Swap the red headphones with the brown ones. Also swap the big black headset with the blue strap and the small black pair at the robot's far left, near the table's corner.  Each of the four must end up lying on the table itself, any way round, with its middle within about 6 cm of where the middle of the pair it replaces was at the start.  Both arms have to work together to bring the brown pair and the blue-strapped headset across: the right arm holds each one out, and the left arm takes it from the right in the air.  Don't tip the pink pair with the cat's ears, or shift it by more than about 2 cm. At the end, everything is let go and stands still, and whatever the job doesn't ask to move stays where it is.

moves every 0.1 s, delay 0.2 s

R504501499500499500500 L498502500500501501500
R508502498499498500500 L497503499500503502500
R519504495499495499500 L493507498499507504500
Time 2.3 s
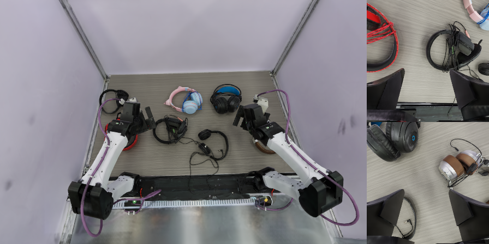C560 R573702367516565574596507473088 L447699358503579561594477525089

R530505493499493498500 L488511497499511506500
R537506494499489497500 L482514496499515509500
R537505497499484497500 L480517495499519511500
R535506501499479496500 L481516496500523512500
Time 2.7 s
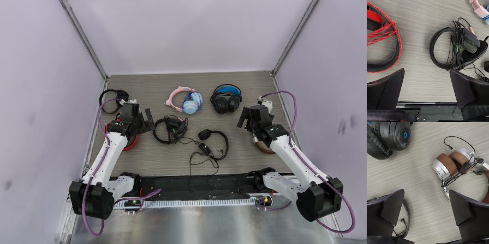C560 R582704365516567572596506473088 L444703357503581558596481520089

R532507503500476496500 L481515498501525512500
R531507502501475496500 L481512500501526512500
R531507502503474496500 L482512501502527512500
R519504503504478497500 L488507503503521509500
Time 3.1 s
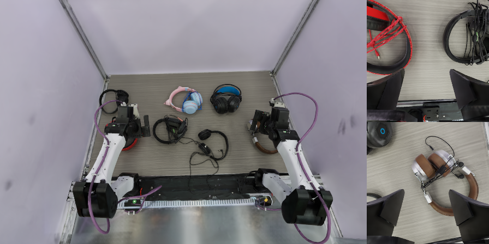C560 R597707364510570571598504483088 L437710353505585552600492503089

R519505501504480497500 L490509503502521509492
R521505499505481497500 L490509503501520509492
R521505499505485498500 L490507504502517508494
R527507495505488498482 L490508503501517508482
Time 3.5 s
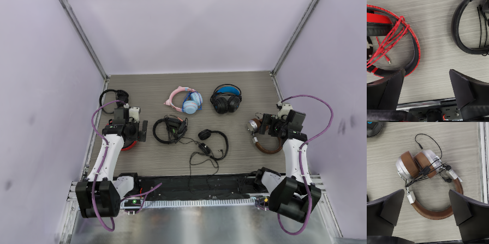C560 R605710363501570572600503496088 L433713352507586550599501484081

R523507495505487498482 L491507504501517508483
R524506495505487498487 L492506504501517507487
R518504497505490498500 L494505505502513505500
R513501500505490498485 L496504505502511504491
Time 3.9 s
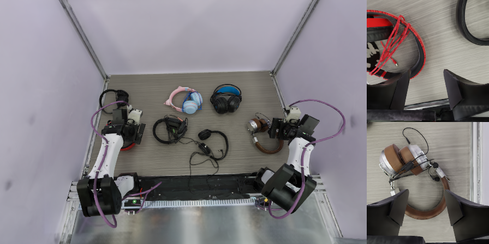C560 R616714359498569572600503500070 L430715351507588547595507471064

R510497501506490498484 L498503505502509503491
R513497500505492499488 L498502506502509503494
R513497500505494499500 L498502505502508503500
R510494502505494499500 L498502505502506502500
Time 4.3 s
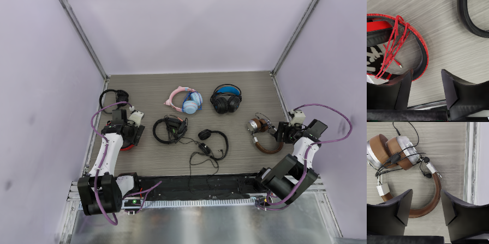C560 R620717357495569572600502505055 L429717350508589545592511463055

R509491503505494498500 L499502505502505501500
R509491504505495499495 L499502505502505501500
R509491504505495499495 L499502506502505501500
R509492503505496499500 L499502505502505501500
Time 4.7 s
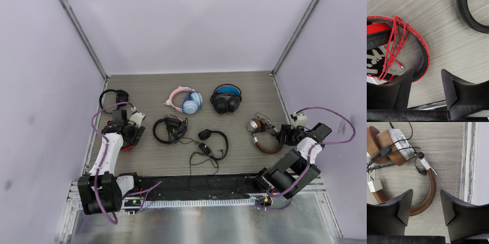C560 R623718356494569572600502507054 L428717350508589544590513458055

R507492504505496499500 L500501505502504501500
R505490505505496499500 L500500505502503500500
R503489506505496500500 L500500505
R503489506505497500500 L501500505
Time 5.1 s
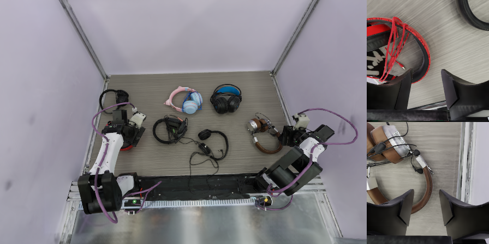C560 R625719355493568573600501508050 L428718350508589544588514455055

R503488506504498500500 L501500505
R502489506504498500500 L501500504
R502490505504498500500 L500500502
R500494503
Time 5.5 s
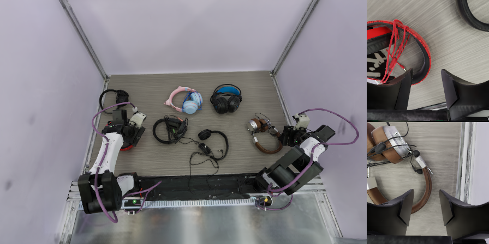C560 R626718356493567574600501509050 L428718351509589545588515454055

R499499501
hold
hold
hold
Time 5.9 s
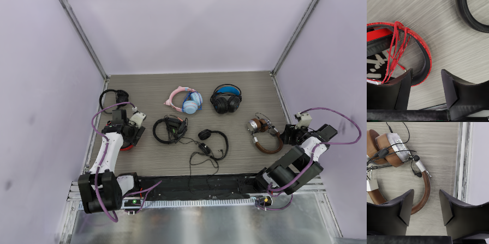C560 R626716357491565576599501511050 L428718352509589546588515454055

hold
R500503500 L499505499
R500507501 L498510498
R500516503499501500500 L496522499500501500500
R500524505 L494529501
R499532506 L495532506
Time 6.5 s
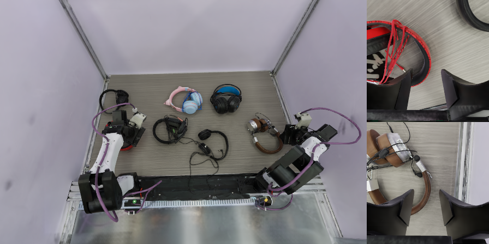C560 R626717357491565576599501511050 L428721351509589545588514454055

R497537506 L496529510
R498534507 L497521513504502501500
R500530508 L497515514505502501500
R502524506499503498500 L497509512505501501500
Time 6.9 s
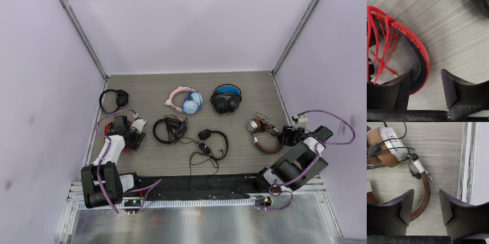C560 R625725359489565575599503512050 L427732349510590542588512453055

R502521504499503497500 L498505510504501500500
R501517502498503498500 L499502508503500500500
R500514500498503498500 L500502505
R499512499497503499500 L500503502
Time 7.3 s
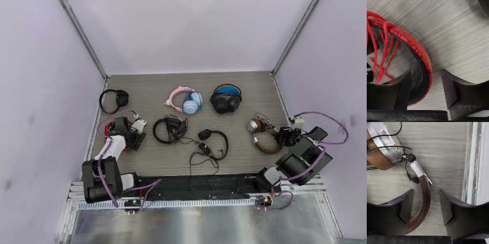C560 R626730361490564576599502512050 L426734352510589545587514453055

R498511497497503499500 L500503501
R497511496497503500500 L500503500499500500484
R496511495497503500500 L500503499499500500484
R496511495497502500500 L500503499499500500488
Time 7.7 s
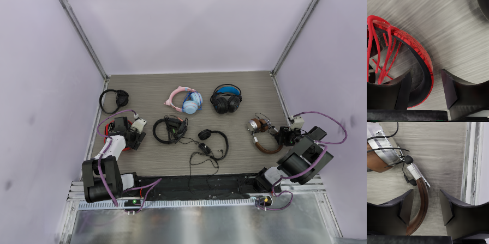C560 R627730362491564577599501512050 L426734353510588546587514453051

R496510495497502500500 L499502499
R499505498 L499501499
L499502499
L499501499
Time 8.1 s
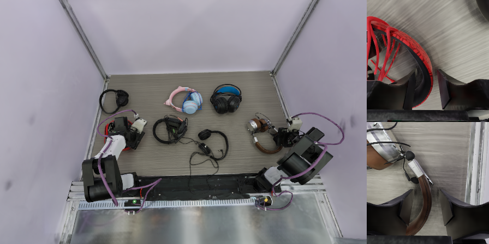C560 R625733361492566575599501510050 L426734353511588546587514453039

R501499500500500500488 L499501499499500501461
R500499500500500500488 L499501499499500501461
R499499500500500501491 L499501499500500501474
L499500499500500501483
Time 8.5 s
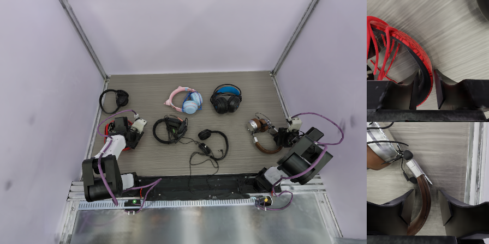C560 R626733361493566575600501509039 L426735353511588546587514453018

L499500499500500501483
L500500499500500501483
R499500500500499500461
R499500500500499500461
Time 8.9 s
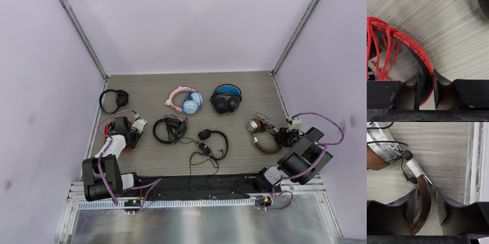C560 R626733361493566575600501509038 L426735353510588546587514453018

R499500500500499500474
R500500500500499500483
R500500500500499500483
R499500500500499500483
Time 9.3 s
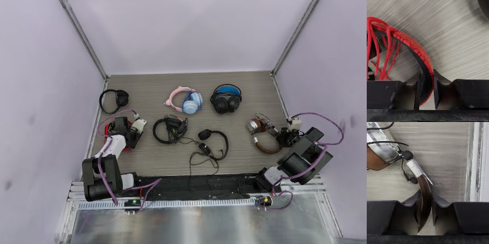C560 R626733361493566575600501509017 L426735353510588546587514453018

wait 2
L499498499
L499495499
R500495500 L499489499
R500491500 L499483499
R499484500 L502479499
R500477501 L505476503501499499490
R494468504502502499490 L511471505502498499490
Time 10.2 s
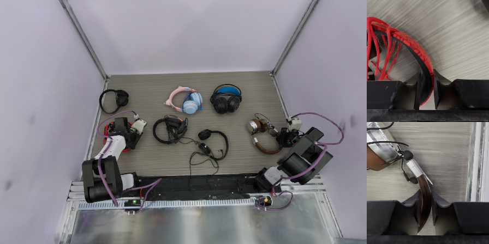C560 R625733360491567573599503510017 L425735350508590543587514453018

R490460509503504499490 L517467508504497499490
R481455513504506500490 L521464509506496499490
R476453514503508502490 L522463510507494498490
R475455512503510503490 L520464509506493498490
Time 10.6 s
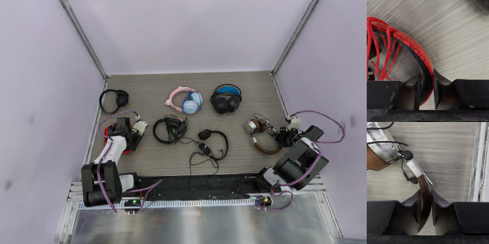C560 R619725360490569572599502511017 L430731347508591540587513453018

R474456512502512504490 L520466508506491498490
R474457511503514504490 L520466507506491499490
R474457512503514504490 L520467506506490499490
R474457512504515504490 L520467506506489499490
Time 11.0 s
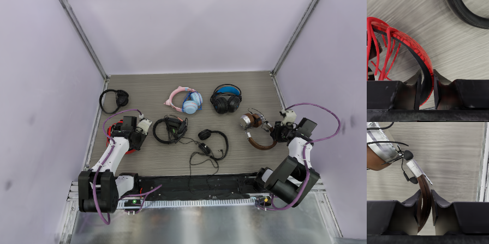C560 R609717361491570571600504509017 L435727346506591540589514457018

R475456513505516504490 L519468506506488498490
R478458513505517504490 L517471506506488498490
R477458514506517504490 L517473504506487498490
R476458515508518503490 L518474503506486499490
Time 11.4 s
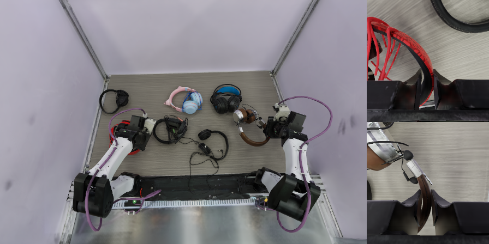C560 R597710362492572569600507504017 L441723344502592540592515462018

R482461515509517502490 L516475505506488499490
R480461516511518502490 L515478505507486498490
R479459518512520503490 L513482505507484498490
R485462519513518502490 L511484505506486499490
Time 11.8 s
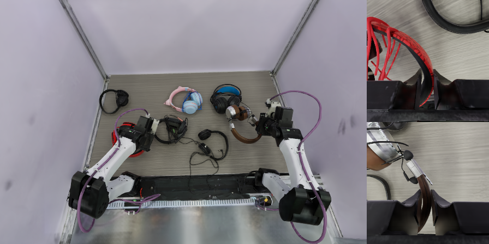C560 R587706361495574567600508499017 L445721342498591540594516470018

R478462520514517503490 L512488506506485499490
R476464520515519504490 L512492506505482499490
R485468520514518503490 L511491508505485499490
R477469520516517504490 L513492508505484499490
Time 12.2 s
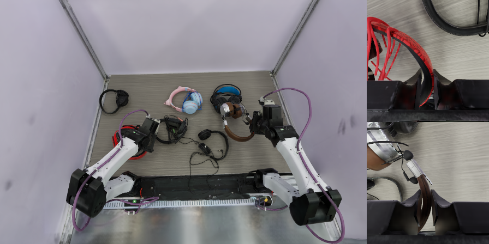C560 R579702361501574567599506491017 L448722340492591541597517481018

R475470521518519504490 L514491510506483499490
R481470522518519503490 L512490510506486499490
R472472521519517504490 L514489511506486499490
R472473521520519505490 L515488512506485498490
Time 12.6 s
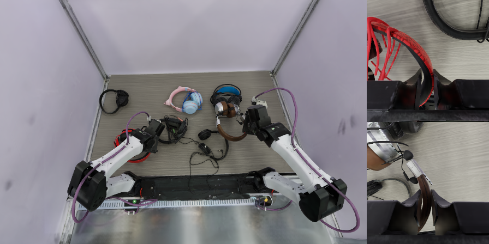C560 R567702360505573568599504489017 L452725339486591539598518494018

R476472522521519504490 L515487512506486499490
R468474520521517505490 L515488511506486499490
R467475520522518505490 L513488510506486499490
R466475521523518505490 L513488509505486500490
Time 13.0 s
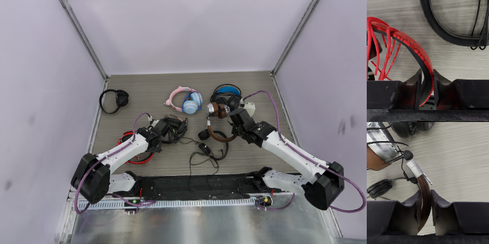C560 R557704359511570571599501484017 L455725340482590539598517505018

R460475520524517505490 L511488509505487500490
R462474519524517505490 L509488508505489500490
R464471519524517505490 L506488508505490500490
R473470519523515506490 L504488507504492501490
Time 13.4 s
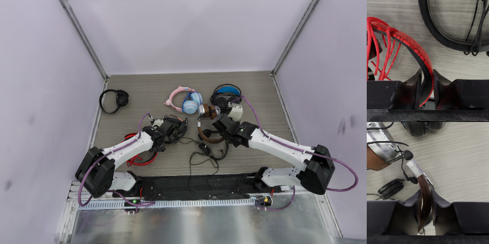C560 R546706359515566574598498481017 L458726340479590538598517514018

R480469519523514506490 L504488508504494501490
R485469518522513505490 L503487507503496501490
R485468518521512505490 L503487507503497501490
R484469517520510505490 L503487507503497501490
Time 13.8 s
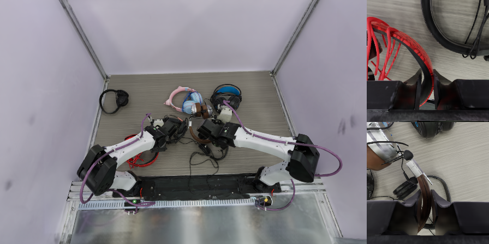C560 R537705359519561577597499477017 L459726340477590538597516520018

R488470517519510505490 L503487507503498501490
R491470517519509504490 L502489507503498501490
R494471517518509504490 L500494504
R494471516518508504490 L498498500
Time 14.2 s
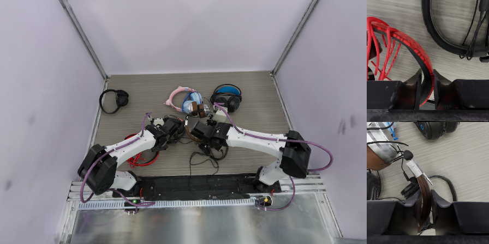C560 R532705359522558579597499474017 L460724342476589540596516523018

R493470516518507504490
R491469516519507503490
R492470516519507503490
R495471517518507504490
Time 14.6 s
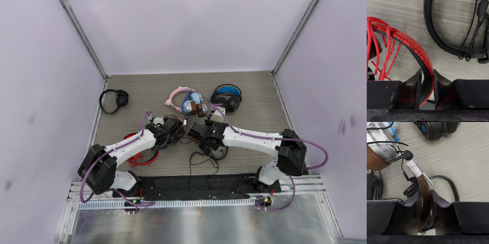C560 R531704359523557579596499474017 L459723342475588539596517523018

R499472516517507504490
R500471516517507505490
R500471516517507505490
R499471517517506505490
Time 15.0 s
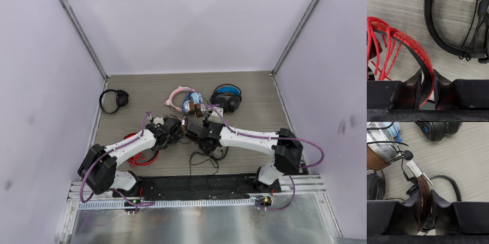C560 R530704359523556580596498473017 L459723342475588539596517523018

R500473516516506504490
R502478513514504502490
R503482510511504501490
R503486508508502500490
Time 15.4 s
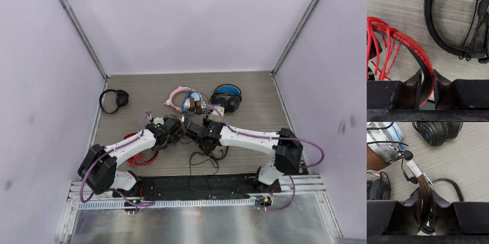C560 R529700361524551583595504470017 L459723342475588539596517523018

R503490505506502499490
R503493503504501499490
R502495501
R501498500
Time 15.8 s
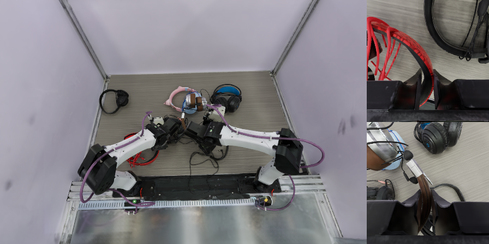C560 R529698363526545586595506468017 L459723342475588539596517523018

hold
hold
hold
L501504501
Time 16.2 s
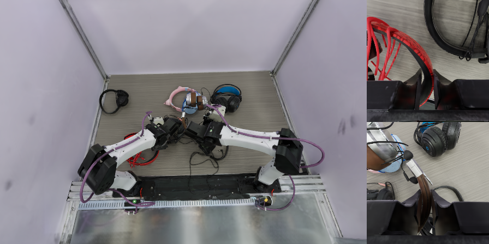C560 R529697363526544586594507468017 L459723342475588539596517523018

L501507502501501500490
L500516502
L499524501501502502490
L496529499499501503490
L495528498499501503490
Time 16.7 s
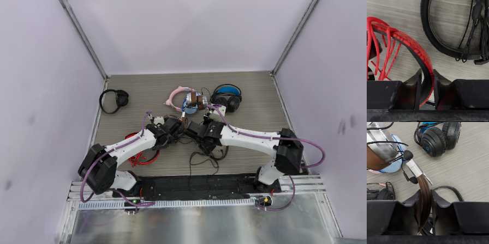C560 R529697363526543586594507468017 L460725343476588541596515524018

L496521500
L496515500
L495510499
L494508498
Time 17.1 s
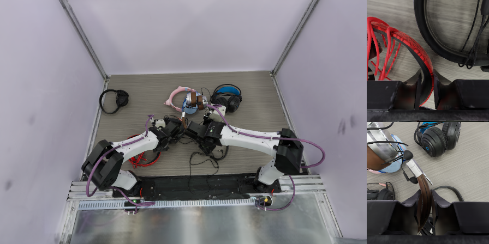C560 R529697363526543586594507468017 L460731343476588541596516523018

L493507497499501503522
L492507496499501503522
L492507496499501503520
L494507495
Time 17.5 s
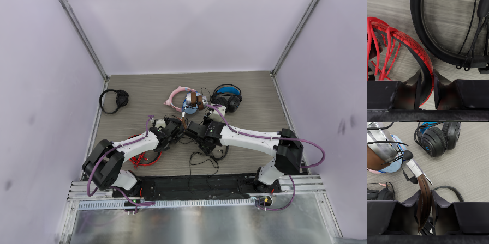C560 R529697363526543586594507468017 L460731344476587542596515523037

L497504497
hold
hold
L501496499
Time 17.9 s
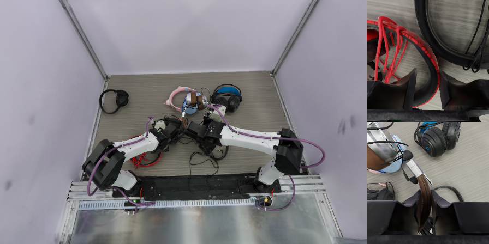C560 R529697363526543586594507468017 L459733343474587541596518522039

L502492499
L504481498
L506471498
L508464500
L510461503500499497500
L511456507499498494500
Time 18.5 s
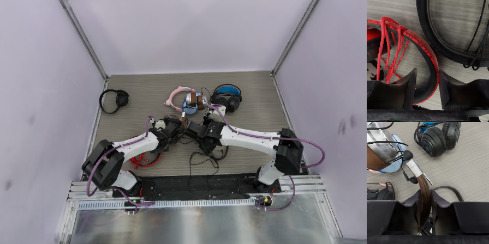C560 R529697363526544586595507468017 L460729343474587541596519521039

L513451510497497492500
L517441514496496487500
L519434515494496484500
L520435510492497483500
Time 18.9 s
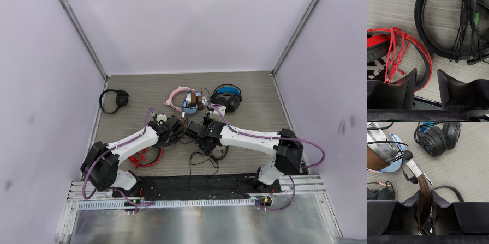C560 R529697363526544586595507468017 L464716348479588543597512523039

L521439505490499484500
L526446501489499485505
L530451499488499486505
L534461499490499488508
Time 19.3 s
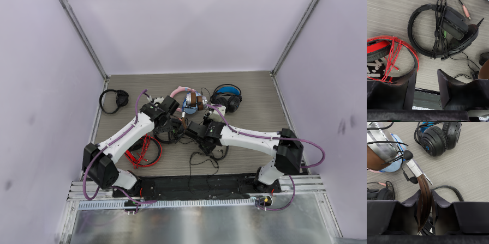C560 R529697363526544586595507468017 L471696355492590542596497526040

L534471498491498491505
L531479496492498493500
L523486494493498494500
L522488495495498495500
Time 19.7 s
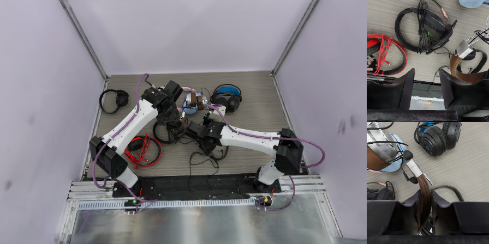C560 R529697363526544586595507468017 L480686360498593538596490527048

L519490495496498495500
L521489498497499495500
L520491498497499495500
L517491498497499496500
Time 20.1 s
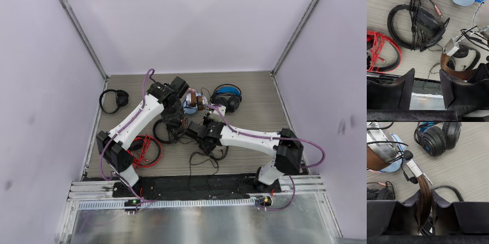C560 R529697363526544586595507468017 L485685361500593536595490528048

L514491497497499496500
L514492496498499496500
L514493496498499496500
L515494496498499496500
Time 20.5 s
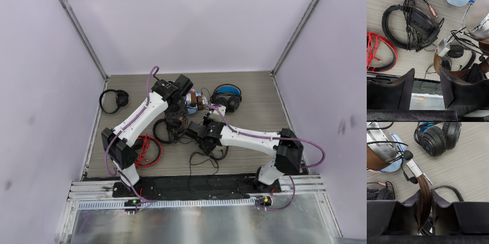C560 R529697363526544586595507468017 L488684362500593536595489529048

L513494497498499496500
L510494497498499496500
L507493496498499496500
L507492495498499496500
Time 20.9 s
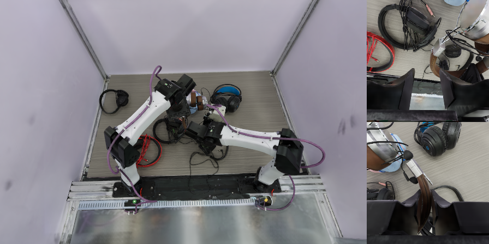C560 R529697363526544586595507468017 L490684363500594535595489529048

L507492495498499496500
L506493495498499496500
L506495495498499497500
L504498495
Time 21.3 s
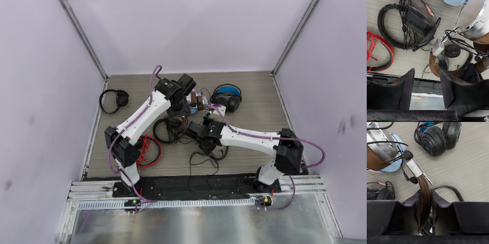C560 R529697363526544586595507468017 L490683363501594535595488529048

L503499497
hold
hold
hold
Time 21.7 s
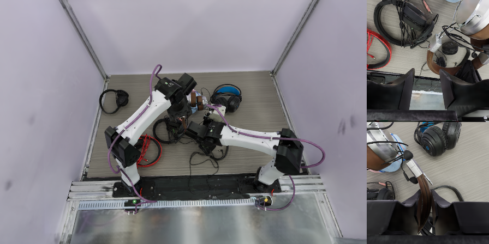C560 R529697363526544586595507468017 L491683361503594533594487530048

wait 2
L501505502
L503510503
L507522504
L509531504500499500500
L509531504
L509526505
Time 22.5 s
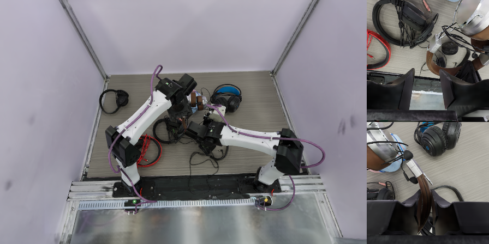C560 R529697363526544586595507468017 L492687361502595532595488530048

L508522506503499498500
L507522505502499498500
L505517504
L505512504503500498500
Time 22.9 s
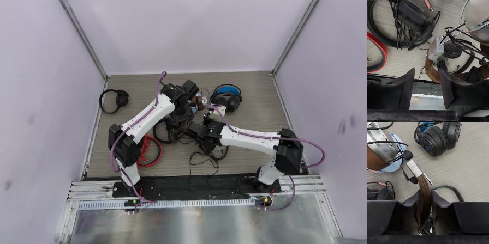C560 R529697363526544586595507468017 L494694361501595531594489531048

L504512503503500498500
L503513502
L503512502
L502507502503500499500
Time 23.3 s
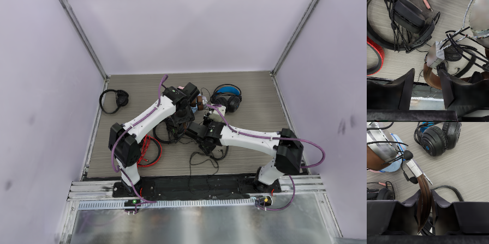C560 R529697363526544586595507468017 L495698362501595531594488531048

L502507502
L501508501
L500507501
L499505501
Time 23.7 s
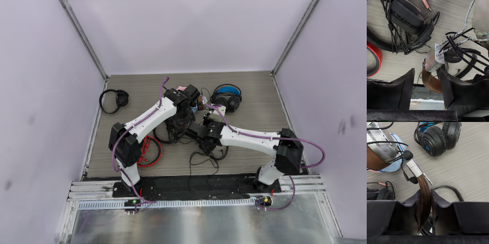C560 R529697363526544586595507468017 L495700362502595532594488531048

L500502501
L499502501
L499502500502499499491
L498502500502499499491
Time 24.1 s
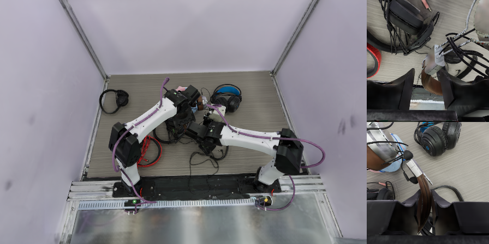C560 R529697363526544586595507468017 L496700362502595532594487531048

L498501500502499499493
L499497501
L500494502
L500494502
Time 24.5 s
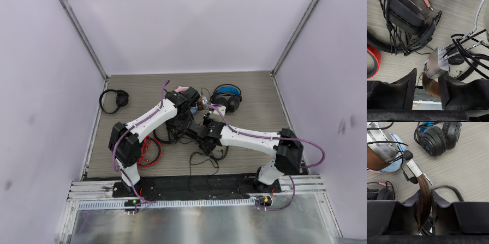C560 R529697363526544586595507468017 L495702362502595532594488531039

L499497501501500500461
L499500500500500501461
L499501500499500501474
L502500503500499499485
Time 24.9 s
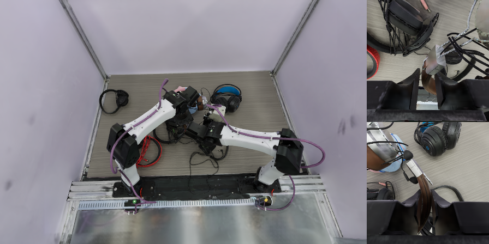C560 R529697363526543586595506468018 L495701361502594533595487530016

L502500503500499499485
L502500503500499499485
L502499503
L502499503
L502499502
L503499502
L503499502
L503499502
L503499502
L503500501
L503500502
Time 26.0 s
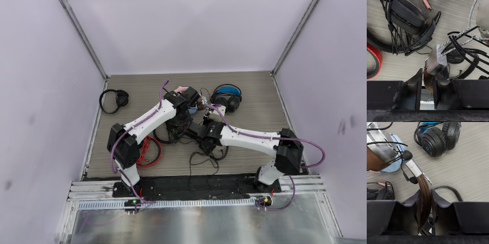C560 R529697363526543586595506468018 L495701361502594533595488530016

L503500502
L502500502
L503500502
L503500502
R500500500500500501532 L502500501
R500500500500500501532 L502499502
R499500500500500501530 L502499502
R502501498498499497500
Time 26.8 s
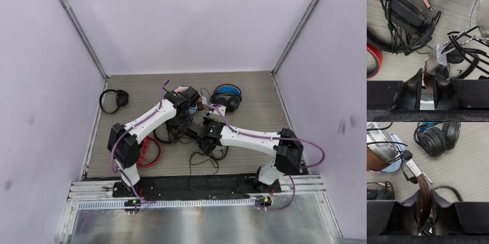C560 R529697364526543586594509467046 L496701362503594533594486532016

R504502498497498496500 L497498498
R504502498497498495500 L496498497500503502490
R504502498498498496500 L496498498500503502490
R503502497498498496500 L496498498
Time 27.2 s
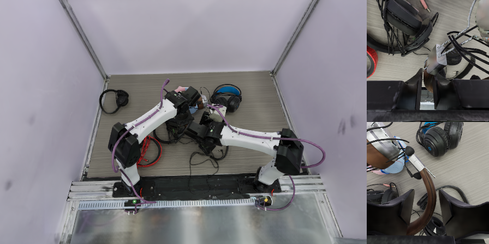C560 R528696364525544586594511467049 L496701362503594533593485533016

R503502498499499496500 L497498498
R502500496499500497500 L497498498
R501498495 L497498498
R499491490 L497498498
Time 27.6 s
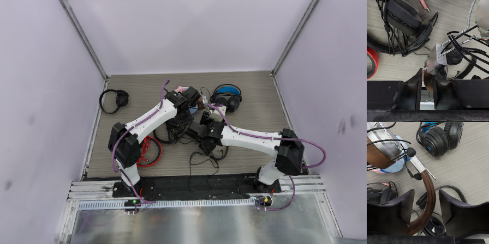C560 R528696363525544586594509468049 L496701362503594533594486531016

R495484486 L497498498
R492479483 L492499499
R494480483 L487500501500501500490
R498486487 L473499505499502500490
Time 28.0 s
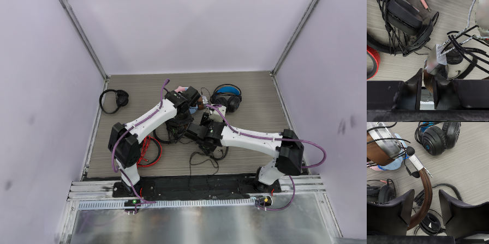C560 R528693360524545586595508470049 L496701362503594533594487530016

R500492490 L460500508499503500490
R500497495501502498500 L460502506498503500490
R493501495500501498500 L460503506498505500490
R487503496500500499500 L463504506498507499490
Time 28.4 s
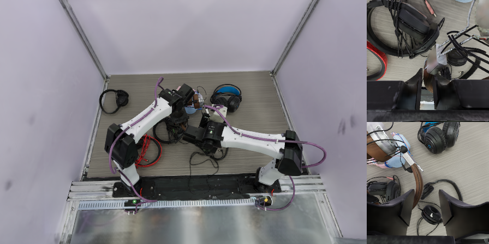C560 R527688356524546586595508469049 L486700365502595532595488530016

R481504495499500500500 L459505506497508499490
R483506495 L467505505498506498490
R477509493497499501500 L468504506499506498490
R471512490496498502500 L468504505499508498490
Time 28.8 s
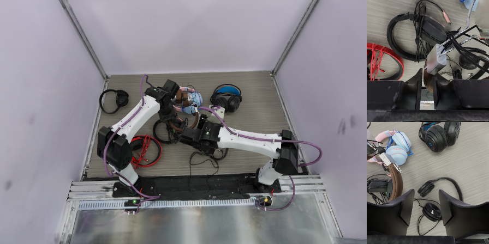C560 R524688354523546586595507470049 L473699368502595531595489528016

R463514488494497503500 L463504506498508498490
R469513489495498503500 L469505506498507498490
R467515489494498503500 L468505506498507498490
R465516488493498503500 L469505504497509497490
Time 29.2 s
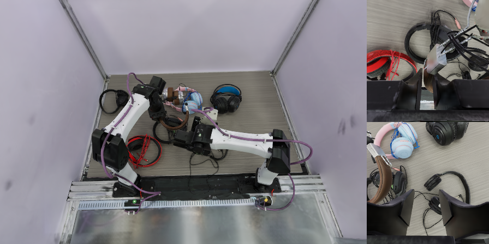C560 R515691351519550584596508474049 L461698370502595530596490525016

R458517486492497503500 L464504504497510497490
R465517487494497502500 L470504503497508497490
R466518486493497502500 L470504503497509497490
R465519486493497502500 L471503503496510497490
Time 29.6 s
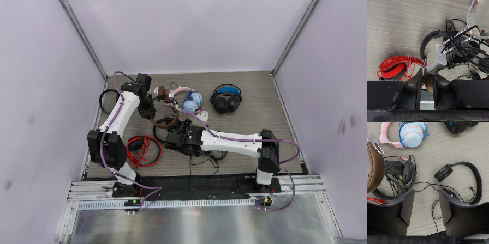C560 R504694347514556581597509477049 L447698373503596529597491521016

R457519486492497504500 L466503505496511496490
R465518488493497502500 L472504505496509496490
R466520487493497502500 L471508504495510497490
R465520487492497502500 L472510502494511496490
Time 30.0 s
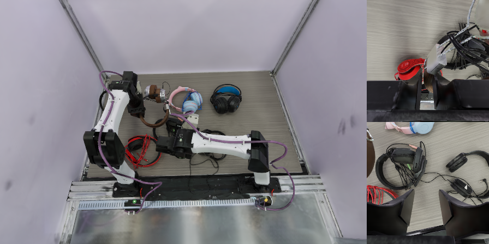C560 R494697344509561578597511480049 L437697374504596529598491516016

R458521485491496503500 L467510503493512496490
R465521486493496501500 L474510502494510495490
R467525486491495500500 L472511501494511495490
R467527487490494501500 L474512499494513495490
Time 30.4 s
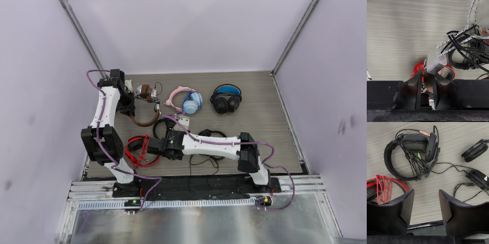C560 R484701341504567574597514482049 L424697376504596526599493510016

R461528487489493503500 L468511499494513494490
R467526489491494502500 L474511499494511494490
R469527490492494502500 L473514496493512494490
R470528492492494503500 L475516495493514494490
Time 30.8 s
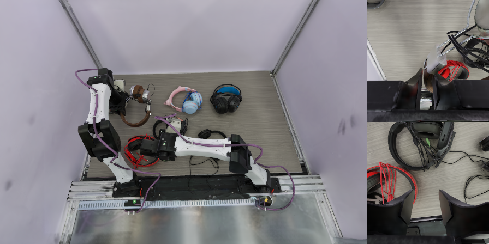C560 R476707338500573568598513486049 L412698377505597523600494502016

R468530492492494504500 L470518494492515494490
R473525494493496503500 L479516493493512494490
R478522496495497503500 L478519491493513494490
R483518498496498503500 L479522488493515494490
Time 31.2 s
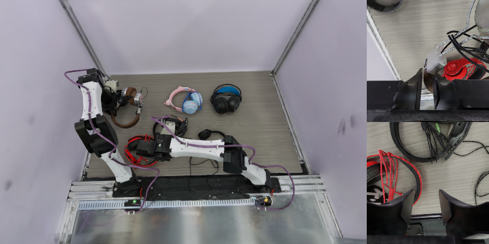C560 R469714335496578562599513490049 L399701377505598519600496492016

R486516499497498503500 L473524487492517494490
R489515500497499502500 L471532484491518495490
R492515499 L473537481491519495490
R495515499 L479539479491520495490
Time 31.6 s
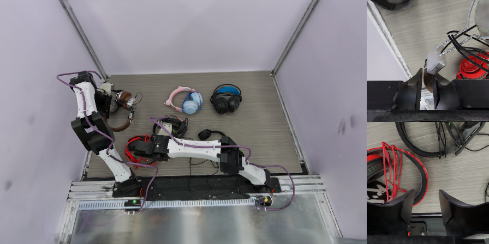C560 R466715334492580560598516492049 L389705374506599514598497479016

R496515500 L488534482492516495490
R496515501 L493538482492514495490
R496514501 L497539484492512495490
R497513501 L499540484492511495490
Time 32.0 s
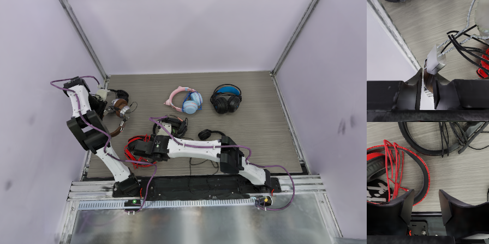C560 R466715334491580559598516492049 L382710372506599511594498466016

R498508501 L500537484492509495490
R498501501 L500534485493507495490
R499497501 L502531485493505495490
R500497501 L505527486493504494490
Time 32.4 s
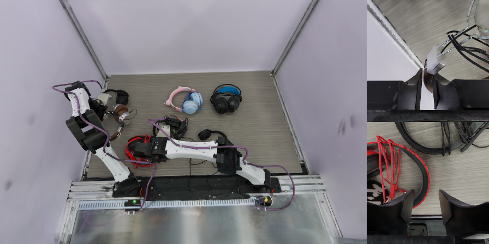C560 R465719334493581559599514492049 L380716370505600508590499457016

R500497501 L506527486493503494490
R500497501 L507528486492503493490
R500497501 L508530485492503493490
R500497501 L507530484491503493490
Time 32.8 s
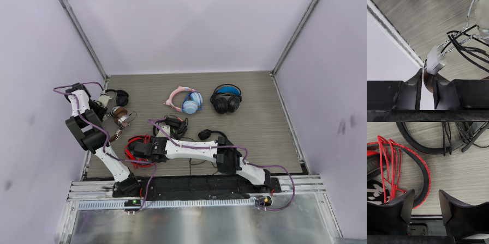C560 R465719334492581559599515492049 L378718370504600508589500454016

R500497501 L509527484492502493490
R500497501 L509524484492501493490
R500497501 L510522484493500493490
R500497501 L511520484493500492490
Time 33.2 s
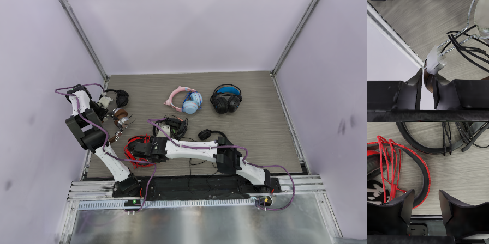C560 R465719334492581559599515492049 L377720370504600507587500451016

R500497501 L511520483492499492490
R500497501 L511519483492499492490
R500498501 L511518485493499493490
R500498501 L510513489495500494490
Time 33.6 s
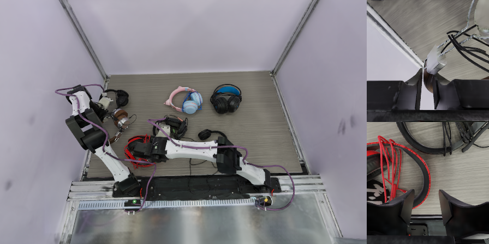C560 R465719334492581559599515492049 L377722369505600506587499451016

L509505494498500496490
L506499499500500497490
L504498500
L503497499
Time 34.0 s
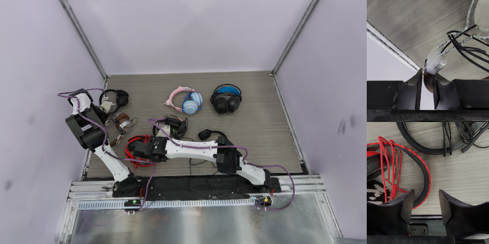C560 R465719334492581559599515492049 L379726367508600502587493451016

L502497499
L501497500
L500497501
L499498501
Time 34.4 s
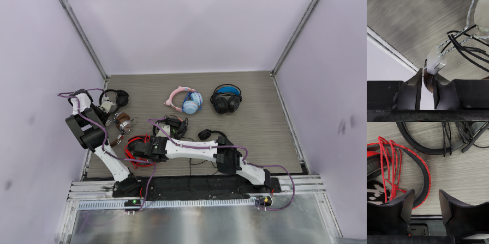C560 R465719334492581559599515492049 L380726366510599501587492452016

L499498501
L499498501
L499498501
L499498501
L499498501
L499498501
R499505502501501500500 L498501501
R499511505501502499500 L497504501
R497521507501503499500 L497513501501500502490
R496532510502503499500 L496520501
R495539510502502498500 L496526501
R496545508501501497500 L495525502
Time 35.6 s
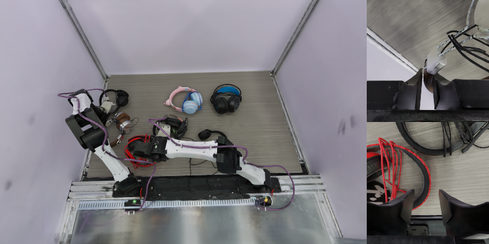C560 R464719335492580559598517491049 L380728366511599501587491452016

R501545506501501495500 L494521504502501503490
R504542504501501494500 L494519503
R505533503501500494500 L495516502
R505528503501500494500 L495512502
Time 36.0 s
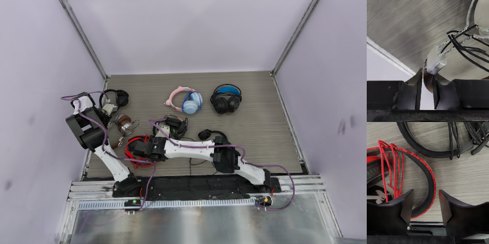C560 R462725336491580559598519490049 L380732366510600502587493451016

R506527502501500494500 L496511501499500501524
R507527502501500493500 L497510499499500501524
R508527502501500493500 L497510499498500501522
R508527502501500493500 L497510499
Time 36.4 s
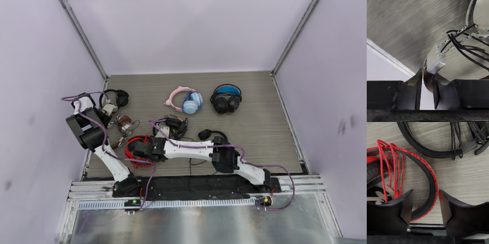C560 R461725337490580559597520490049 L380732367509600504587494451038

R508525502500500494500 L497510498
R506516502501500495500 L497509498
R503505502 L497507498
R500497502501500500489 L497504499
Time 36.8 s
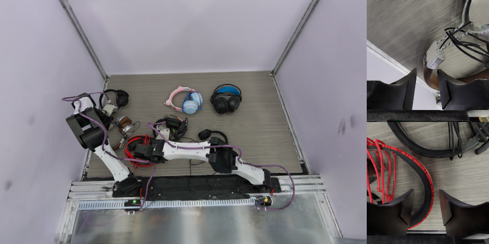C560 R463732337495580559598514489049 L380734366510599502587493451039

R499495500501500501489 L497501499
R499495500500500501491 L497500500
R499495500
R499495499
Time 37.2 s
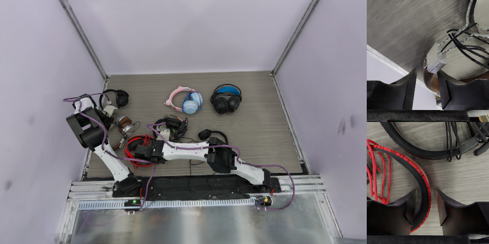C560 R463733337495580560598514489038 L380735366509600501587493451039

R499495499
R499495499500500501461 L501497501
R499496499500500501461 L501494501
R498496499500500501474 L501486502
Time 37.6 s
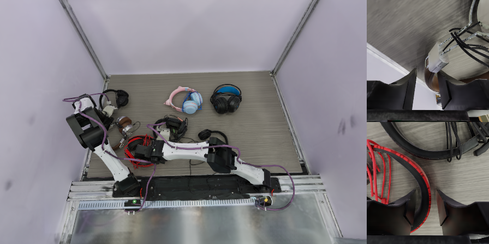C560 R463733337495580560598514489026 L379735366508600501587493451039

R499496499500499501483 L501478503
R499496499500499501483 L500472505
R499496499500499501483 L500469506
R500490499 L502473504502499500500
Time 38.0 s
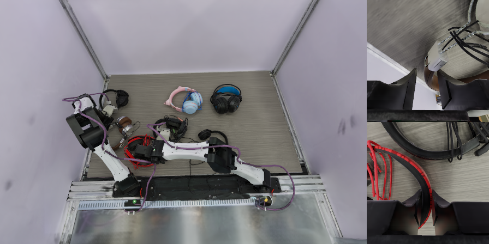C560 R463733337495580560598514489017 L379733366508600501587493451039

R500485499 L503478502
R500470499 L504480502504497499500
R499455499 L504478504506495499500
R498457499 L503479505507495500500
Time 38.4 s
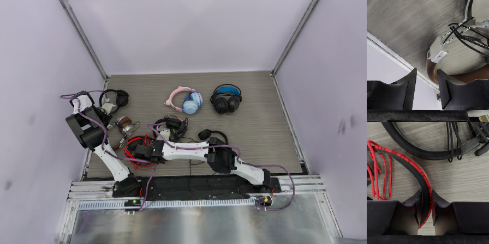C560 R463732337495580560598514489017 L379730367509600501587493451039

R498460499 L504477507510491500500
R499467499 L504475508513489500500
R507467496499501502490 L505475509516486499500
R512462494500502504490 L505475511518484499500
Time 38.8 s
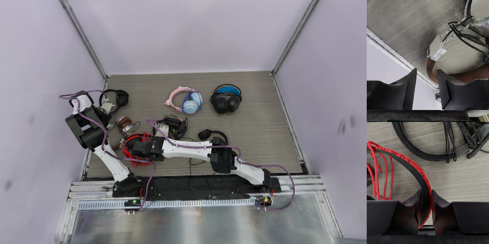C560 R464724337497580560599511490017 L379729366508600503589494455039

R522460493500502505490 L504477513519484499500
R530457493500503506490 L504479514518485499500
R533458493500504506490 L504481515517487499500
R532463497500504507490 L503481515516488499500
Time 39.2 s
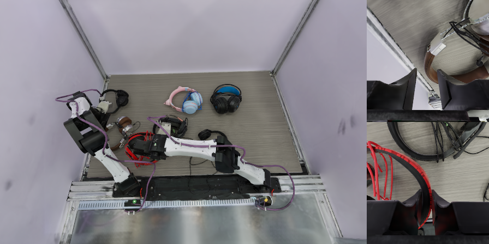C560 R471716336499580560599508491017 L380726367507599515594499466039

R534470501499504506490 L503481515516488499500
R538476504499505505490 L502481515516488500500
R526481505499504506490 L502481514515491500500
R525481506499504506490 L501480515515491500500
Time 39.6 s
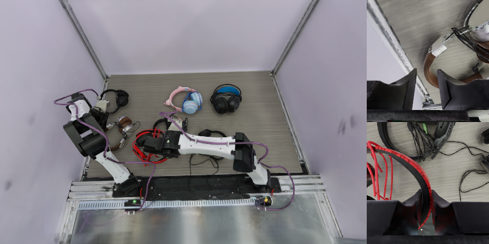C560 R485705336500580560599509488017 L380725368505597525597501477039

R526483506499503506490 L501480516515491500500
R533484506499502505490 L501481515516490500500
R526486506499502505490 L501481514514491500500
R525485508499501506490 L501480515515491500500
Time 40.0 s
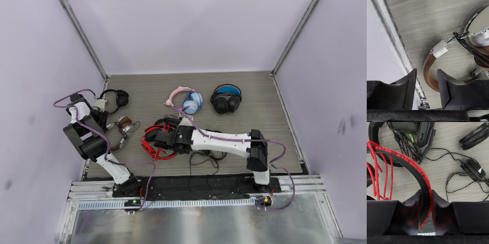C560 R497700338501580560598509485017 L380724369502595531599503484039

R525486509499501506490 L500479517516490500500
R533491509498501505490 L500480516516490500500
R525492508498501505490 L500480515515491500500
R524491509499500506490 L499479517515491500500
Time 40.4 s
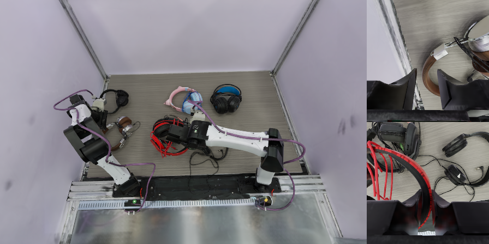C560 R506697341502580560598510484017 L381724370500593537600504491039

R523492510499500505490 L499479517516491500500
R530495512498500504490 L499480517516491500500
R523495510498500504490 L499479516515492500500
R523495511499499505490 L498478518516492500500
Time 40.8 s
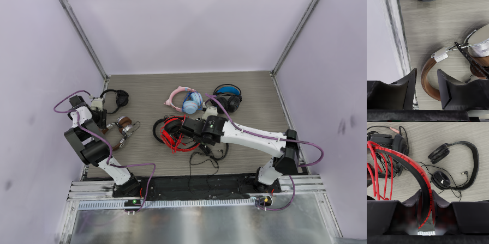C560 R518694345502580560598511482017 L381723371497591542600504499039

R523497511499498505490 L498478519517491501500
R529499513498498505490 L498479518517490501500
R521499512499499505490 L498478517516492501500
R519498513500498506490 L497477519516492501500
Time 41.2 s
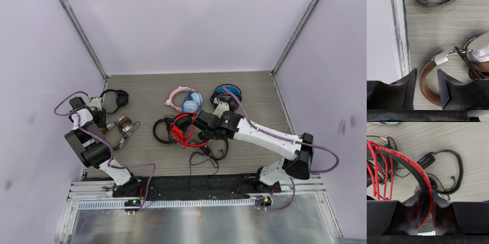C560 R530692349504581559597510480017 L380723372493588548600504507039

R519500514500497506490 L496477520517492501500
R525502517499497505490 L497478520517491501500
R519500515500498505490 L497478519516492501500
R517500515500497506490 L496477521516492502500
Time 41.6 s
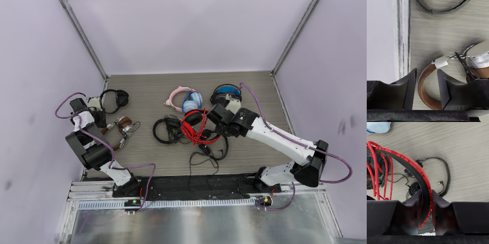C560 R544691353505581558597510477017 L380723374489584553599503516039

R517502516500496506490 L495476522517492502500
R524505518500496506490 L495477522517491502500
R517503517501496506490 L495477520516492502500
R515502517502495506490 L494476522516491503500
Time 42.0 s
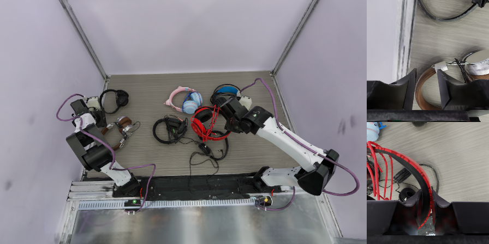C560 R555692357507582557596509475017 L379723376485580558597501523039

R515503519502494507490 L493476523517491503500
R523505522502495507490 L492476524518490504500
R513504518503495506490 L493475521516492504500
R511503518504494507490 L492475524516491504500
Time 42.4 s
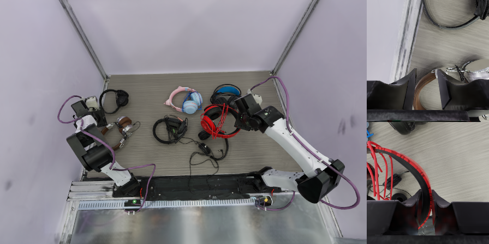C560 R565693359507583556596509474017 L378723378481577562595499530039

R512504520504493507490 L492474526517491504500
R521506522504494507490 L493476528518490504500
R529508524504495506490 L493479528518490503500
R527509524505493506490 L493480529518490503500
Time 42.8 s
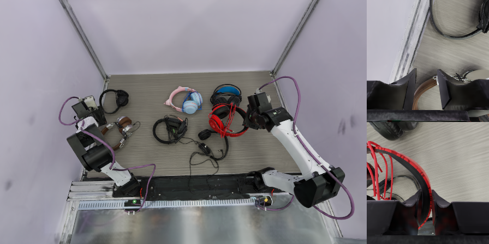C560 R575695362507583555596510473017 L376723380475572565592498538039

R526509524506492506490 L491481530518490503500
R513505522506492506490 L494484526515492503500
R513507522507491506490 L495487524514492502500
R516510522506491506490 L495487524514492502500
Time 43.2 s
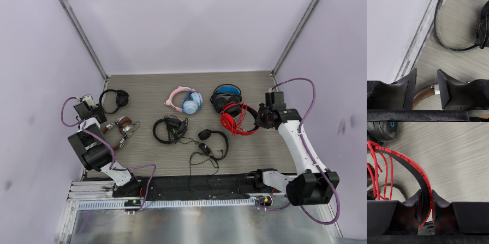C560 R588699364509584554595509470017 L374721385467565569589496546039

R525516521506493506490 L494487525515491502500
R522514520505494506490 L495486523514493502500
R519514519506492505490 L496486522515493502500
R520514519507491506490 L496484522515492502500
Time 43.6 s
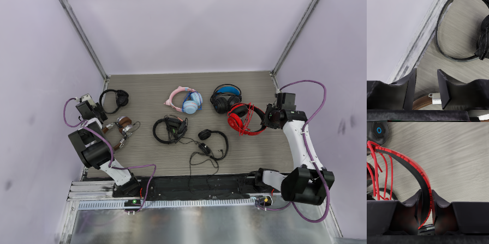C560 R599703365508584554595510470017 L372723388462560570585493552039

R526518517507492506490 L496484524516491502500
R520516516507493505490 L497484522515493502500
R519518514507493505490 L497484521515493502500
R519518512508492505490 L497483519515492502500
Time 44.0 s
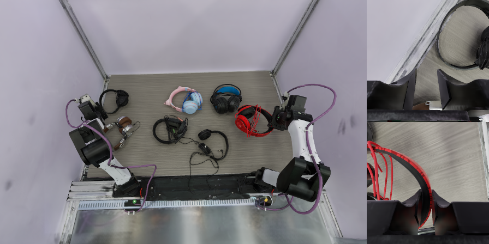C560 R609708365508584553595510470017 L371723391457555571581489557039

R524521509508493505490 L497483520515492503500
R521519509508494505490 L498484519514493502505
R514517509508492504490 L498484517513494502505
R508513510509492504490 L498483516513495502500
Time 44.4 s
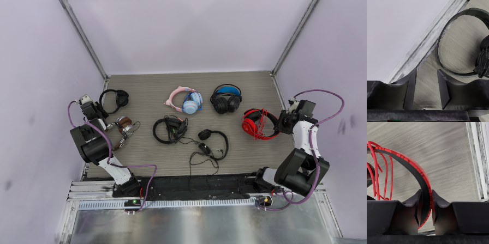C560 R617714363508585553595511469017 L370724393452551572578487561040

R507512509509492505490 L499483515512496503500
R506512508508493505490 L500484515511497503500
R503511509508494505490 L501484515510497502500
R500509511508494505490 L501484514510498502500
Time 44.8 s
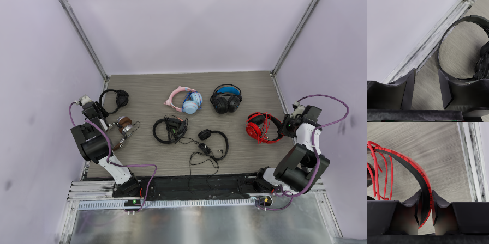C560 R622718361507584554595511471017 L369724394449548571575485564044

R497506512508494505490 L501484513509498502500
R497506512508495506490 L501484513509499502500
R497506511508495506490 L502485512509499502500
R497508509507495506490 L502485512509499502500
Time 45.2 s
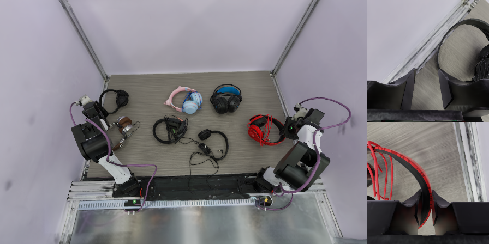C560 R624720360507583555596510472017 L369724394448547571574484565044

R497509509507495506490 L502487511508499502500
R496507511507495506490 L501490508506499501500
R494505512507495506490 L499494504504499501500
R493503513507496506490 L499498501
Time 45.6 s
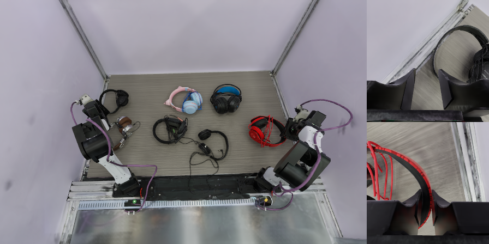C560 R626721359507583555596510472017 L370721397446541574574481564044

R492502514507496506490
R492502513507496506490 L500502499
R492502513507496506490 L500502499
R492502512507496506490 L500502499
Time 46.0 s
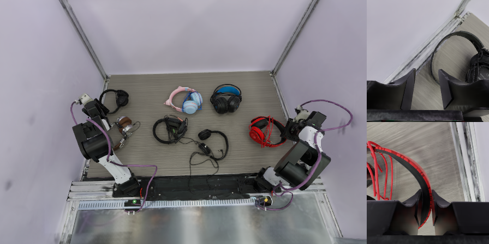C560 R626722359506583555596511473017 L369720398445539574574480565044

R493500509506497505490
R494498507504498504490
R496497505503499503490
R497498502
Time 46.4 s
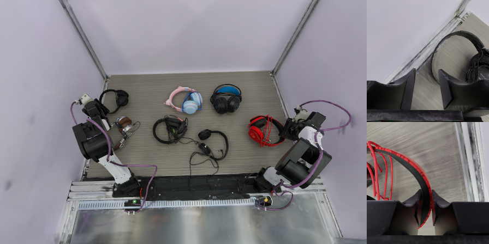C560 R625723361502581559596515476017 L369720398445539574574480565044

R498499501
hold
hold
hold
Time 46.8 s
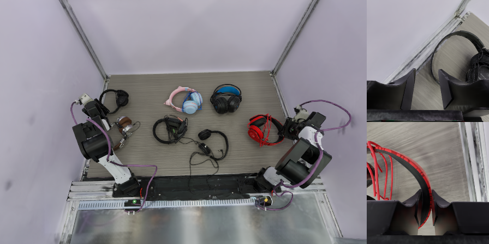C560 R624722362500580560596518478017 L369720398445539574574480565044

hold
R501502499499500498490 L501504503499502499500
R501504499 L500506507499504499500
R501511499499500495490 L499514514499506499500
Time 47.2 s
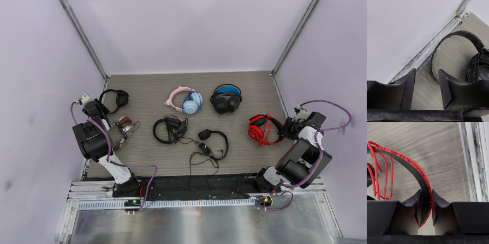C560 R624722362500580560596518477017 L369720398445539574574480565044

R501518500499501494490 L498517522499508500500
R501524499498501493490 L496516528501507501500
R504523500498501493490 L493511531504506503500
R506519503499501494490 L492503529506504504500
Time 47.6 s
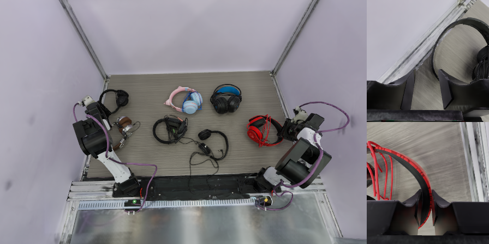C560 R623726361501580560596517476017 L370731400451546574575480563044

R507517503499501494490 L492502525506503504500
R506512503500501495490 L494501518504502503500
R504509502500500495490 L497500515503502502500
R503505501499500496490 L499499511502502501500
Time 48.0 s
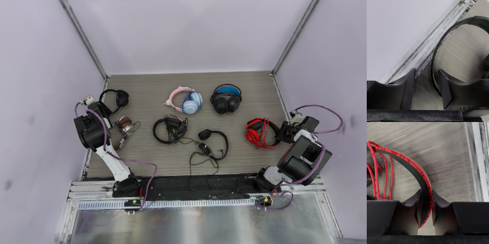C560 R624732362503580560596515476017 L367734405450542576577480561044

R503505500499500496490 L500498509
R503505499498500496522 L501497507
R503505499498500496522 L501497507
R503505499498499496521 L501497507
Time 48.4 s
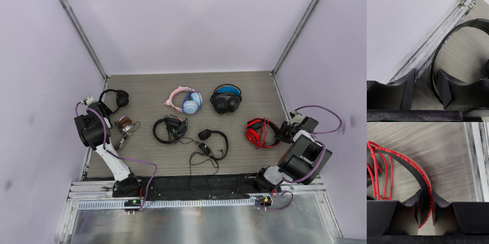C560 R624732362503579561596515475017 L367734406450541576577480561044

R502506497497499496500 L501497507
R501506496497500497500 L502496505
R500505496497500497500 L502496504
R501503497498500498500 L502496503
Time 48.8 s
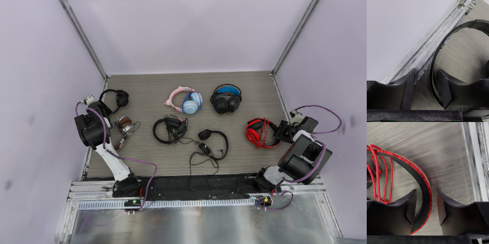C560 R624732363504579561596514476037 L367735407451541577577480560044

R502501498 L502496503501501500484
R502500499 L502497502501501501484
L501497501501501500488
L503499501
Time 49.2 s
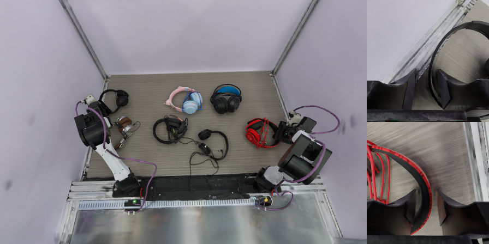C560 R624733362506580560596512475037 L366734408450541577578481560029

L503499500
L503499500
L503499500
R500497500 L503499500501501499472
R500494500 L503499500501501499472
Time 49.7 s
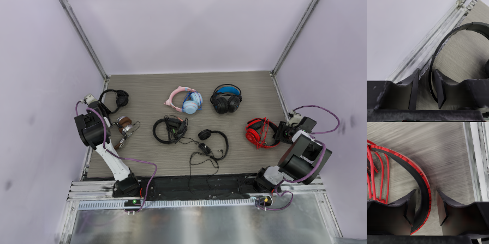C560 R624733362506580560596511476037 L366734408450540577578481560029

R500486498 L503500500500501499481
R501479497 L502502498499500499492
R501472497 L498503496498498500492
R505465499 L496502495498497500492
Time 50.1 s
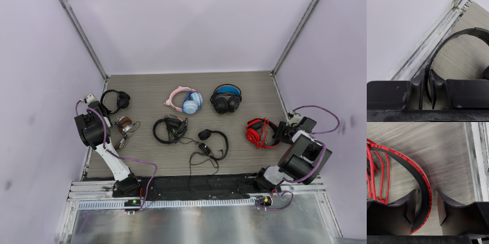C560 R623733361505581558596512476038 L368733409453539579579479557009

R503464503 L496497495498497500492
R499467504 L496491495498497500492
R492465510500502500500 L498481494498498500492
R486461515500503499500 L499472494499499501492
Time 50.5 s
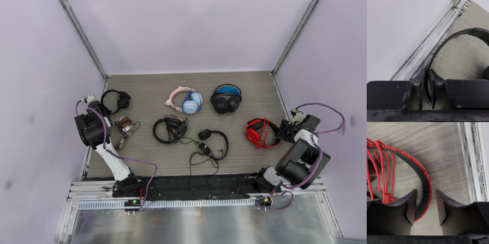C560 R624726361506580559596510476037 L368733409453540579579479557009

R481454523499505498500 L506455490500504502492
R480449526499508497500 L511440488502508503492
R483453524499511497500 L517436484502512504493
R486460521498513497500 L518438483503513504493
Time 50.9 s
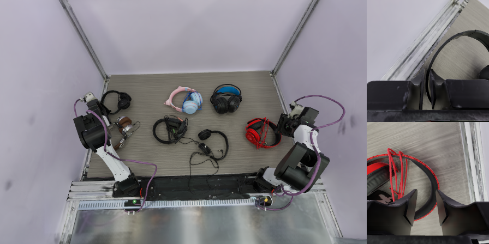C560 R619716367507581559597508478037 L371728406457545578580479556009

R488468516497514498500 L518447480502514503493
R493477510497512499500 L513467483500511502493
R493480513497512498508 L514473480499512502493
R492481515497512497508 L514474477500513502493
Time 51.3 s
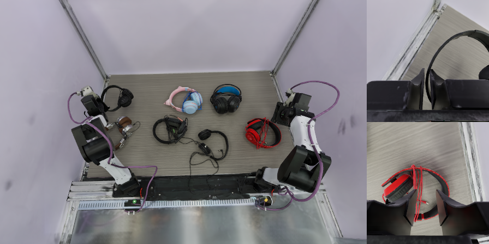C560 R613706375513580558596504473038 L379710402467542585587479544009

R488478521498512496506 L518469471500515502493
R491479518500511497500 L513469478502512503493
R492481518500512497512 L515467478503514504493
R491484518499513496512 L518473475502515503493
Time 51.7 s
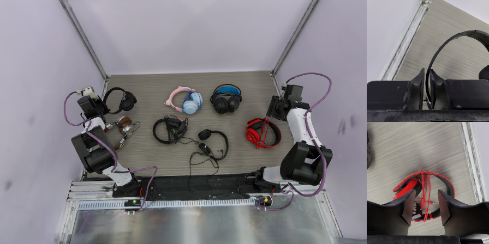C560 R608702380518582555595501468045 L385704395479544587592479533009

R486483524498513496509 L522477468500517502493
R489485519499510496500 L516481474501513502493
R490487517500511496513 L518482474502514502493
R490489516500511496513 L521487471501515502493
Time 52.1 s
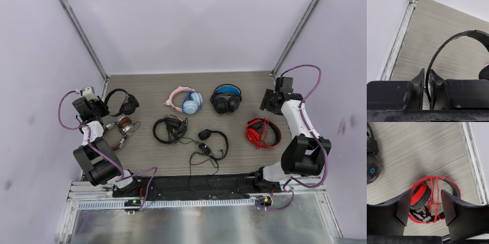C560 R603700387523582552593497463057 L392697388490544589596479520009

R484489521500511496510 L525490464500517501493
R486490519501509496500 L520489471501514502493
R486491517501510496500 L521490471502515502493
R487492516500510496500 L523497469501516501493
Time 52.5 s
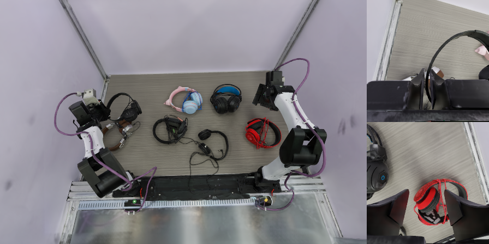C560 R597700393528582550591494459070 L399693379502543590598480508009

R483491520501510496500 L526503462500517500493
R486492517501508497500 L522502469500514500493
R486494514501508497500 L523504469501514500493
R486493514501508497500 L524509468501514500493
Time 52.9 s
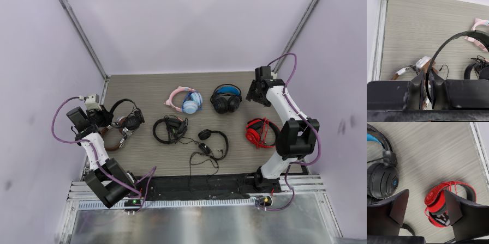C560 R590700399531582548589492456070 L405692370513543589598480495009

R481492519501508496500 L526516462501515499493
R483493515501507497500 L521512470501512499493
R483495513501507496500 L521515472502512499493
R485495511501508496500 L520520472502512498493
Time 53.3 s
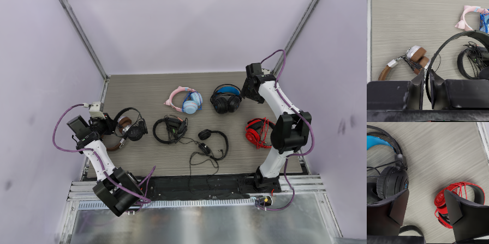C560 R583701404533582547588491454070 L412695361522543587597480485009

R481493516501508496500 L521528467502512498493
R484493513501506497500 L517521474502510498493
R486494510501506497500 L516523479503509498493
R488495507500506496500 L515527481503509497493
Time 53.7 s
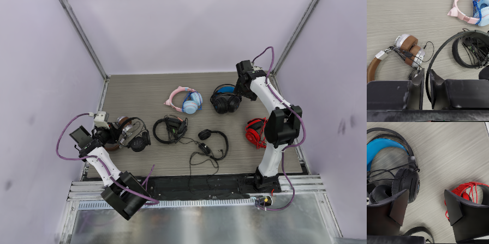C560 R576702409535581546587490452070 L417703353529543585595480478009

R487493510501506496500 L514534480503508497493
R488493508501505496500 L511525484503507497493
R492495503500505497500 L509521490504506497493
R497493500500505496500 L506517494504506497493
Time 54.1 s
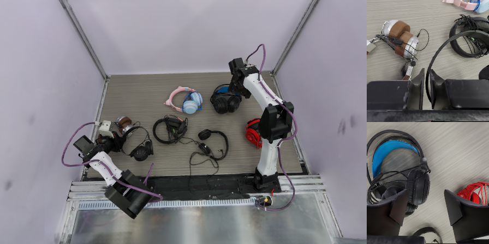C560 R570703413536581545586489451070 L420712347534543584594480473009

R499492502501505496500 L506519495504505496493
R499492502502505496500 L504516496504504497493
R499493501501504497500 L502512498505503498493
R500493501501504497500 L501507499506502498493
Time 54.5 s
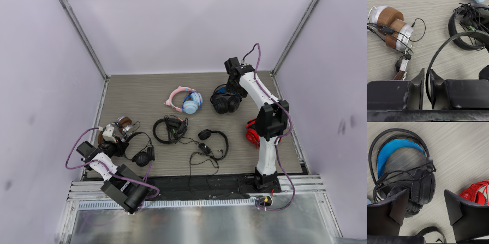C560 R568703414537582544586488450070 L422719345538544582593478469009

R501491501501504497500 L501503501506502498493
R501492501502504497500 L502503501505502497493
R501492500501504496500 L502503501505502497493
R501493500501503496500 L502505500504501496493
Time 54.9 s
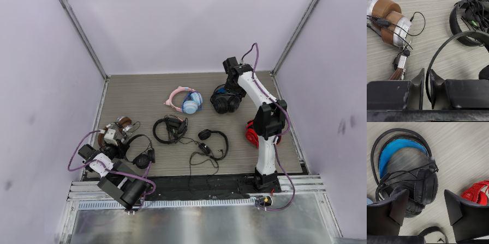C560 R567703414537582544585488449070 L421721344538543582592480468009

R501493501501503496500 L503506500504501496493
R502493500501503497500 L502503501504501496493
R503492499502504497500 L502499501504501497493
R503491499502504497500 L502497501505501497493
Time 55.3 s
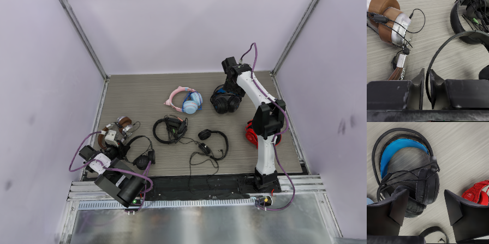C560 R566704415538582544585488449070 L422724344539543582592479467009

R503491499502504497500 L502496501505500497493
R503491499502503497500 L502496501504500496493
R503492499502503497500 L503496501504500496493
R503496499501502498500 L503496501503500496493
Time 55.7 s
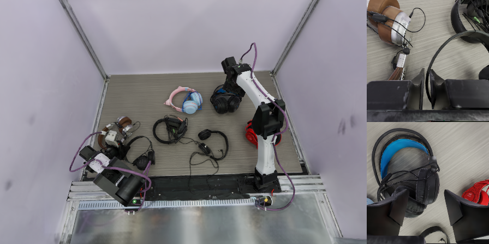C560 R566703415539581544584488448070 L421725344539542582592480467009

R502497499 L503497501502501497493
R501498500 L502499500
hold
hold
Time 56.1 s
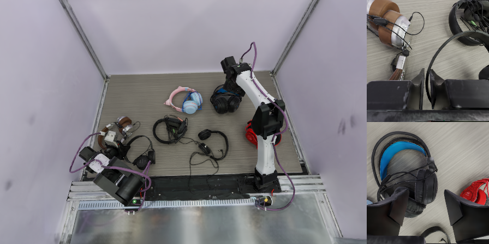C560 R567702414541580544583486446070 L422723344540538583591479465009

hold
hold
R499508499499500501500 L500500500
R499514499498500501500 L501501501499499500493
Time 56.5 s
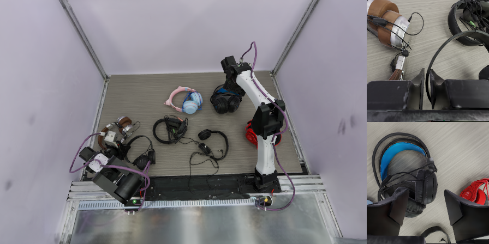C560 R567702415541580544583487446070 L422723344540538583591478466009

R500528499496501502500 L501504504498498499493
R502541499494501504500 L502506506497497499493
R504548499493501504500 L502511508496496500493
R503547500494501505500 L501514509495496501493
R503536502496501506500 L497517509495496503493
R504526502498501506500 L493518508495495503493
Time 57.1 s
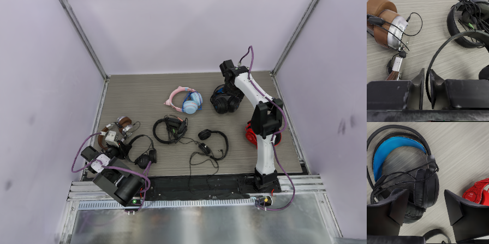C560 R567711414542582539583483447070 L424725346542538583591474466009

R502517502499500505500 L492519506496495504493
R501513500499500504500 L492519504497496504493
R501511499498500504500 L492515504498497505493
R501510498498500504500 L492511504498497505493
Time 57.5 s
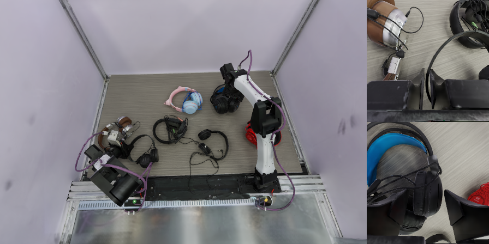C560 R568715415541583539583485446070 L425729347540540582591472469009

R501510498498500504500 L493508504499497505493
R501510498498500503500 L494506502498498504493
R502509498498500503460 L495506502498498504520
R501506498498500502460 L495506501498498504520
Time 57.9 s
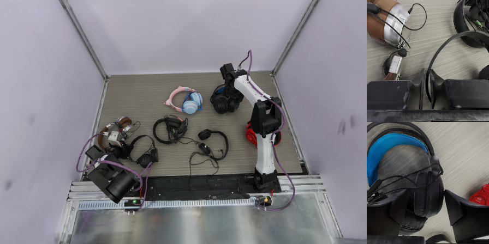C560 R568716415539584538583486446065 L424731347539540583591473469009

R500503499499500502460 L495505502498498504518
R498503499500499501460 L495505501498498504500
R499503499500499501460 L496505501498499504500
R499503499500499501460 L497504500499499503500
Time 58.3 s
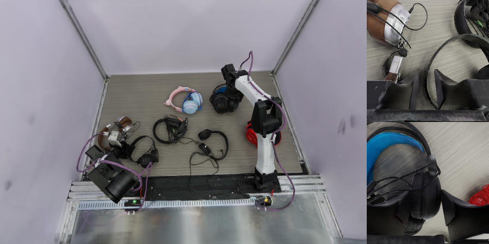C560 R568717414539584538583486446055 L424731348539541583592474470027

R498503499 L498502500
R498502500
R498502500
R498502500 L500498499
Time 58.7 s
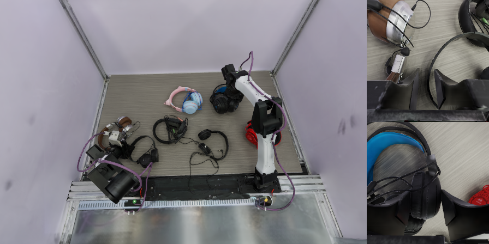C560 R569717414539584538583486446055 L423732347537543583593476471027

R498502500 L499497499
R498497499 L498493497
R498491500 L496489495
R498481499 L495482493
R497470498499498500490 L491476493
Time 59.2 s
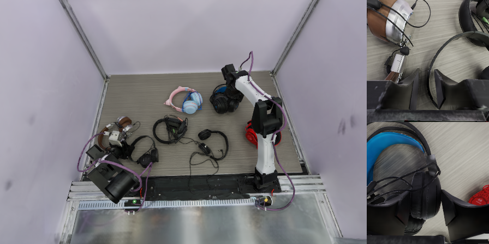C560 R569717414539584538583486446055 L423732347537543582593475472027

R493458492500494500490 L491472494
R490445489502490499490 L494473493502502498500
R489442487503489498490 L498476493502503497500
R485432482506486498490 L499476494502503497500
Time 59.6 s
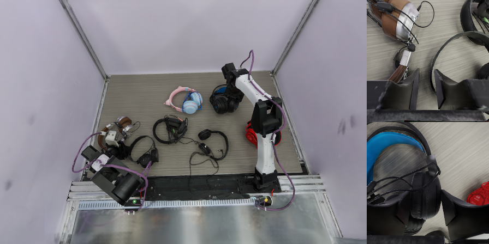C560 R568716412537586535584485449055 L419728345534545582594477474027

R479424478508484499490 L498475496503503497500
R481430484510487499490 L499478498503502497500
R481433480509486499490 L498478499503502497500
R488450483507490498490 L501482499503502496500
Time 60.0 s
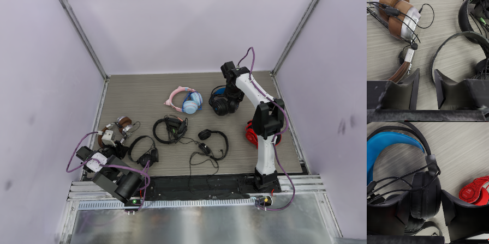C560 R564706408532586539590485459055 L417723343535546582594478473027

R485456476505487498490 L497477500503501496500
R479455470505485498490 L493473501503500497500
R474451464506482498490 L491468502503500497500
R478451472508485499490 L493472502503500497500
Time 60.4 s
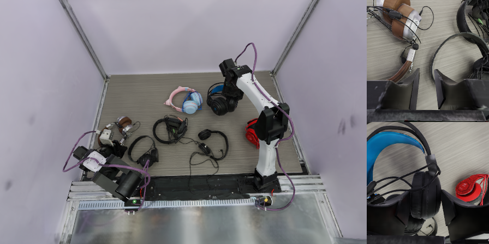C560 R559699401528586542594484470055 L415720342535547581594478473027

R477454471508485499490 L494470501502500497500
R478459470508485499490 L494468501501500496500
R474463465507483499490 L491462501501499497500
R479466472507486499490 L493468501501499497500
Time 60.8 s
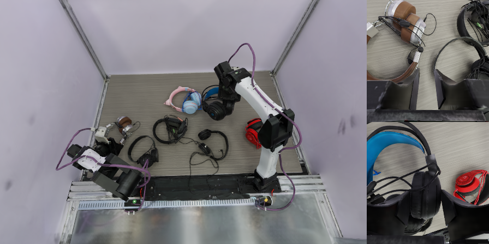C560 R552693394522585548597485482055 L412714343534547581594478473027

R476465473508485500490 L497469499500499497500
R476466474509486500490 L499468498498498497500
R472469468508484500490 L496461499498498498500
R476469475509487500490 L496467498498498499500
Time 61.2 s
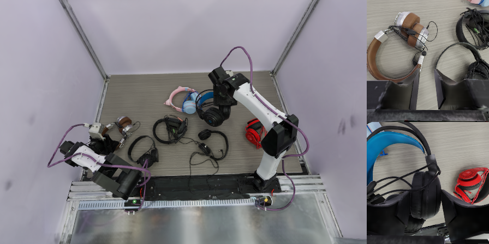C560 R545690385516585550599484496055 L410706343534547582594478474027

R474469476510486501490 L501468496497497498509
R474471477510486501490 L506469494495497497509
R471473473510484501490 L507463493495496498507
R476473479510487501490 L506467495497497499500
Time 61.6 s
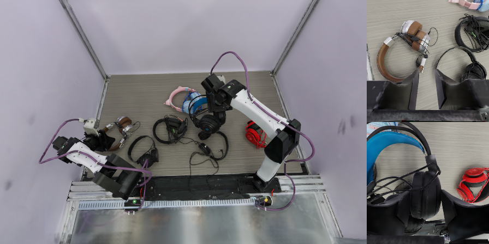C560 R537689376509585553598483511055 L408698344532549581595480475036

R473473481511487502490 L510470493496496498509
R472473482511487503490 L515473492495497497509
R467475479511485503490 L517469491495497498507
R472474483511488503490 L514473493496497499500
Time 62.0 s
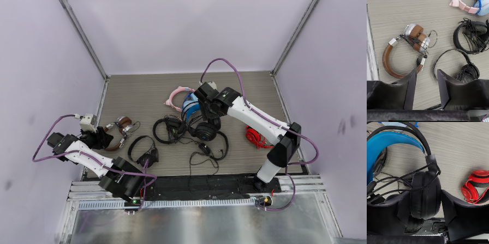C560 R528688368501584554595483525055 L408690343528551581596481479045

R470474484511488503490 L517476491496497499509
R469474486512488503490 L519480490495497498509
R464476485512486503490 L521478489495496499507
R469476489511488503490 L517480491496497499500
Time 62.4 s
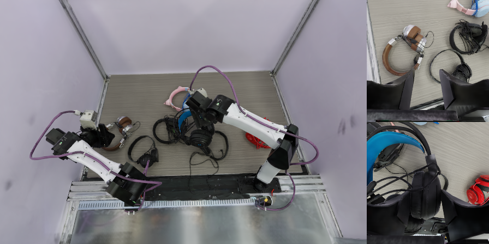C560 R519689361493584555591482538055 L411684341526554580597482481054

R466478491511488504490 L518483491497497499506
R463480493511488503490 L519487491496497498506
R455482492511486503490 L521489490496496499505
R460481494510488504490 L517489491497497499500
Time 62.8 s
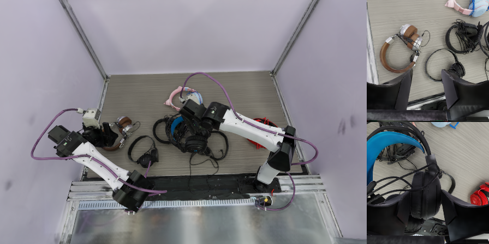C560 R510689354485582555585482550055 L416680340523556579597483484059

R456477496511487505490 L516492491497496500500
R454471499511487507490 L516495491497496499500
R446469499511485508490 L519497491497497499500
R452471499511487508490 L515498493498497499500
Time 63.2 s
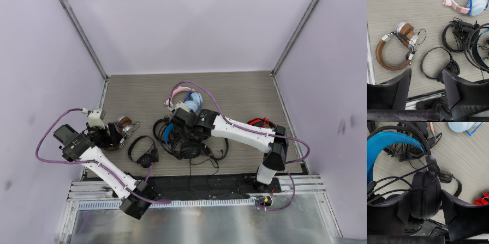C560 R500692350480582554577479560055 L421679338522559578597483485060

R451472497510486508490 L513503494497496499500
R452471497509485508490 L511508496497496499500
R449468499509485508490 L509510497497496499500
R451467499509486509490 L506508498498496500500
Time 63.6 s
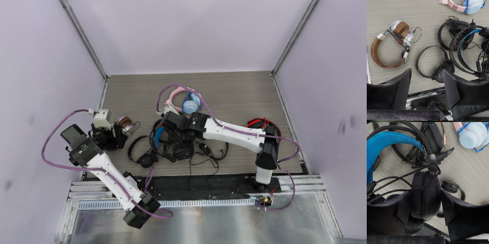C560 R488693348472580553567477570055 L428679335521560577598484486060

R457467497508487509490 L502505500499496501500
R464467497507488508490 L500505502499496501500
R468465497507489508490 L499505502500497501500
R470465498507491509490 L499504502500497501500
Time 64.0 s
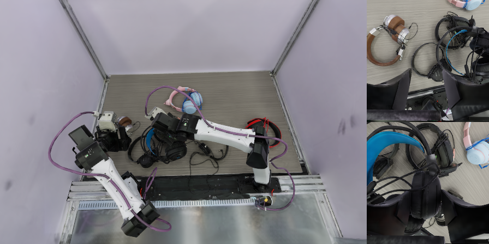C560 R479693347466579551560476577055 L430681335520561576598484487060

R474466497507492508490 L499502502
R476467496507493508490 L499501503
R478467497507494509490 L498500503
R480467497506494509490 L498500503
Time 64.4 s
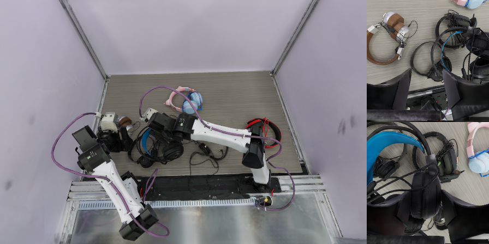C560 R474692347462578549554476580055 L431683335519562576598484489060

R480466496506494509490 L498500503
R478466496506494509490 L499500503
R480466497506496509490 L498500503
R482467497506497509490 L498499503
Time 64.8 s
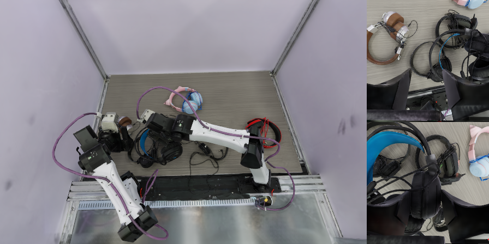C560 R472691346460578548551475583055 L431683335519562576598484489060

R486468498506498509490 L498498502
R487468499506498509490 L498498502
R488468499506498509490 L498498502
R487468499506498509490 L498499502
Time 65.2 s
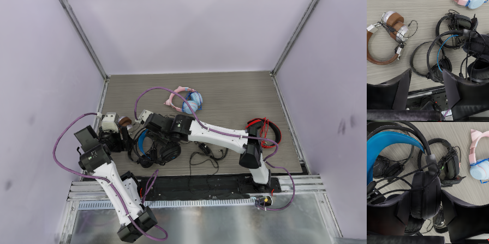C560 R471691345459578547550475583055 L431684335518562576598484490060

R488469499505499509490 L499499502
R491472501505500508490
R496480503504501505490
R501489504503501502490
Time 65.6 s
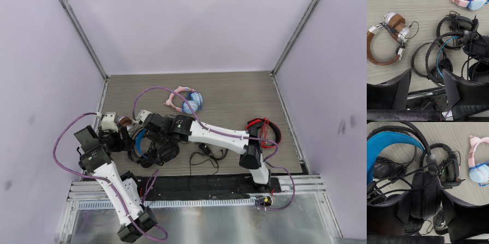C560 R467686344454575548549476584055 L430683335518562577598485490060

R504494504
R504495503
R503495502
R503495501
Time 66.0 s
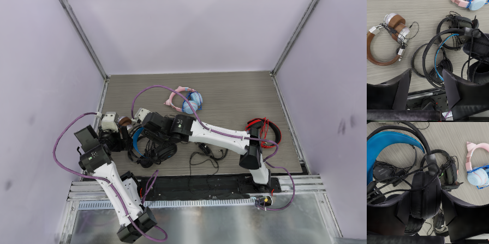C560 R467685345453573550549475583055 L430683336517561577598485490060

R503496500
R502496500
R502498500
hold
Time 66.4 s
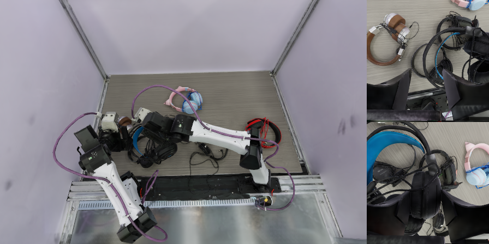C560 R467683345452572550549475583055 L430683336517561577598485490060

R500504500
R500505499
R500505499
R500505500
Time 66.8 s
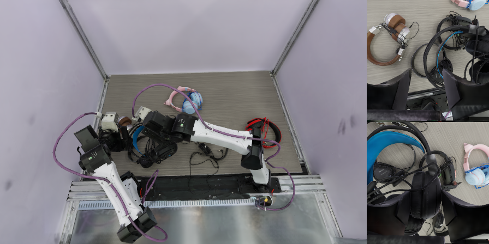C560 R467682345452572550550475583055 L430683335517561577598485490060

R500505500
R500505500
R500504499
R500505500 L501501500
R500504500 L502502501499499501500
R500504500 L504506503
R500504499 L506509506
R500504500 L505514511500497502500
R500504500 L504517515500496502500
R500504500 L500511514501495502500
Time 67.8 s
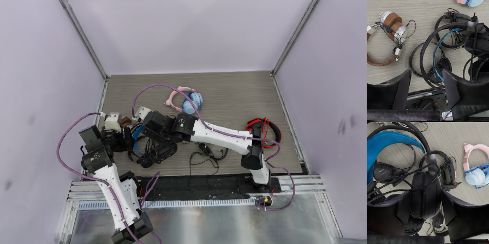C560 R467682345452572550550475583055 L434687336519563575598485488060

R500504499 L495509515502493502500
R500504499 L494507515503493502500
R500504500 L496509514503495502500
R500503500 L498507512503497501500
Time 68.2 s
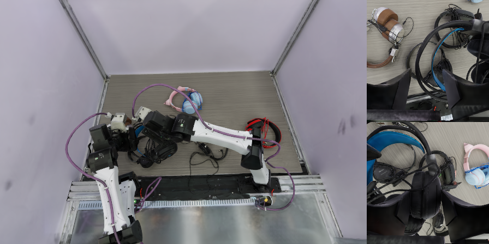C560 R468683345452572550550475583055 L435692339517565574598486490060

L496504511503497501500
L496502511504498501500
L498503511503499501500
L499503510
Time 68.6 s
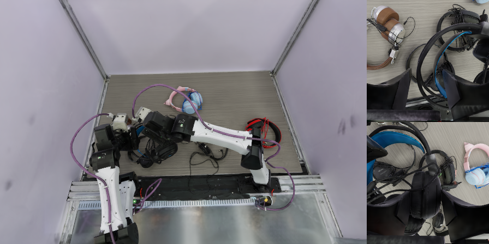C560 R468683345452572550550475583055 L435695341516565575599486492060

L500502509
L499502509
L498502507
L498500506
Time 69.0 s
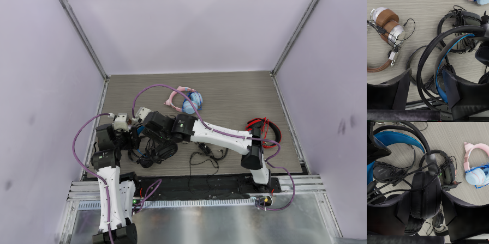C560 R468683345452572550550475583055 L435697342516564575599486491060

L498499505
L498498505
L498499504501499501494
L498499504501499501494
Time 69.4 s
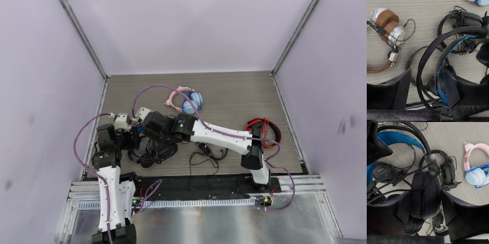C560 R468683345452572550550475583055 L435697343516564575599486491060

L499499503501499501495
L499500502
hold
hold
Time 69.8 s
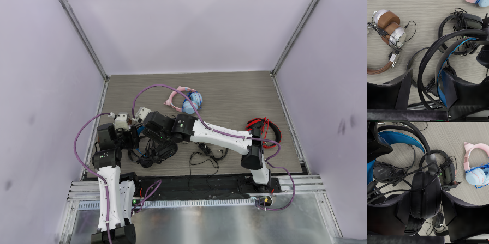C560 R468683345452572550549475583055 L435697343515563576599487492055

L500500500500500500460
L500500500500500500460
L500500500500500500460
L501499500500501500465
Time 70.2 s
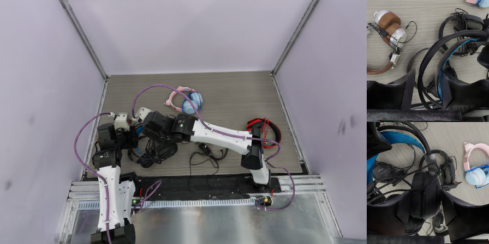C560 R468683345452572550550475583055 L435697344514563576599487493037

L501500500500501500464
L500500500500501500464
L501499500
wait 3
R500500500500500500518
R500500500500500500518
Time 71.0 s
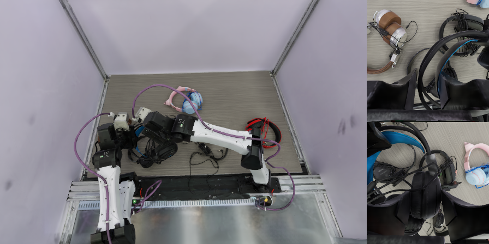C560 R468683345452572550550475583055 L435697344514563576599487493037

R500500500500500500517
L501498500
R503502499 L502497499
R503502499 L502497500
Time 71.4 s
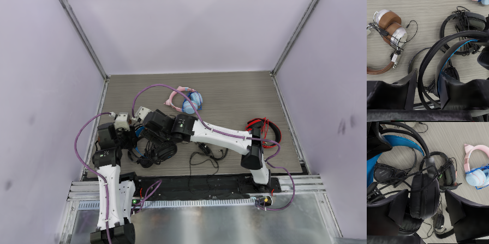C560 R467683345451571551550475583072 L434698344514564575599489491037

R503502499 L502497500
R503502499 L501498500
R503502499 L501498500
R503497497 L501498500
R504493496 L502498500
R504481492 L499500503500499498490
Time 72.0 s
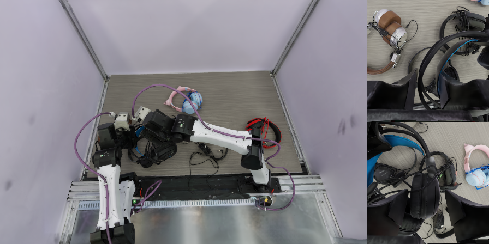C560 R467683345452572550550475583072 L434698344514564575599488492037

R503470490 L495501506500498498490
R502468489 L484503514499493498490
R503475489 L473505521499489498490
R504490492 L464504528499486498490
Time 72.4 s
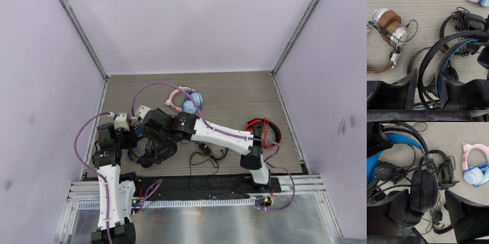C560 R468676343451571550549475584072 L433698344513565575599487495037

R503500496499502498500 L459500533501485498490
R502504498499503498500 L460495533504486499490
R497508502 L460488536506486500490
R493513506500502500500 L460480539507485502490
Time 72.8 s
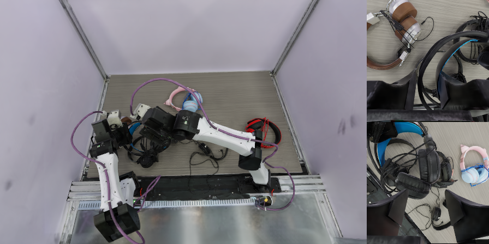C560 R469673341452572550548475584072 L423706349504572569597482513037

R491515508 L461476540508486503490
R486525514500500502500 L459476541506483503490
R481534518500498502500 L457479539505481504490
R479535521500497502500 L459480536504481504490
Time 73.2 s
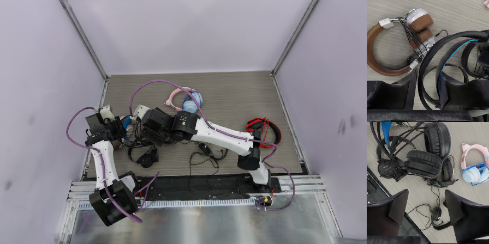C560 R468677342453573549548474584072 L414705357498573569594479526037

R474533522501497503500 L460480536505481505490
R468532520501496504500 L462480535505481505490
R465536517501495504500 L462479536505480505490
R463539514500495503486 L464479537505480505490
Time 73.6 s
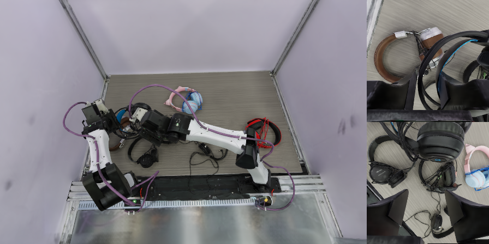C560 R463687347453573549546473584072 L405705365488575565589479541037

R463540514500496503486 L465479537505480505490
R463537513500497503490 L467479537505480505490
R462531513500498504488 L468481540504478506490
R460524513500498506489 L468482543504476506490
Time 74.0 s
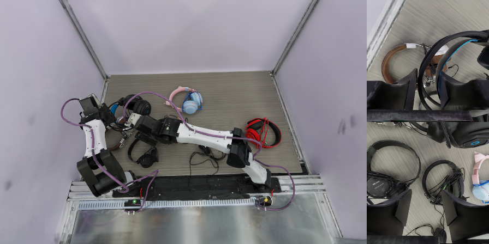C560 R455703349454575547542472586058 L397704372477577560580480557037

R469509510501499507491 L473482534504481506490
R477505508500499506495 L473485532504479506490
R483502506500499505500 L473487530504477506490
R485496506500499506500 L473491534503474506490
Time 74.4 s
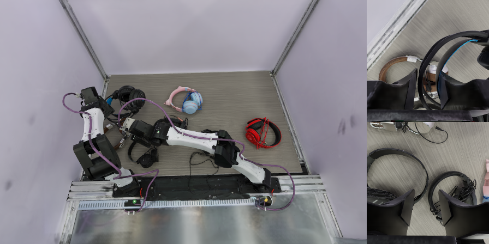C560 R447712351453575547541471587047 L391705381467578553569481570037

R488496505500499505500 L474497535503472506490
R491496504500499504500 L475504529502471507490
R492495503500499504500 L475508524501470507490
R492495504500499505500 L476510519502472508490
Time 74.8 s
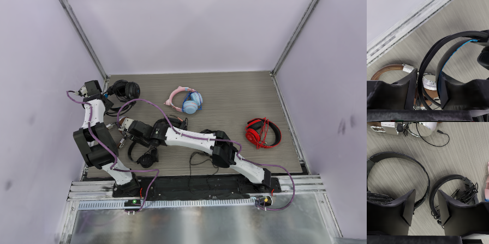C560 R446712352452574547541472587044 L386710391455579541549484586037

R492495504500500505500 L478508516503474508490
R493496503500500504500 L479504512503477509490
R496497503 L482494510504483509490
R498498503 L483490511505486510490
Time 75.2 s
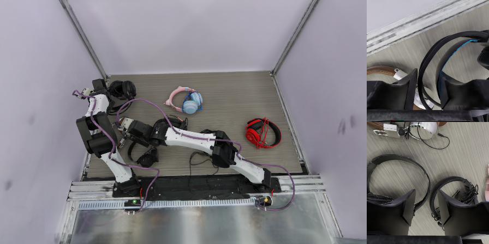C560 R444711352450573547541473587044 L384719393448581528532488594037

R499499502 L484488510505489510490
L484489510504490510490
L485491511503491509490
L485491510503491509490
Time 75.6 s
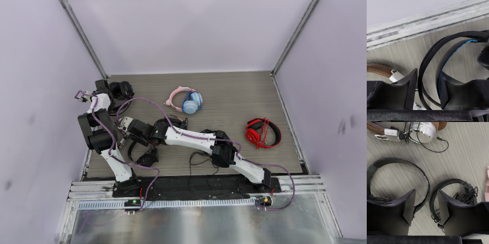C560 R444711353449572547542473587044 L382722394445581522521488597037

L486488509503493510490
L486487509503493510490
L486487509503493510490
L486486509503494510490
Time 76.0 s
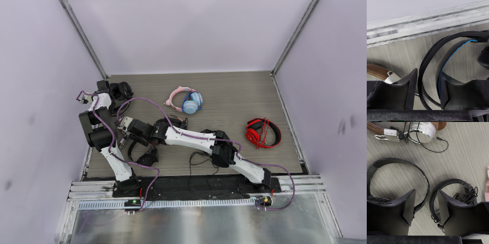C560 R443711353449572547542473587044 L382725394444581519517488598037

L486485508503495510490
L487482507502496510490
L487481508503497510490
L487481507502497510490
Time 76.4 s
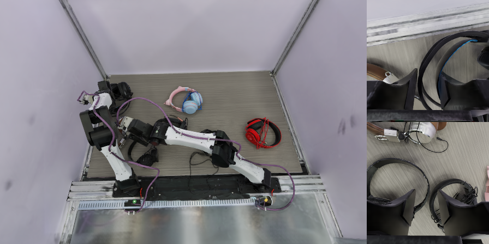C560 R443711353449572547542473587044 L382726394444581518514488598037

L487481507502498510490
L488483507502498509490
L490487504501498508490
L492492501500498506490
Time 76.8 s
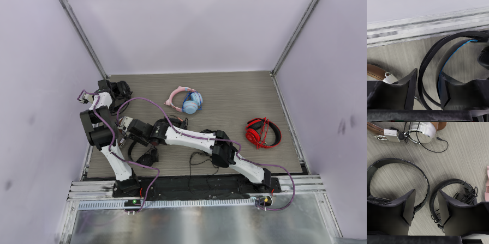C560 R443711353449572547542473587044 L380723396441578519513487598037

L494496499500499504490
L496498500
L498499501
L499499502
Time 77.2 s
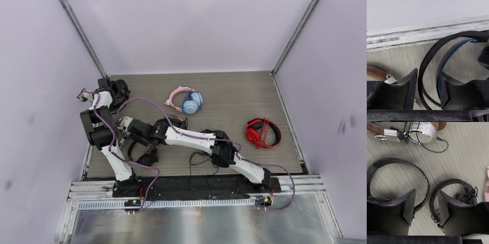C560 R443711353449572547542473587044 L379722396436575517512488599037

hold
hold
hold
hold
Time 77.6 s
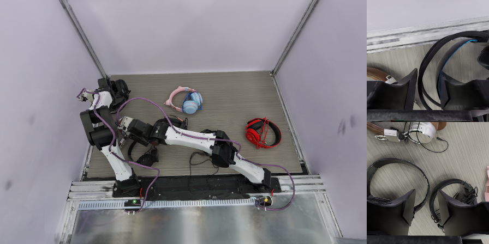C560 R443711353449572547542473587044 L378722396436575517513488598037

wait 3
L503504499
R500501500 L505507498501500499490
R500503501500499501500 L509515498503500499490
R500504502 L513523496503500498490
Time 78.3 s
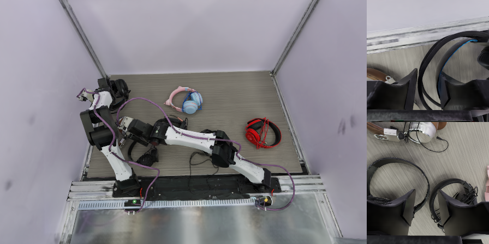C560 R444711353449572547542473587044 L378721397436574518513487598037

R500507503501499502500 L514528495502500498490
R500509504502499503500 L512524498503500498490
R501511505502498504500 L508517503504500499490
R500504507503498505500 L505514503504499499490
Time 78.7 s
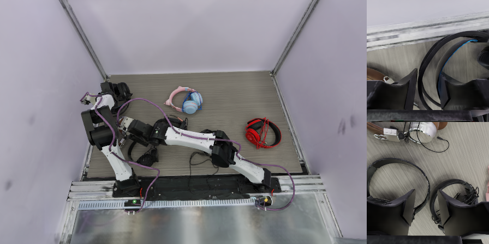C560 R444717353450573547542473587044 L380729395436575519514487598037

R498496510503498507500 L505511502503499498490
R496490513504499509500 L506511500
R496490514503499509500 L506512498500499498518
R498492513503499507500 L507512496500499498518
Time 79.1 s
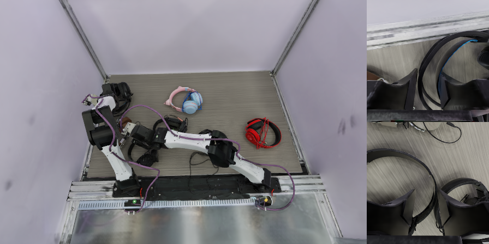C560 R444724353450573546541473587044 L380729397435573521514484598037

R497490512503498507500 L507513496499499497518
R497491510503498506500 L508516489495501497500
R499492508502498505500 L509511486492502497500
R500491507502499504500 L508506485492502498500
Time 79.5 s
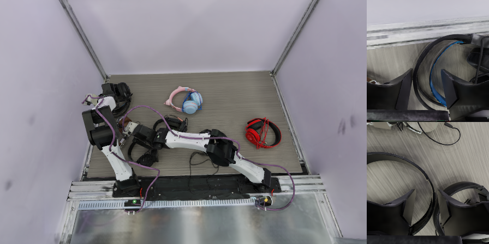C560 R444727355448571547542473587044 L380728399435572524511477597054

R500490506501499504500 L508489484493502498500
R501489505501499503500 L508476481493501499500
R502490505 L509462477494501499500
R502490505 L510449476495501499500
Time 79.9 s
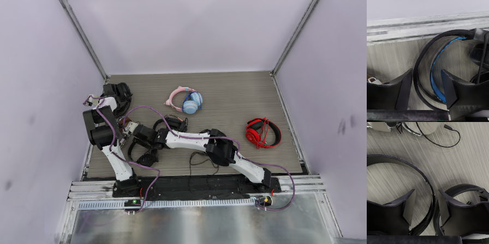C560 R443727356447570548542473587044 L382729397436573523512480597054

R502490505 L508447478496501500500
R502490504501499502483 L507448477496501500511
R501489503501499502483 L507453474495501500511
R499486501501499503460 L506464474494501500513
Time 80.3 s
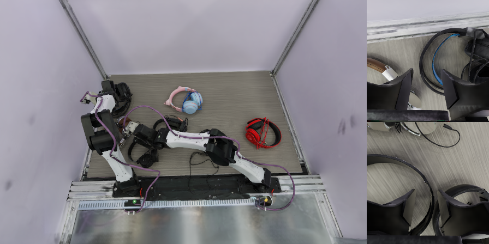C560 R444728357447571547542473587040 L384716394436573524512478597057

R497486500501499503471 L505470478494500500506
R498491499501499502482 L503479483495500500500
R500499499501500500492 L501486487495500500500
R500503499500500499492 L500489488495500500500
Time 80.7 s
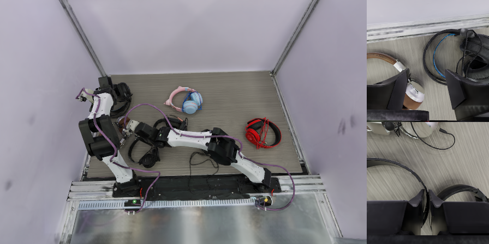C560 R444724357445569547542474587008 L386708391437574524512479597070

R499501500500501500492 L499489489496501501500
R499495500 L499488491496501501500
R499489500 L499488492497501501500
R502480500 L499488492497501501500
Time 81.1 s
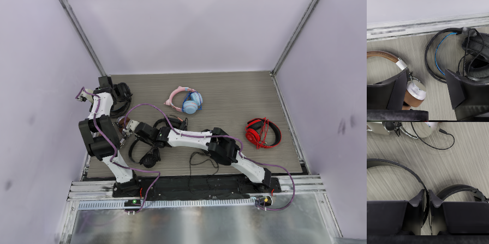C560 R444725357445569547541473587008 L387708389437575522512481597070

R505472500 L499491493
R515462501 L499496494
R524453502 L498501496
R526453503501501503492 L498503498
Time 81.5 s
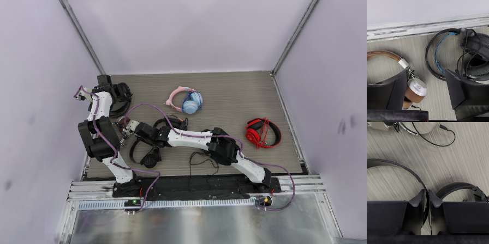C560 R446724357447571546540473587008 L387705388437574522513481597070

R533459506 L498503499
R536470508 L498502500
R541482507 L498502501
R532489505 L498502501
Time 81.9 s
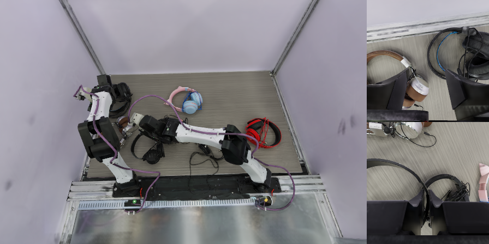C560 R454708359444567549543473586008 L387705388437575522514483598070

R531486506 L498502501
R531484506 L499502501
R538483507 L499502501
R531485507 L500502502
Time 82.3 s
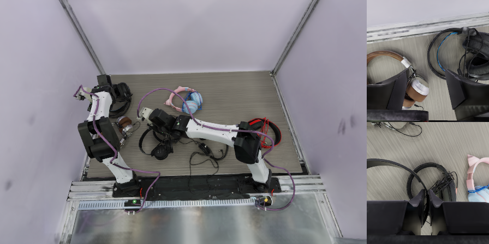C560 R465703361445568549543473586008 L387705388437575521513483598070

R532485510 L500502501
R532487511 L500502501
R538492511498497498492 L499502501
R532494509498498498492 L500502501
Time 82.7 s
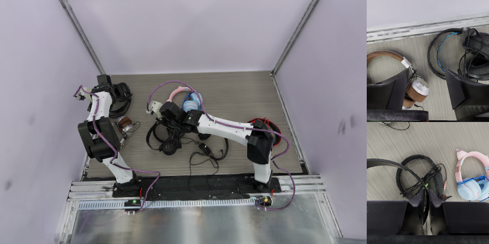C560 R475696366445567550544473585008 L387705388437575521513483598070

R532493510498497498492 L500502501
R531493511498497499492 L500502502
R535495513497497498492 L500502501
R531499510497497498492 L500502501
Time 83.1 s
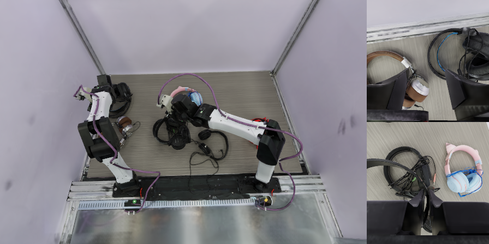C560 R485692371445566550545473585008 L387705388437575521513483598070

R530498512497497498492
R530500512497496498492
R534501514497496498492
R529503512497497498492
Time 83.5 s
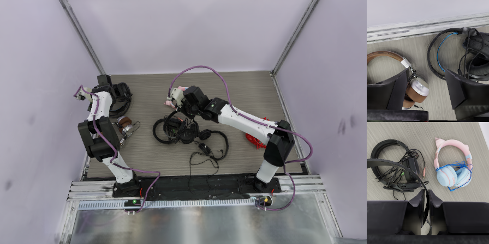C560 R495688377445566551545473585008 L387705388437574521513483598070

R529503513497497498492
R527503513497496499492
R532504517496495499492
R527505514496496499492
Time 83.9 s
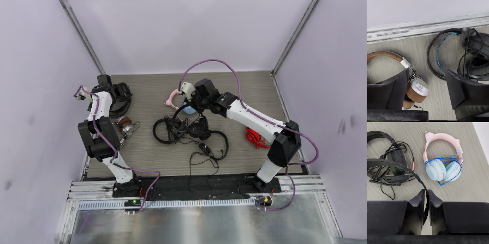C560 R505686384446566551546472584008 L387705388437574522513483598070

R527505515496496499492
R524505515496495499492
R527505519496494500492
R523503518497495500492
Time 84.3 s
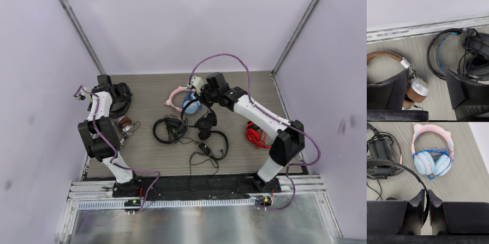C560 R516687391446567551546472585008 L387705388437574522513483598070

R521503521498495501492
R518504523498495501492
R520507528497494501492
R517510525496496501492
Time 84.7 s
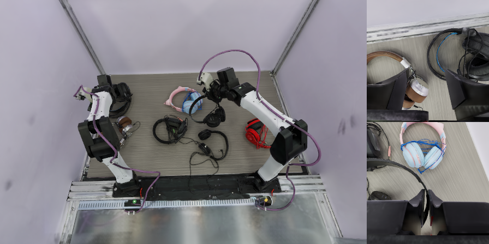C560 R527686398446567552546472584008 L387705388437574522513483598070

R517515526496495500492
R516518525495495501492
R519518530496494501492
R517516526496496501492
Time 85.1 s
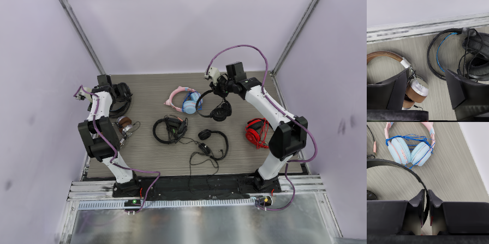C560 R534687405447567551546472584008 L387705388437574522513483598070

R517518526496495501492
R514520526496495502492
R516521531496495502492
R514521526496496502492
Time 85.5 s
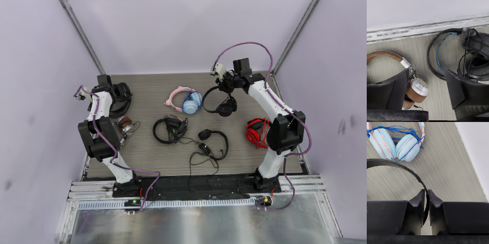C560 R542689414447567552545471584008 L387705388437574522513483598070

R515524526495496502492
R513525526495495502492
R515526532496495503492
R512525526496495503492
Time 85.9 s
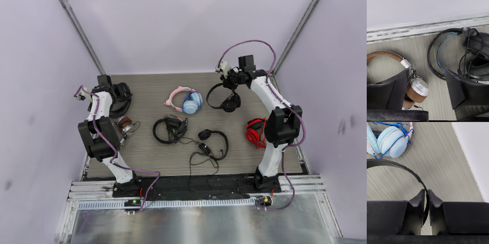C560 R549693424447568552546471584008 L387706388437575521513483598070

R513531524495496502492
R511532523495495502492
R510531528495495503492
R509530523495496503492
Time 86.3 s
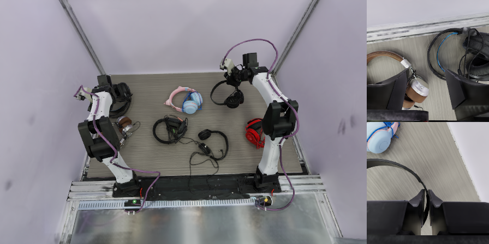C560 R555699433448568552545471584008 L387706388437575521513483598070

R509532519494497503492
R505531513494496503492
R502527512495496504492
R500526511495496504492
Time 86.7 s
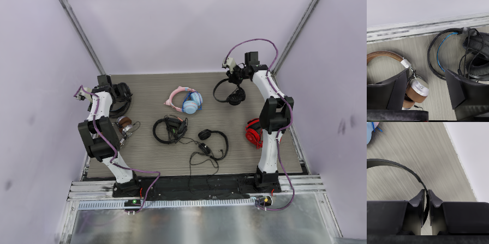C560 R560705442448568552545470584008 L387706388437575521513483598070

R500525507495497504492
R500523506495497504492
R498519503495497504492
R497518504496497504492
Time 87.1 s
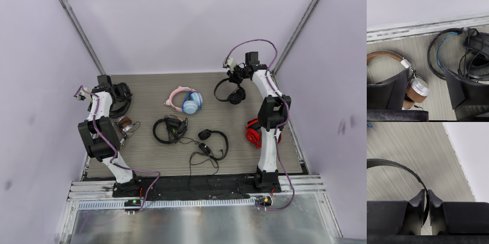C560 R561708444447568551544471585008 L387706388437575521513483598070

R497519503495497503492
R497522503495497503492
R498523504495497503492
R498523501495497504492
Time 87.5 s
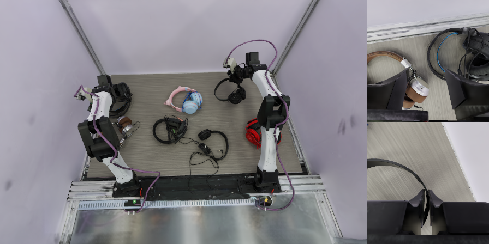C560 R562709446447568551544470585008 L387706388437575521513483598070

R498520500495497504492
R497516498495497504492
R495515498495497504492
R494516498495497504492
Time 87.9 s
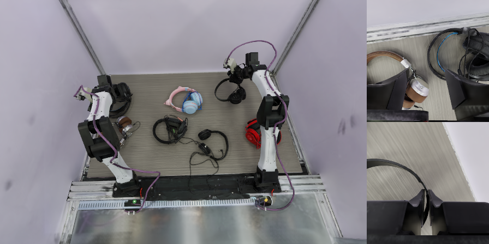C560 R563711447447568551544470585008 L387706388437575521513483598070

R494516498495497504492
R495516497495498503492
R497512496496499502492
R499504497
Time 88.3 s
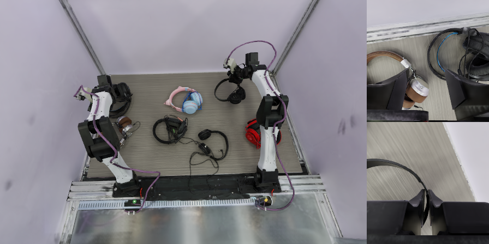C560 R561714447445568548543473586008 L387706388437575521513483598070

R500497500
R500496500
R500497501
R501497501
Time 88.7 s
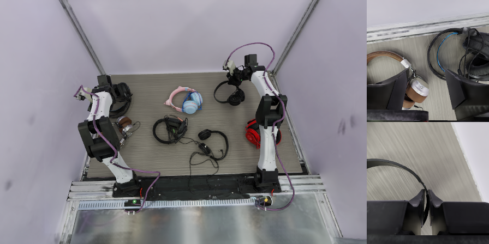C560 R561716446444568546543476587008 L387706388437575521513483598070

R501497501
R501497501
R500497501
R501497501
R500497501
R500497501
R501499501
R501501501
R500508501501501498492
R500515501501501497492
R501522500501501497492
R501526499500501496492
R501522500500501496492
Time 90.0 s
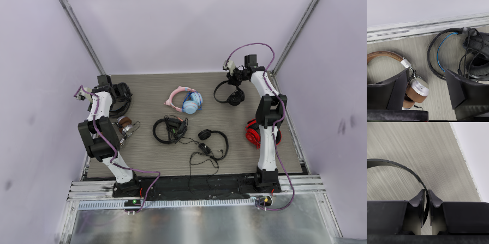C560 R561718447444568547543475587008 L387706388437575521513483598070

R500517501501501497492
R500514501501500497492
R499517499
R499514498
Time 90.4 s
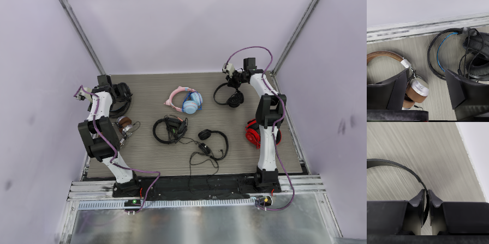C560 R561722447445568548543474587008 L387706388437575521513483598070

R499513498
R499513497499500497520
R499514497499500497520
R499514496498500497518
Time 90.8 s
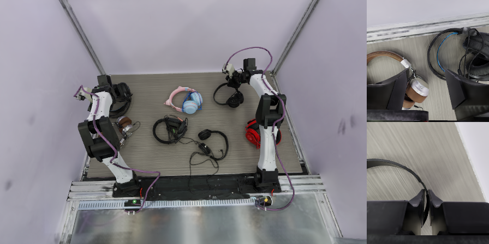C560 R561721448444568548543474586008 L387706388437575521513483598070

R500512496498501497500
R501508498
R500505499
R499502499
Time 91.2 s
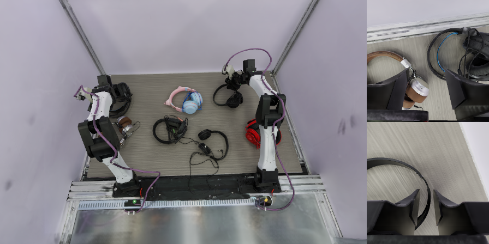C560 R562725447447570548544474586027 L387706388437575521513483598070

R498496499
R497491497
R496479493
R496466489
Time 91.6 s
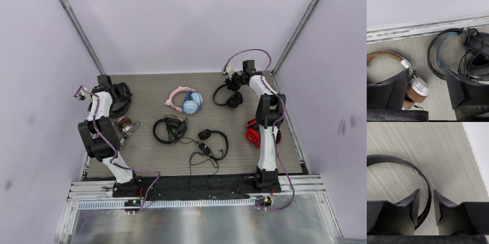C560 R563725447447570548544473586027 L387706388437575521513483598070

R498448482
R499431476
R500427476502499501529
R501430476502499501529
R501448481501499501535
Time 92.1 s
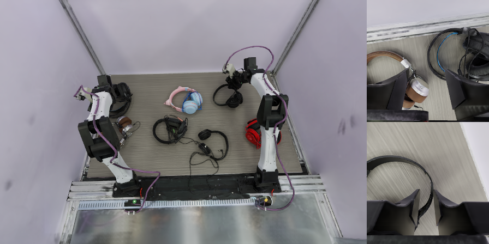C560 R562713442448571548543474586034 L387706388437575521513483598070

R501463485499499501515
R501477489499500501510
R501483493
R500484495
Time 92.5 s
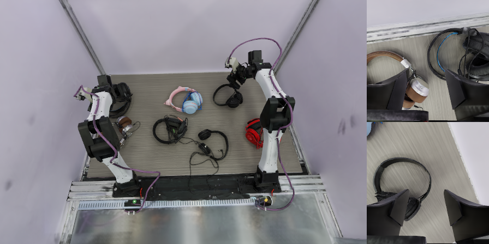C560 R563703438448571548543473586069 L387706388437575521513483598070

R501484496
R501484496
R500483497
R500484497
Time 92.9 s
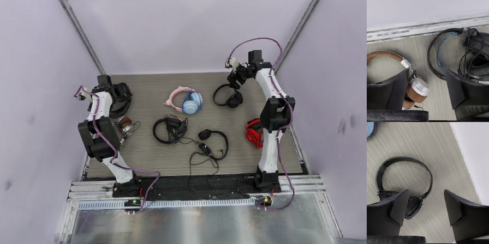C560 R563703438448571547543474587069 L387706388437575521513483598070

R500486499
R500489500
R499494501
R498499501
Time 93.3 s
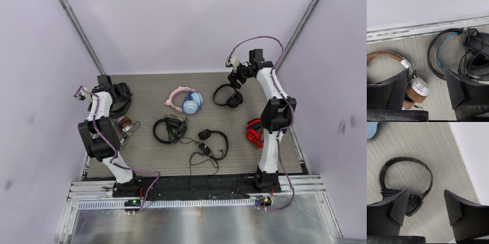C560 R563699437448570548543473586069 L387706388437575521513483598070

R498502500
R498502500
R499503500
R499503500
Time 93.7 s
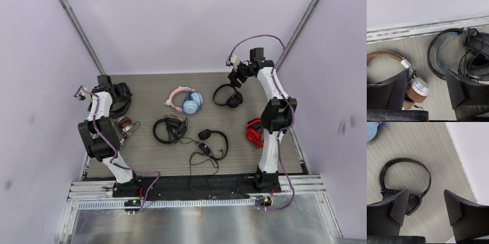C560 R563698437447570549543472586069 L387706388437575521513483598070

R499503500
R499503500
R499503501
R500503501
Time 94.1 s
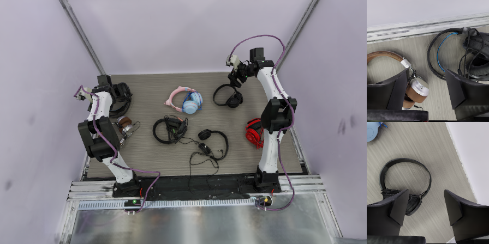C560 R562698437447570548543473586069 L387706388437575521513483598070

R500503501
R500503501
R500503501
R500503501
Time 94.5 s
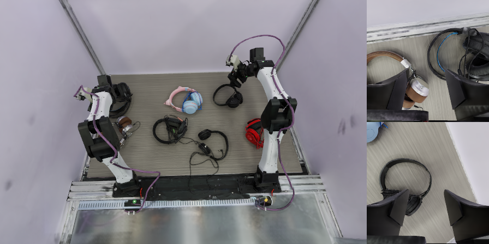C560 R562698437447570548543473586069 L387706388437575521513483598070

R500503501
R500503501
R500503501
R500503501
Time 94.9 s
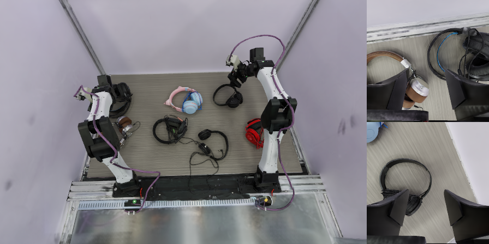C560 R562698437447570548543473586069 L387706388437575521513483598070

R500503501
R500503501
R501503501
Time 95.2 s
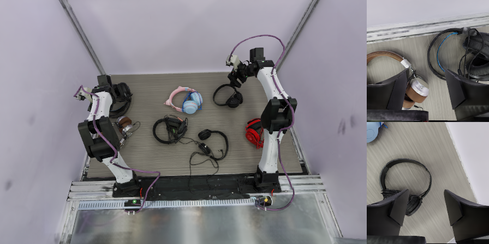C560 R562698437447569548543473586069 L387706388437575521513483598070

done
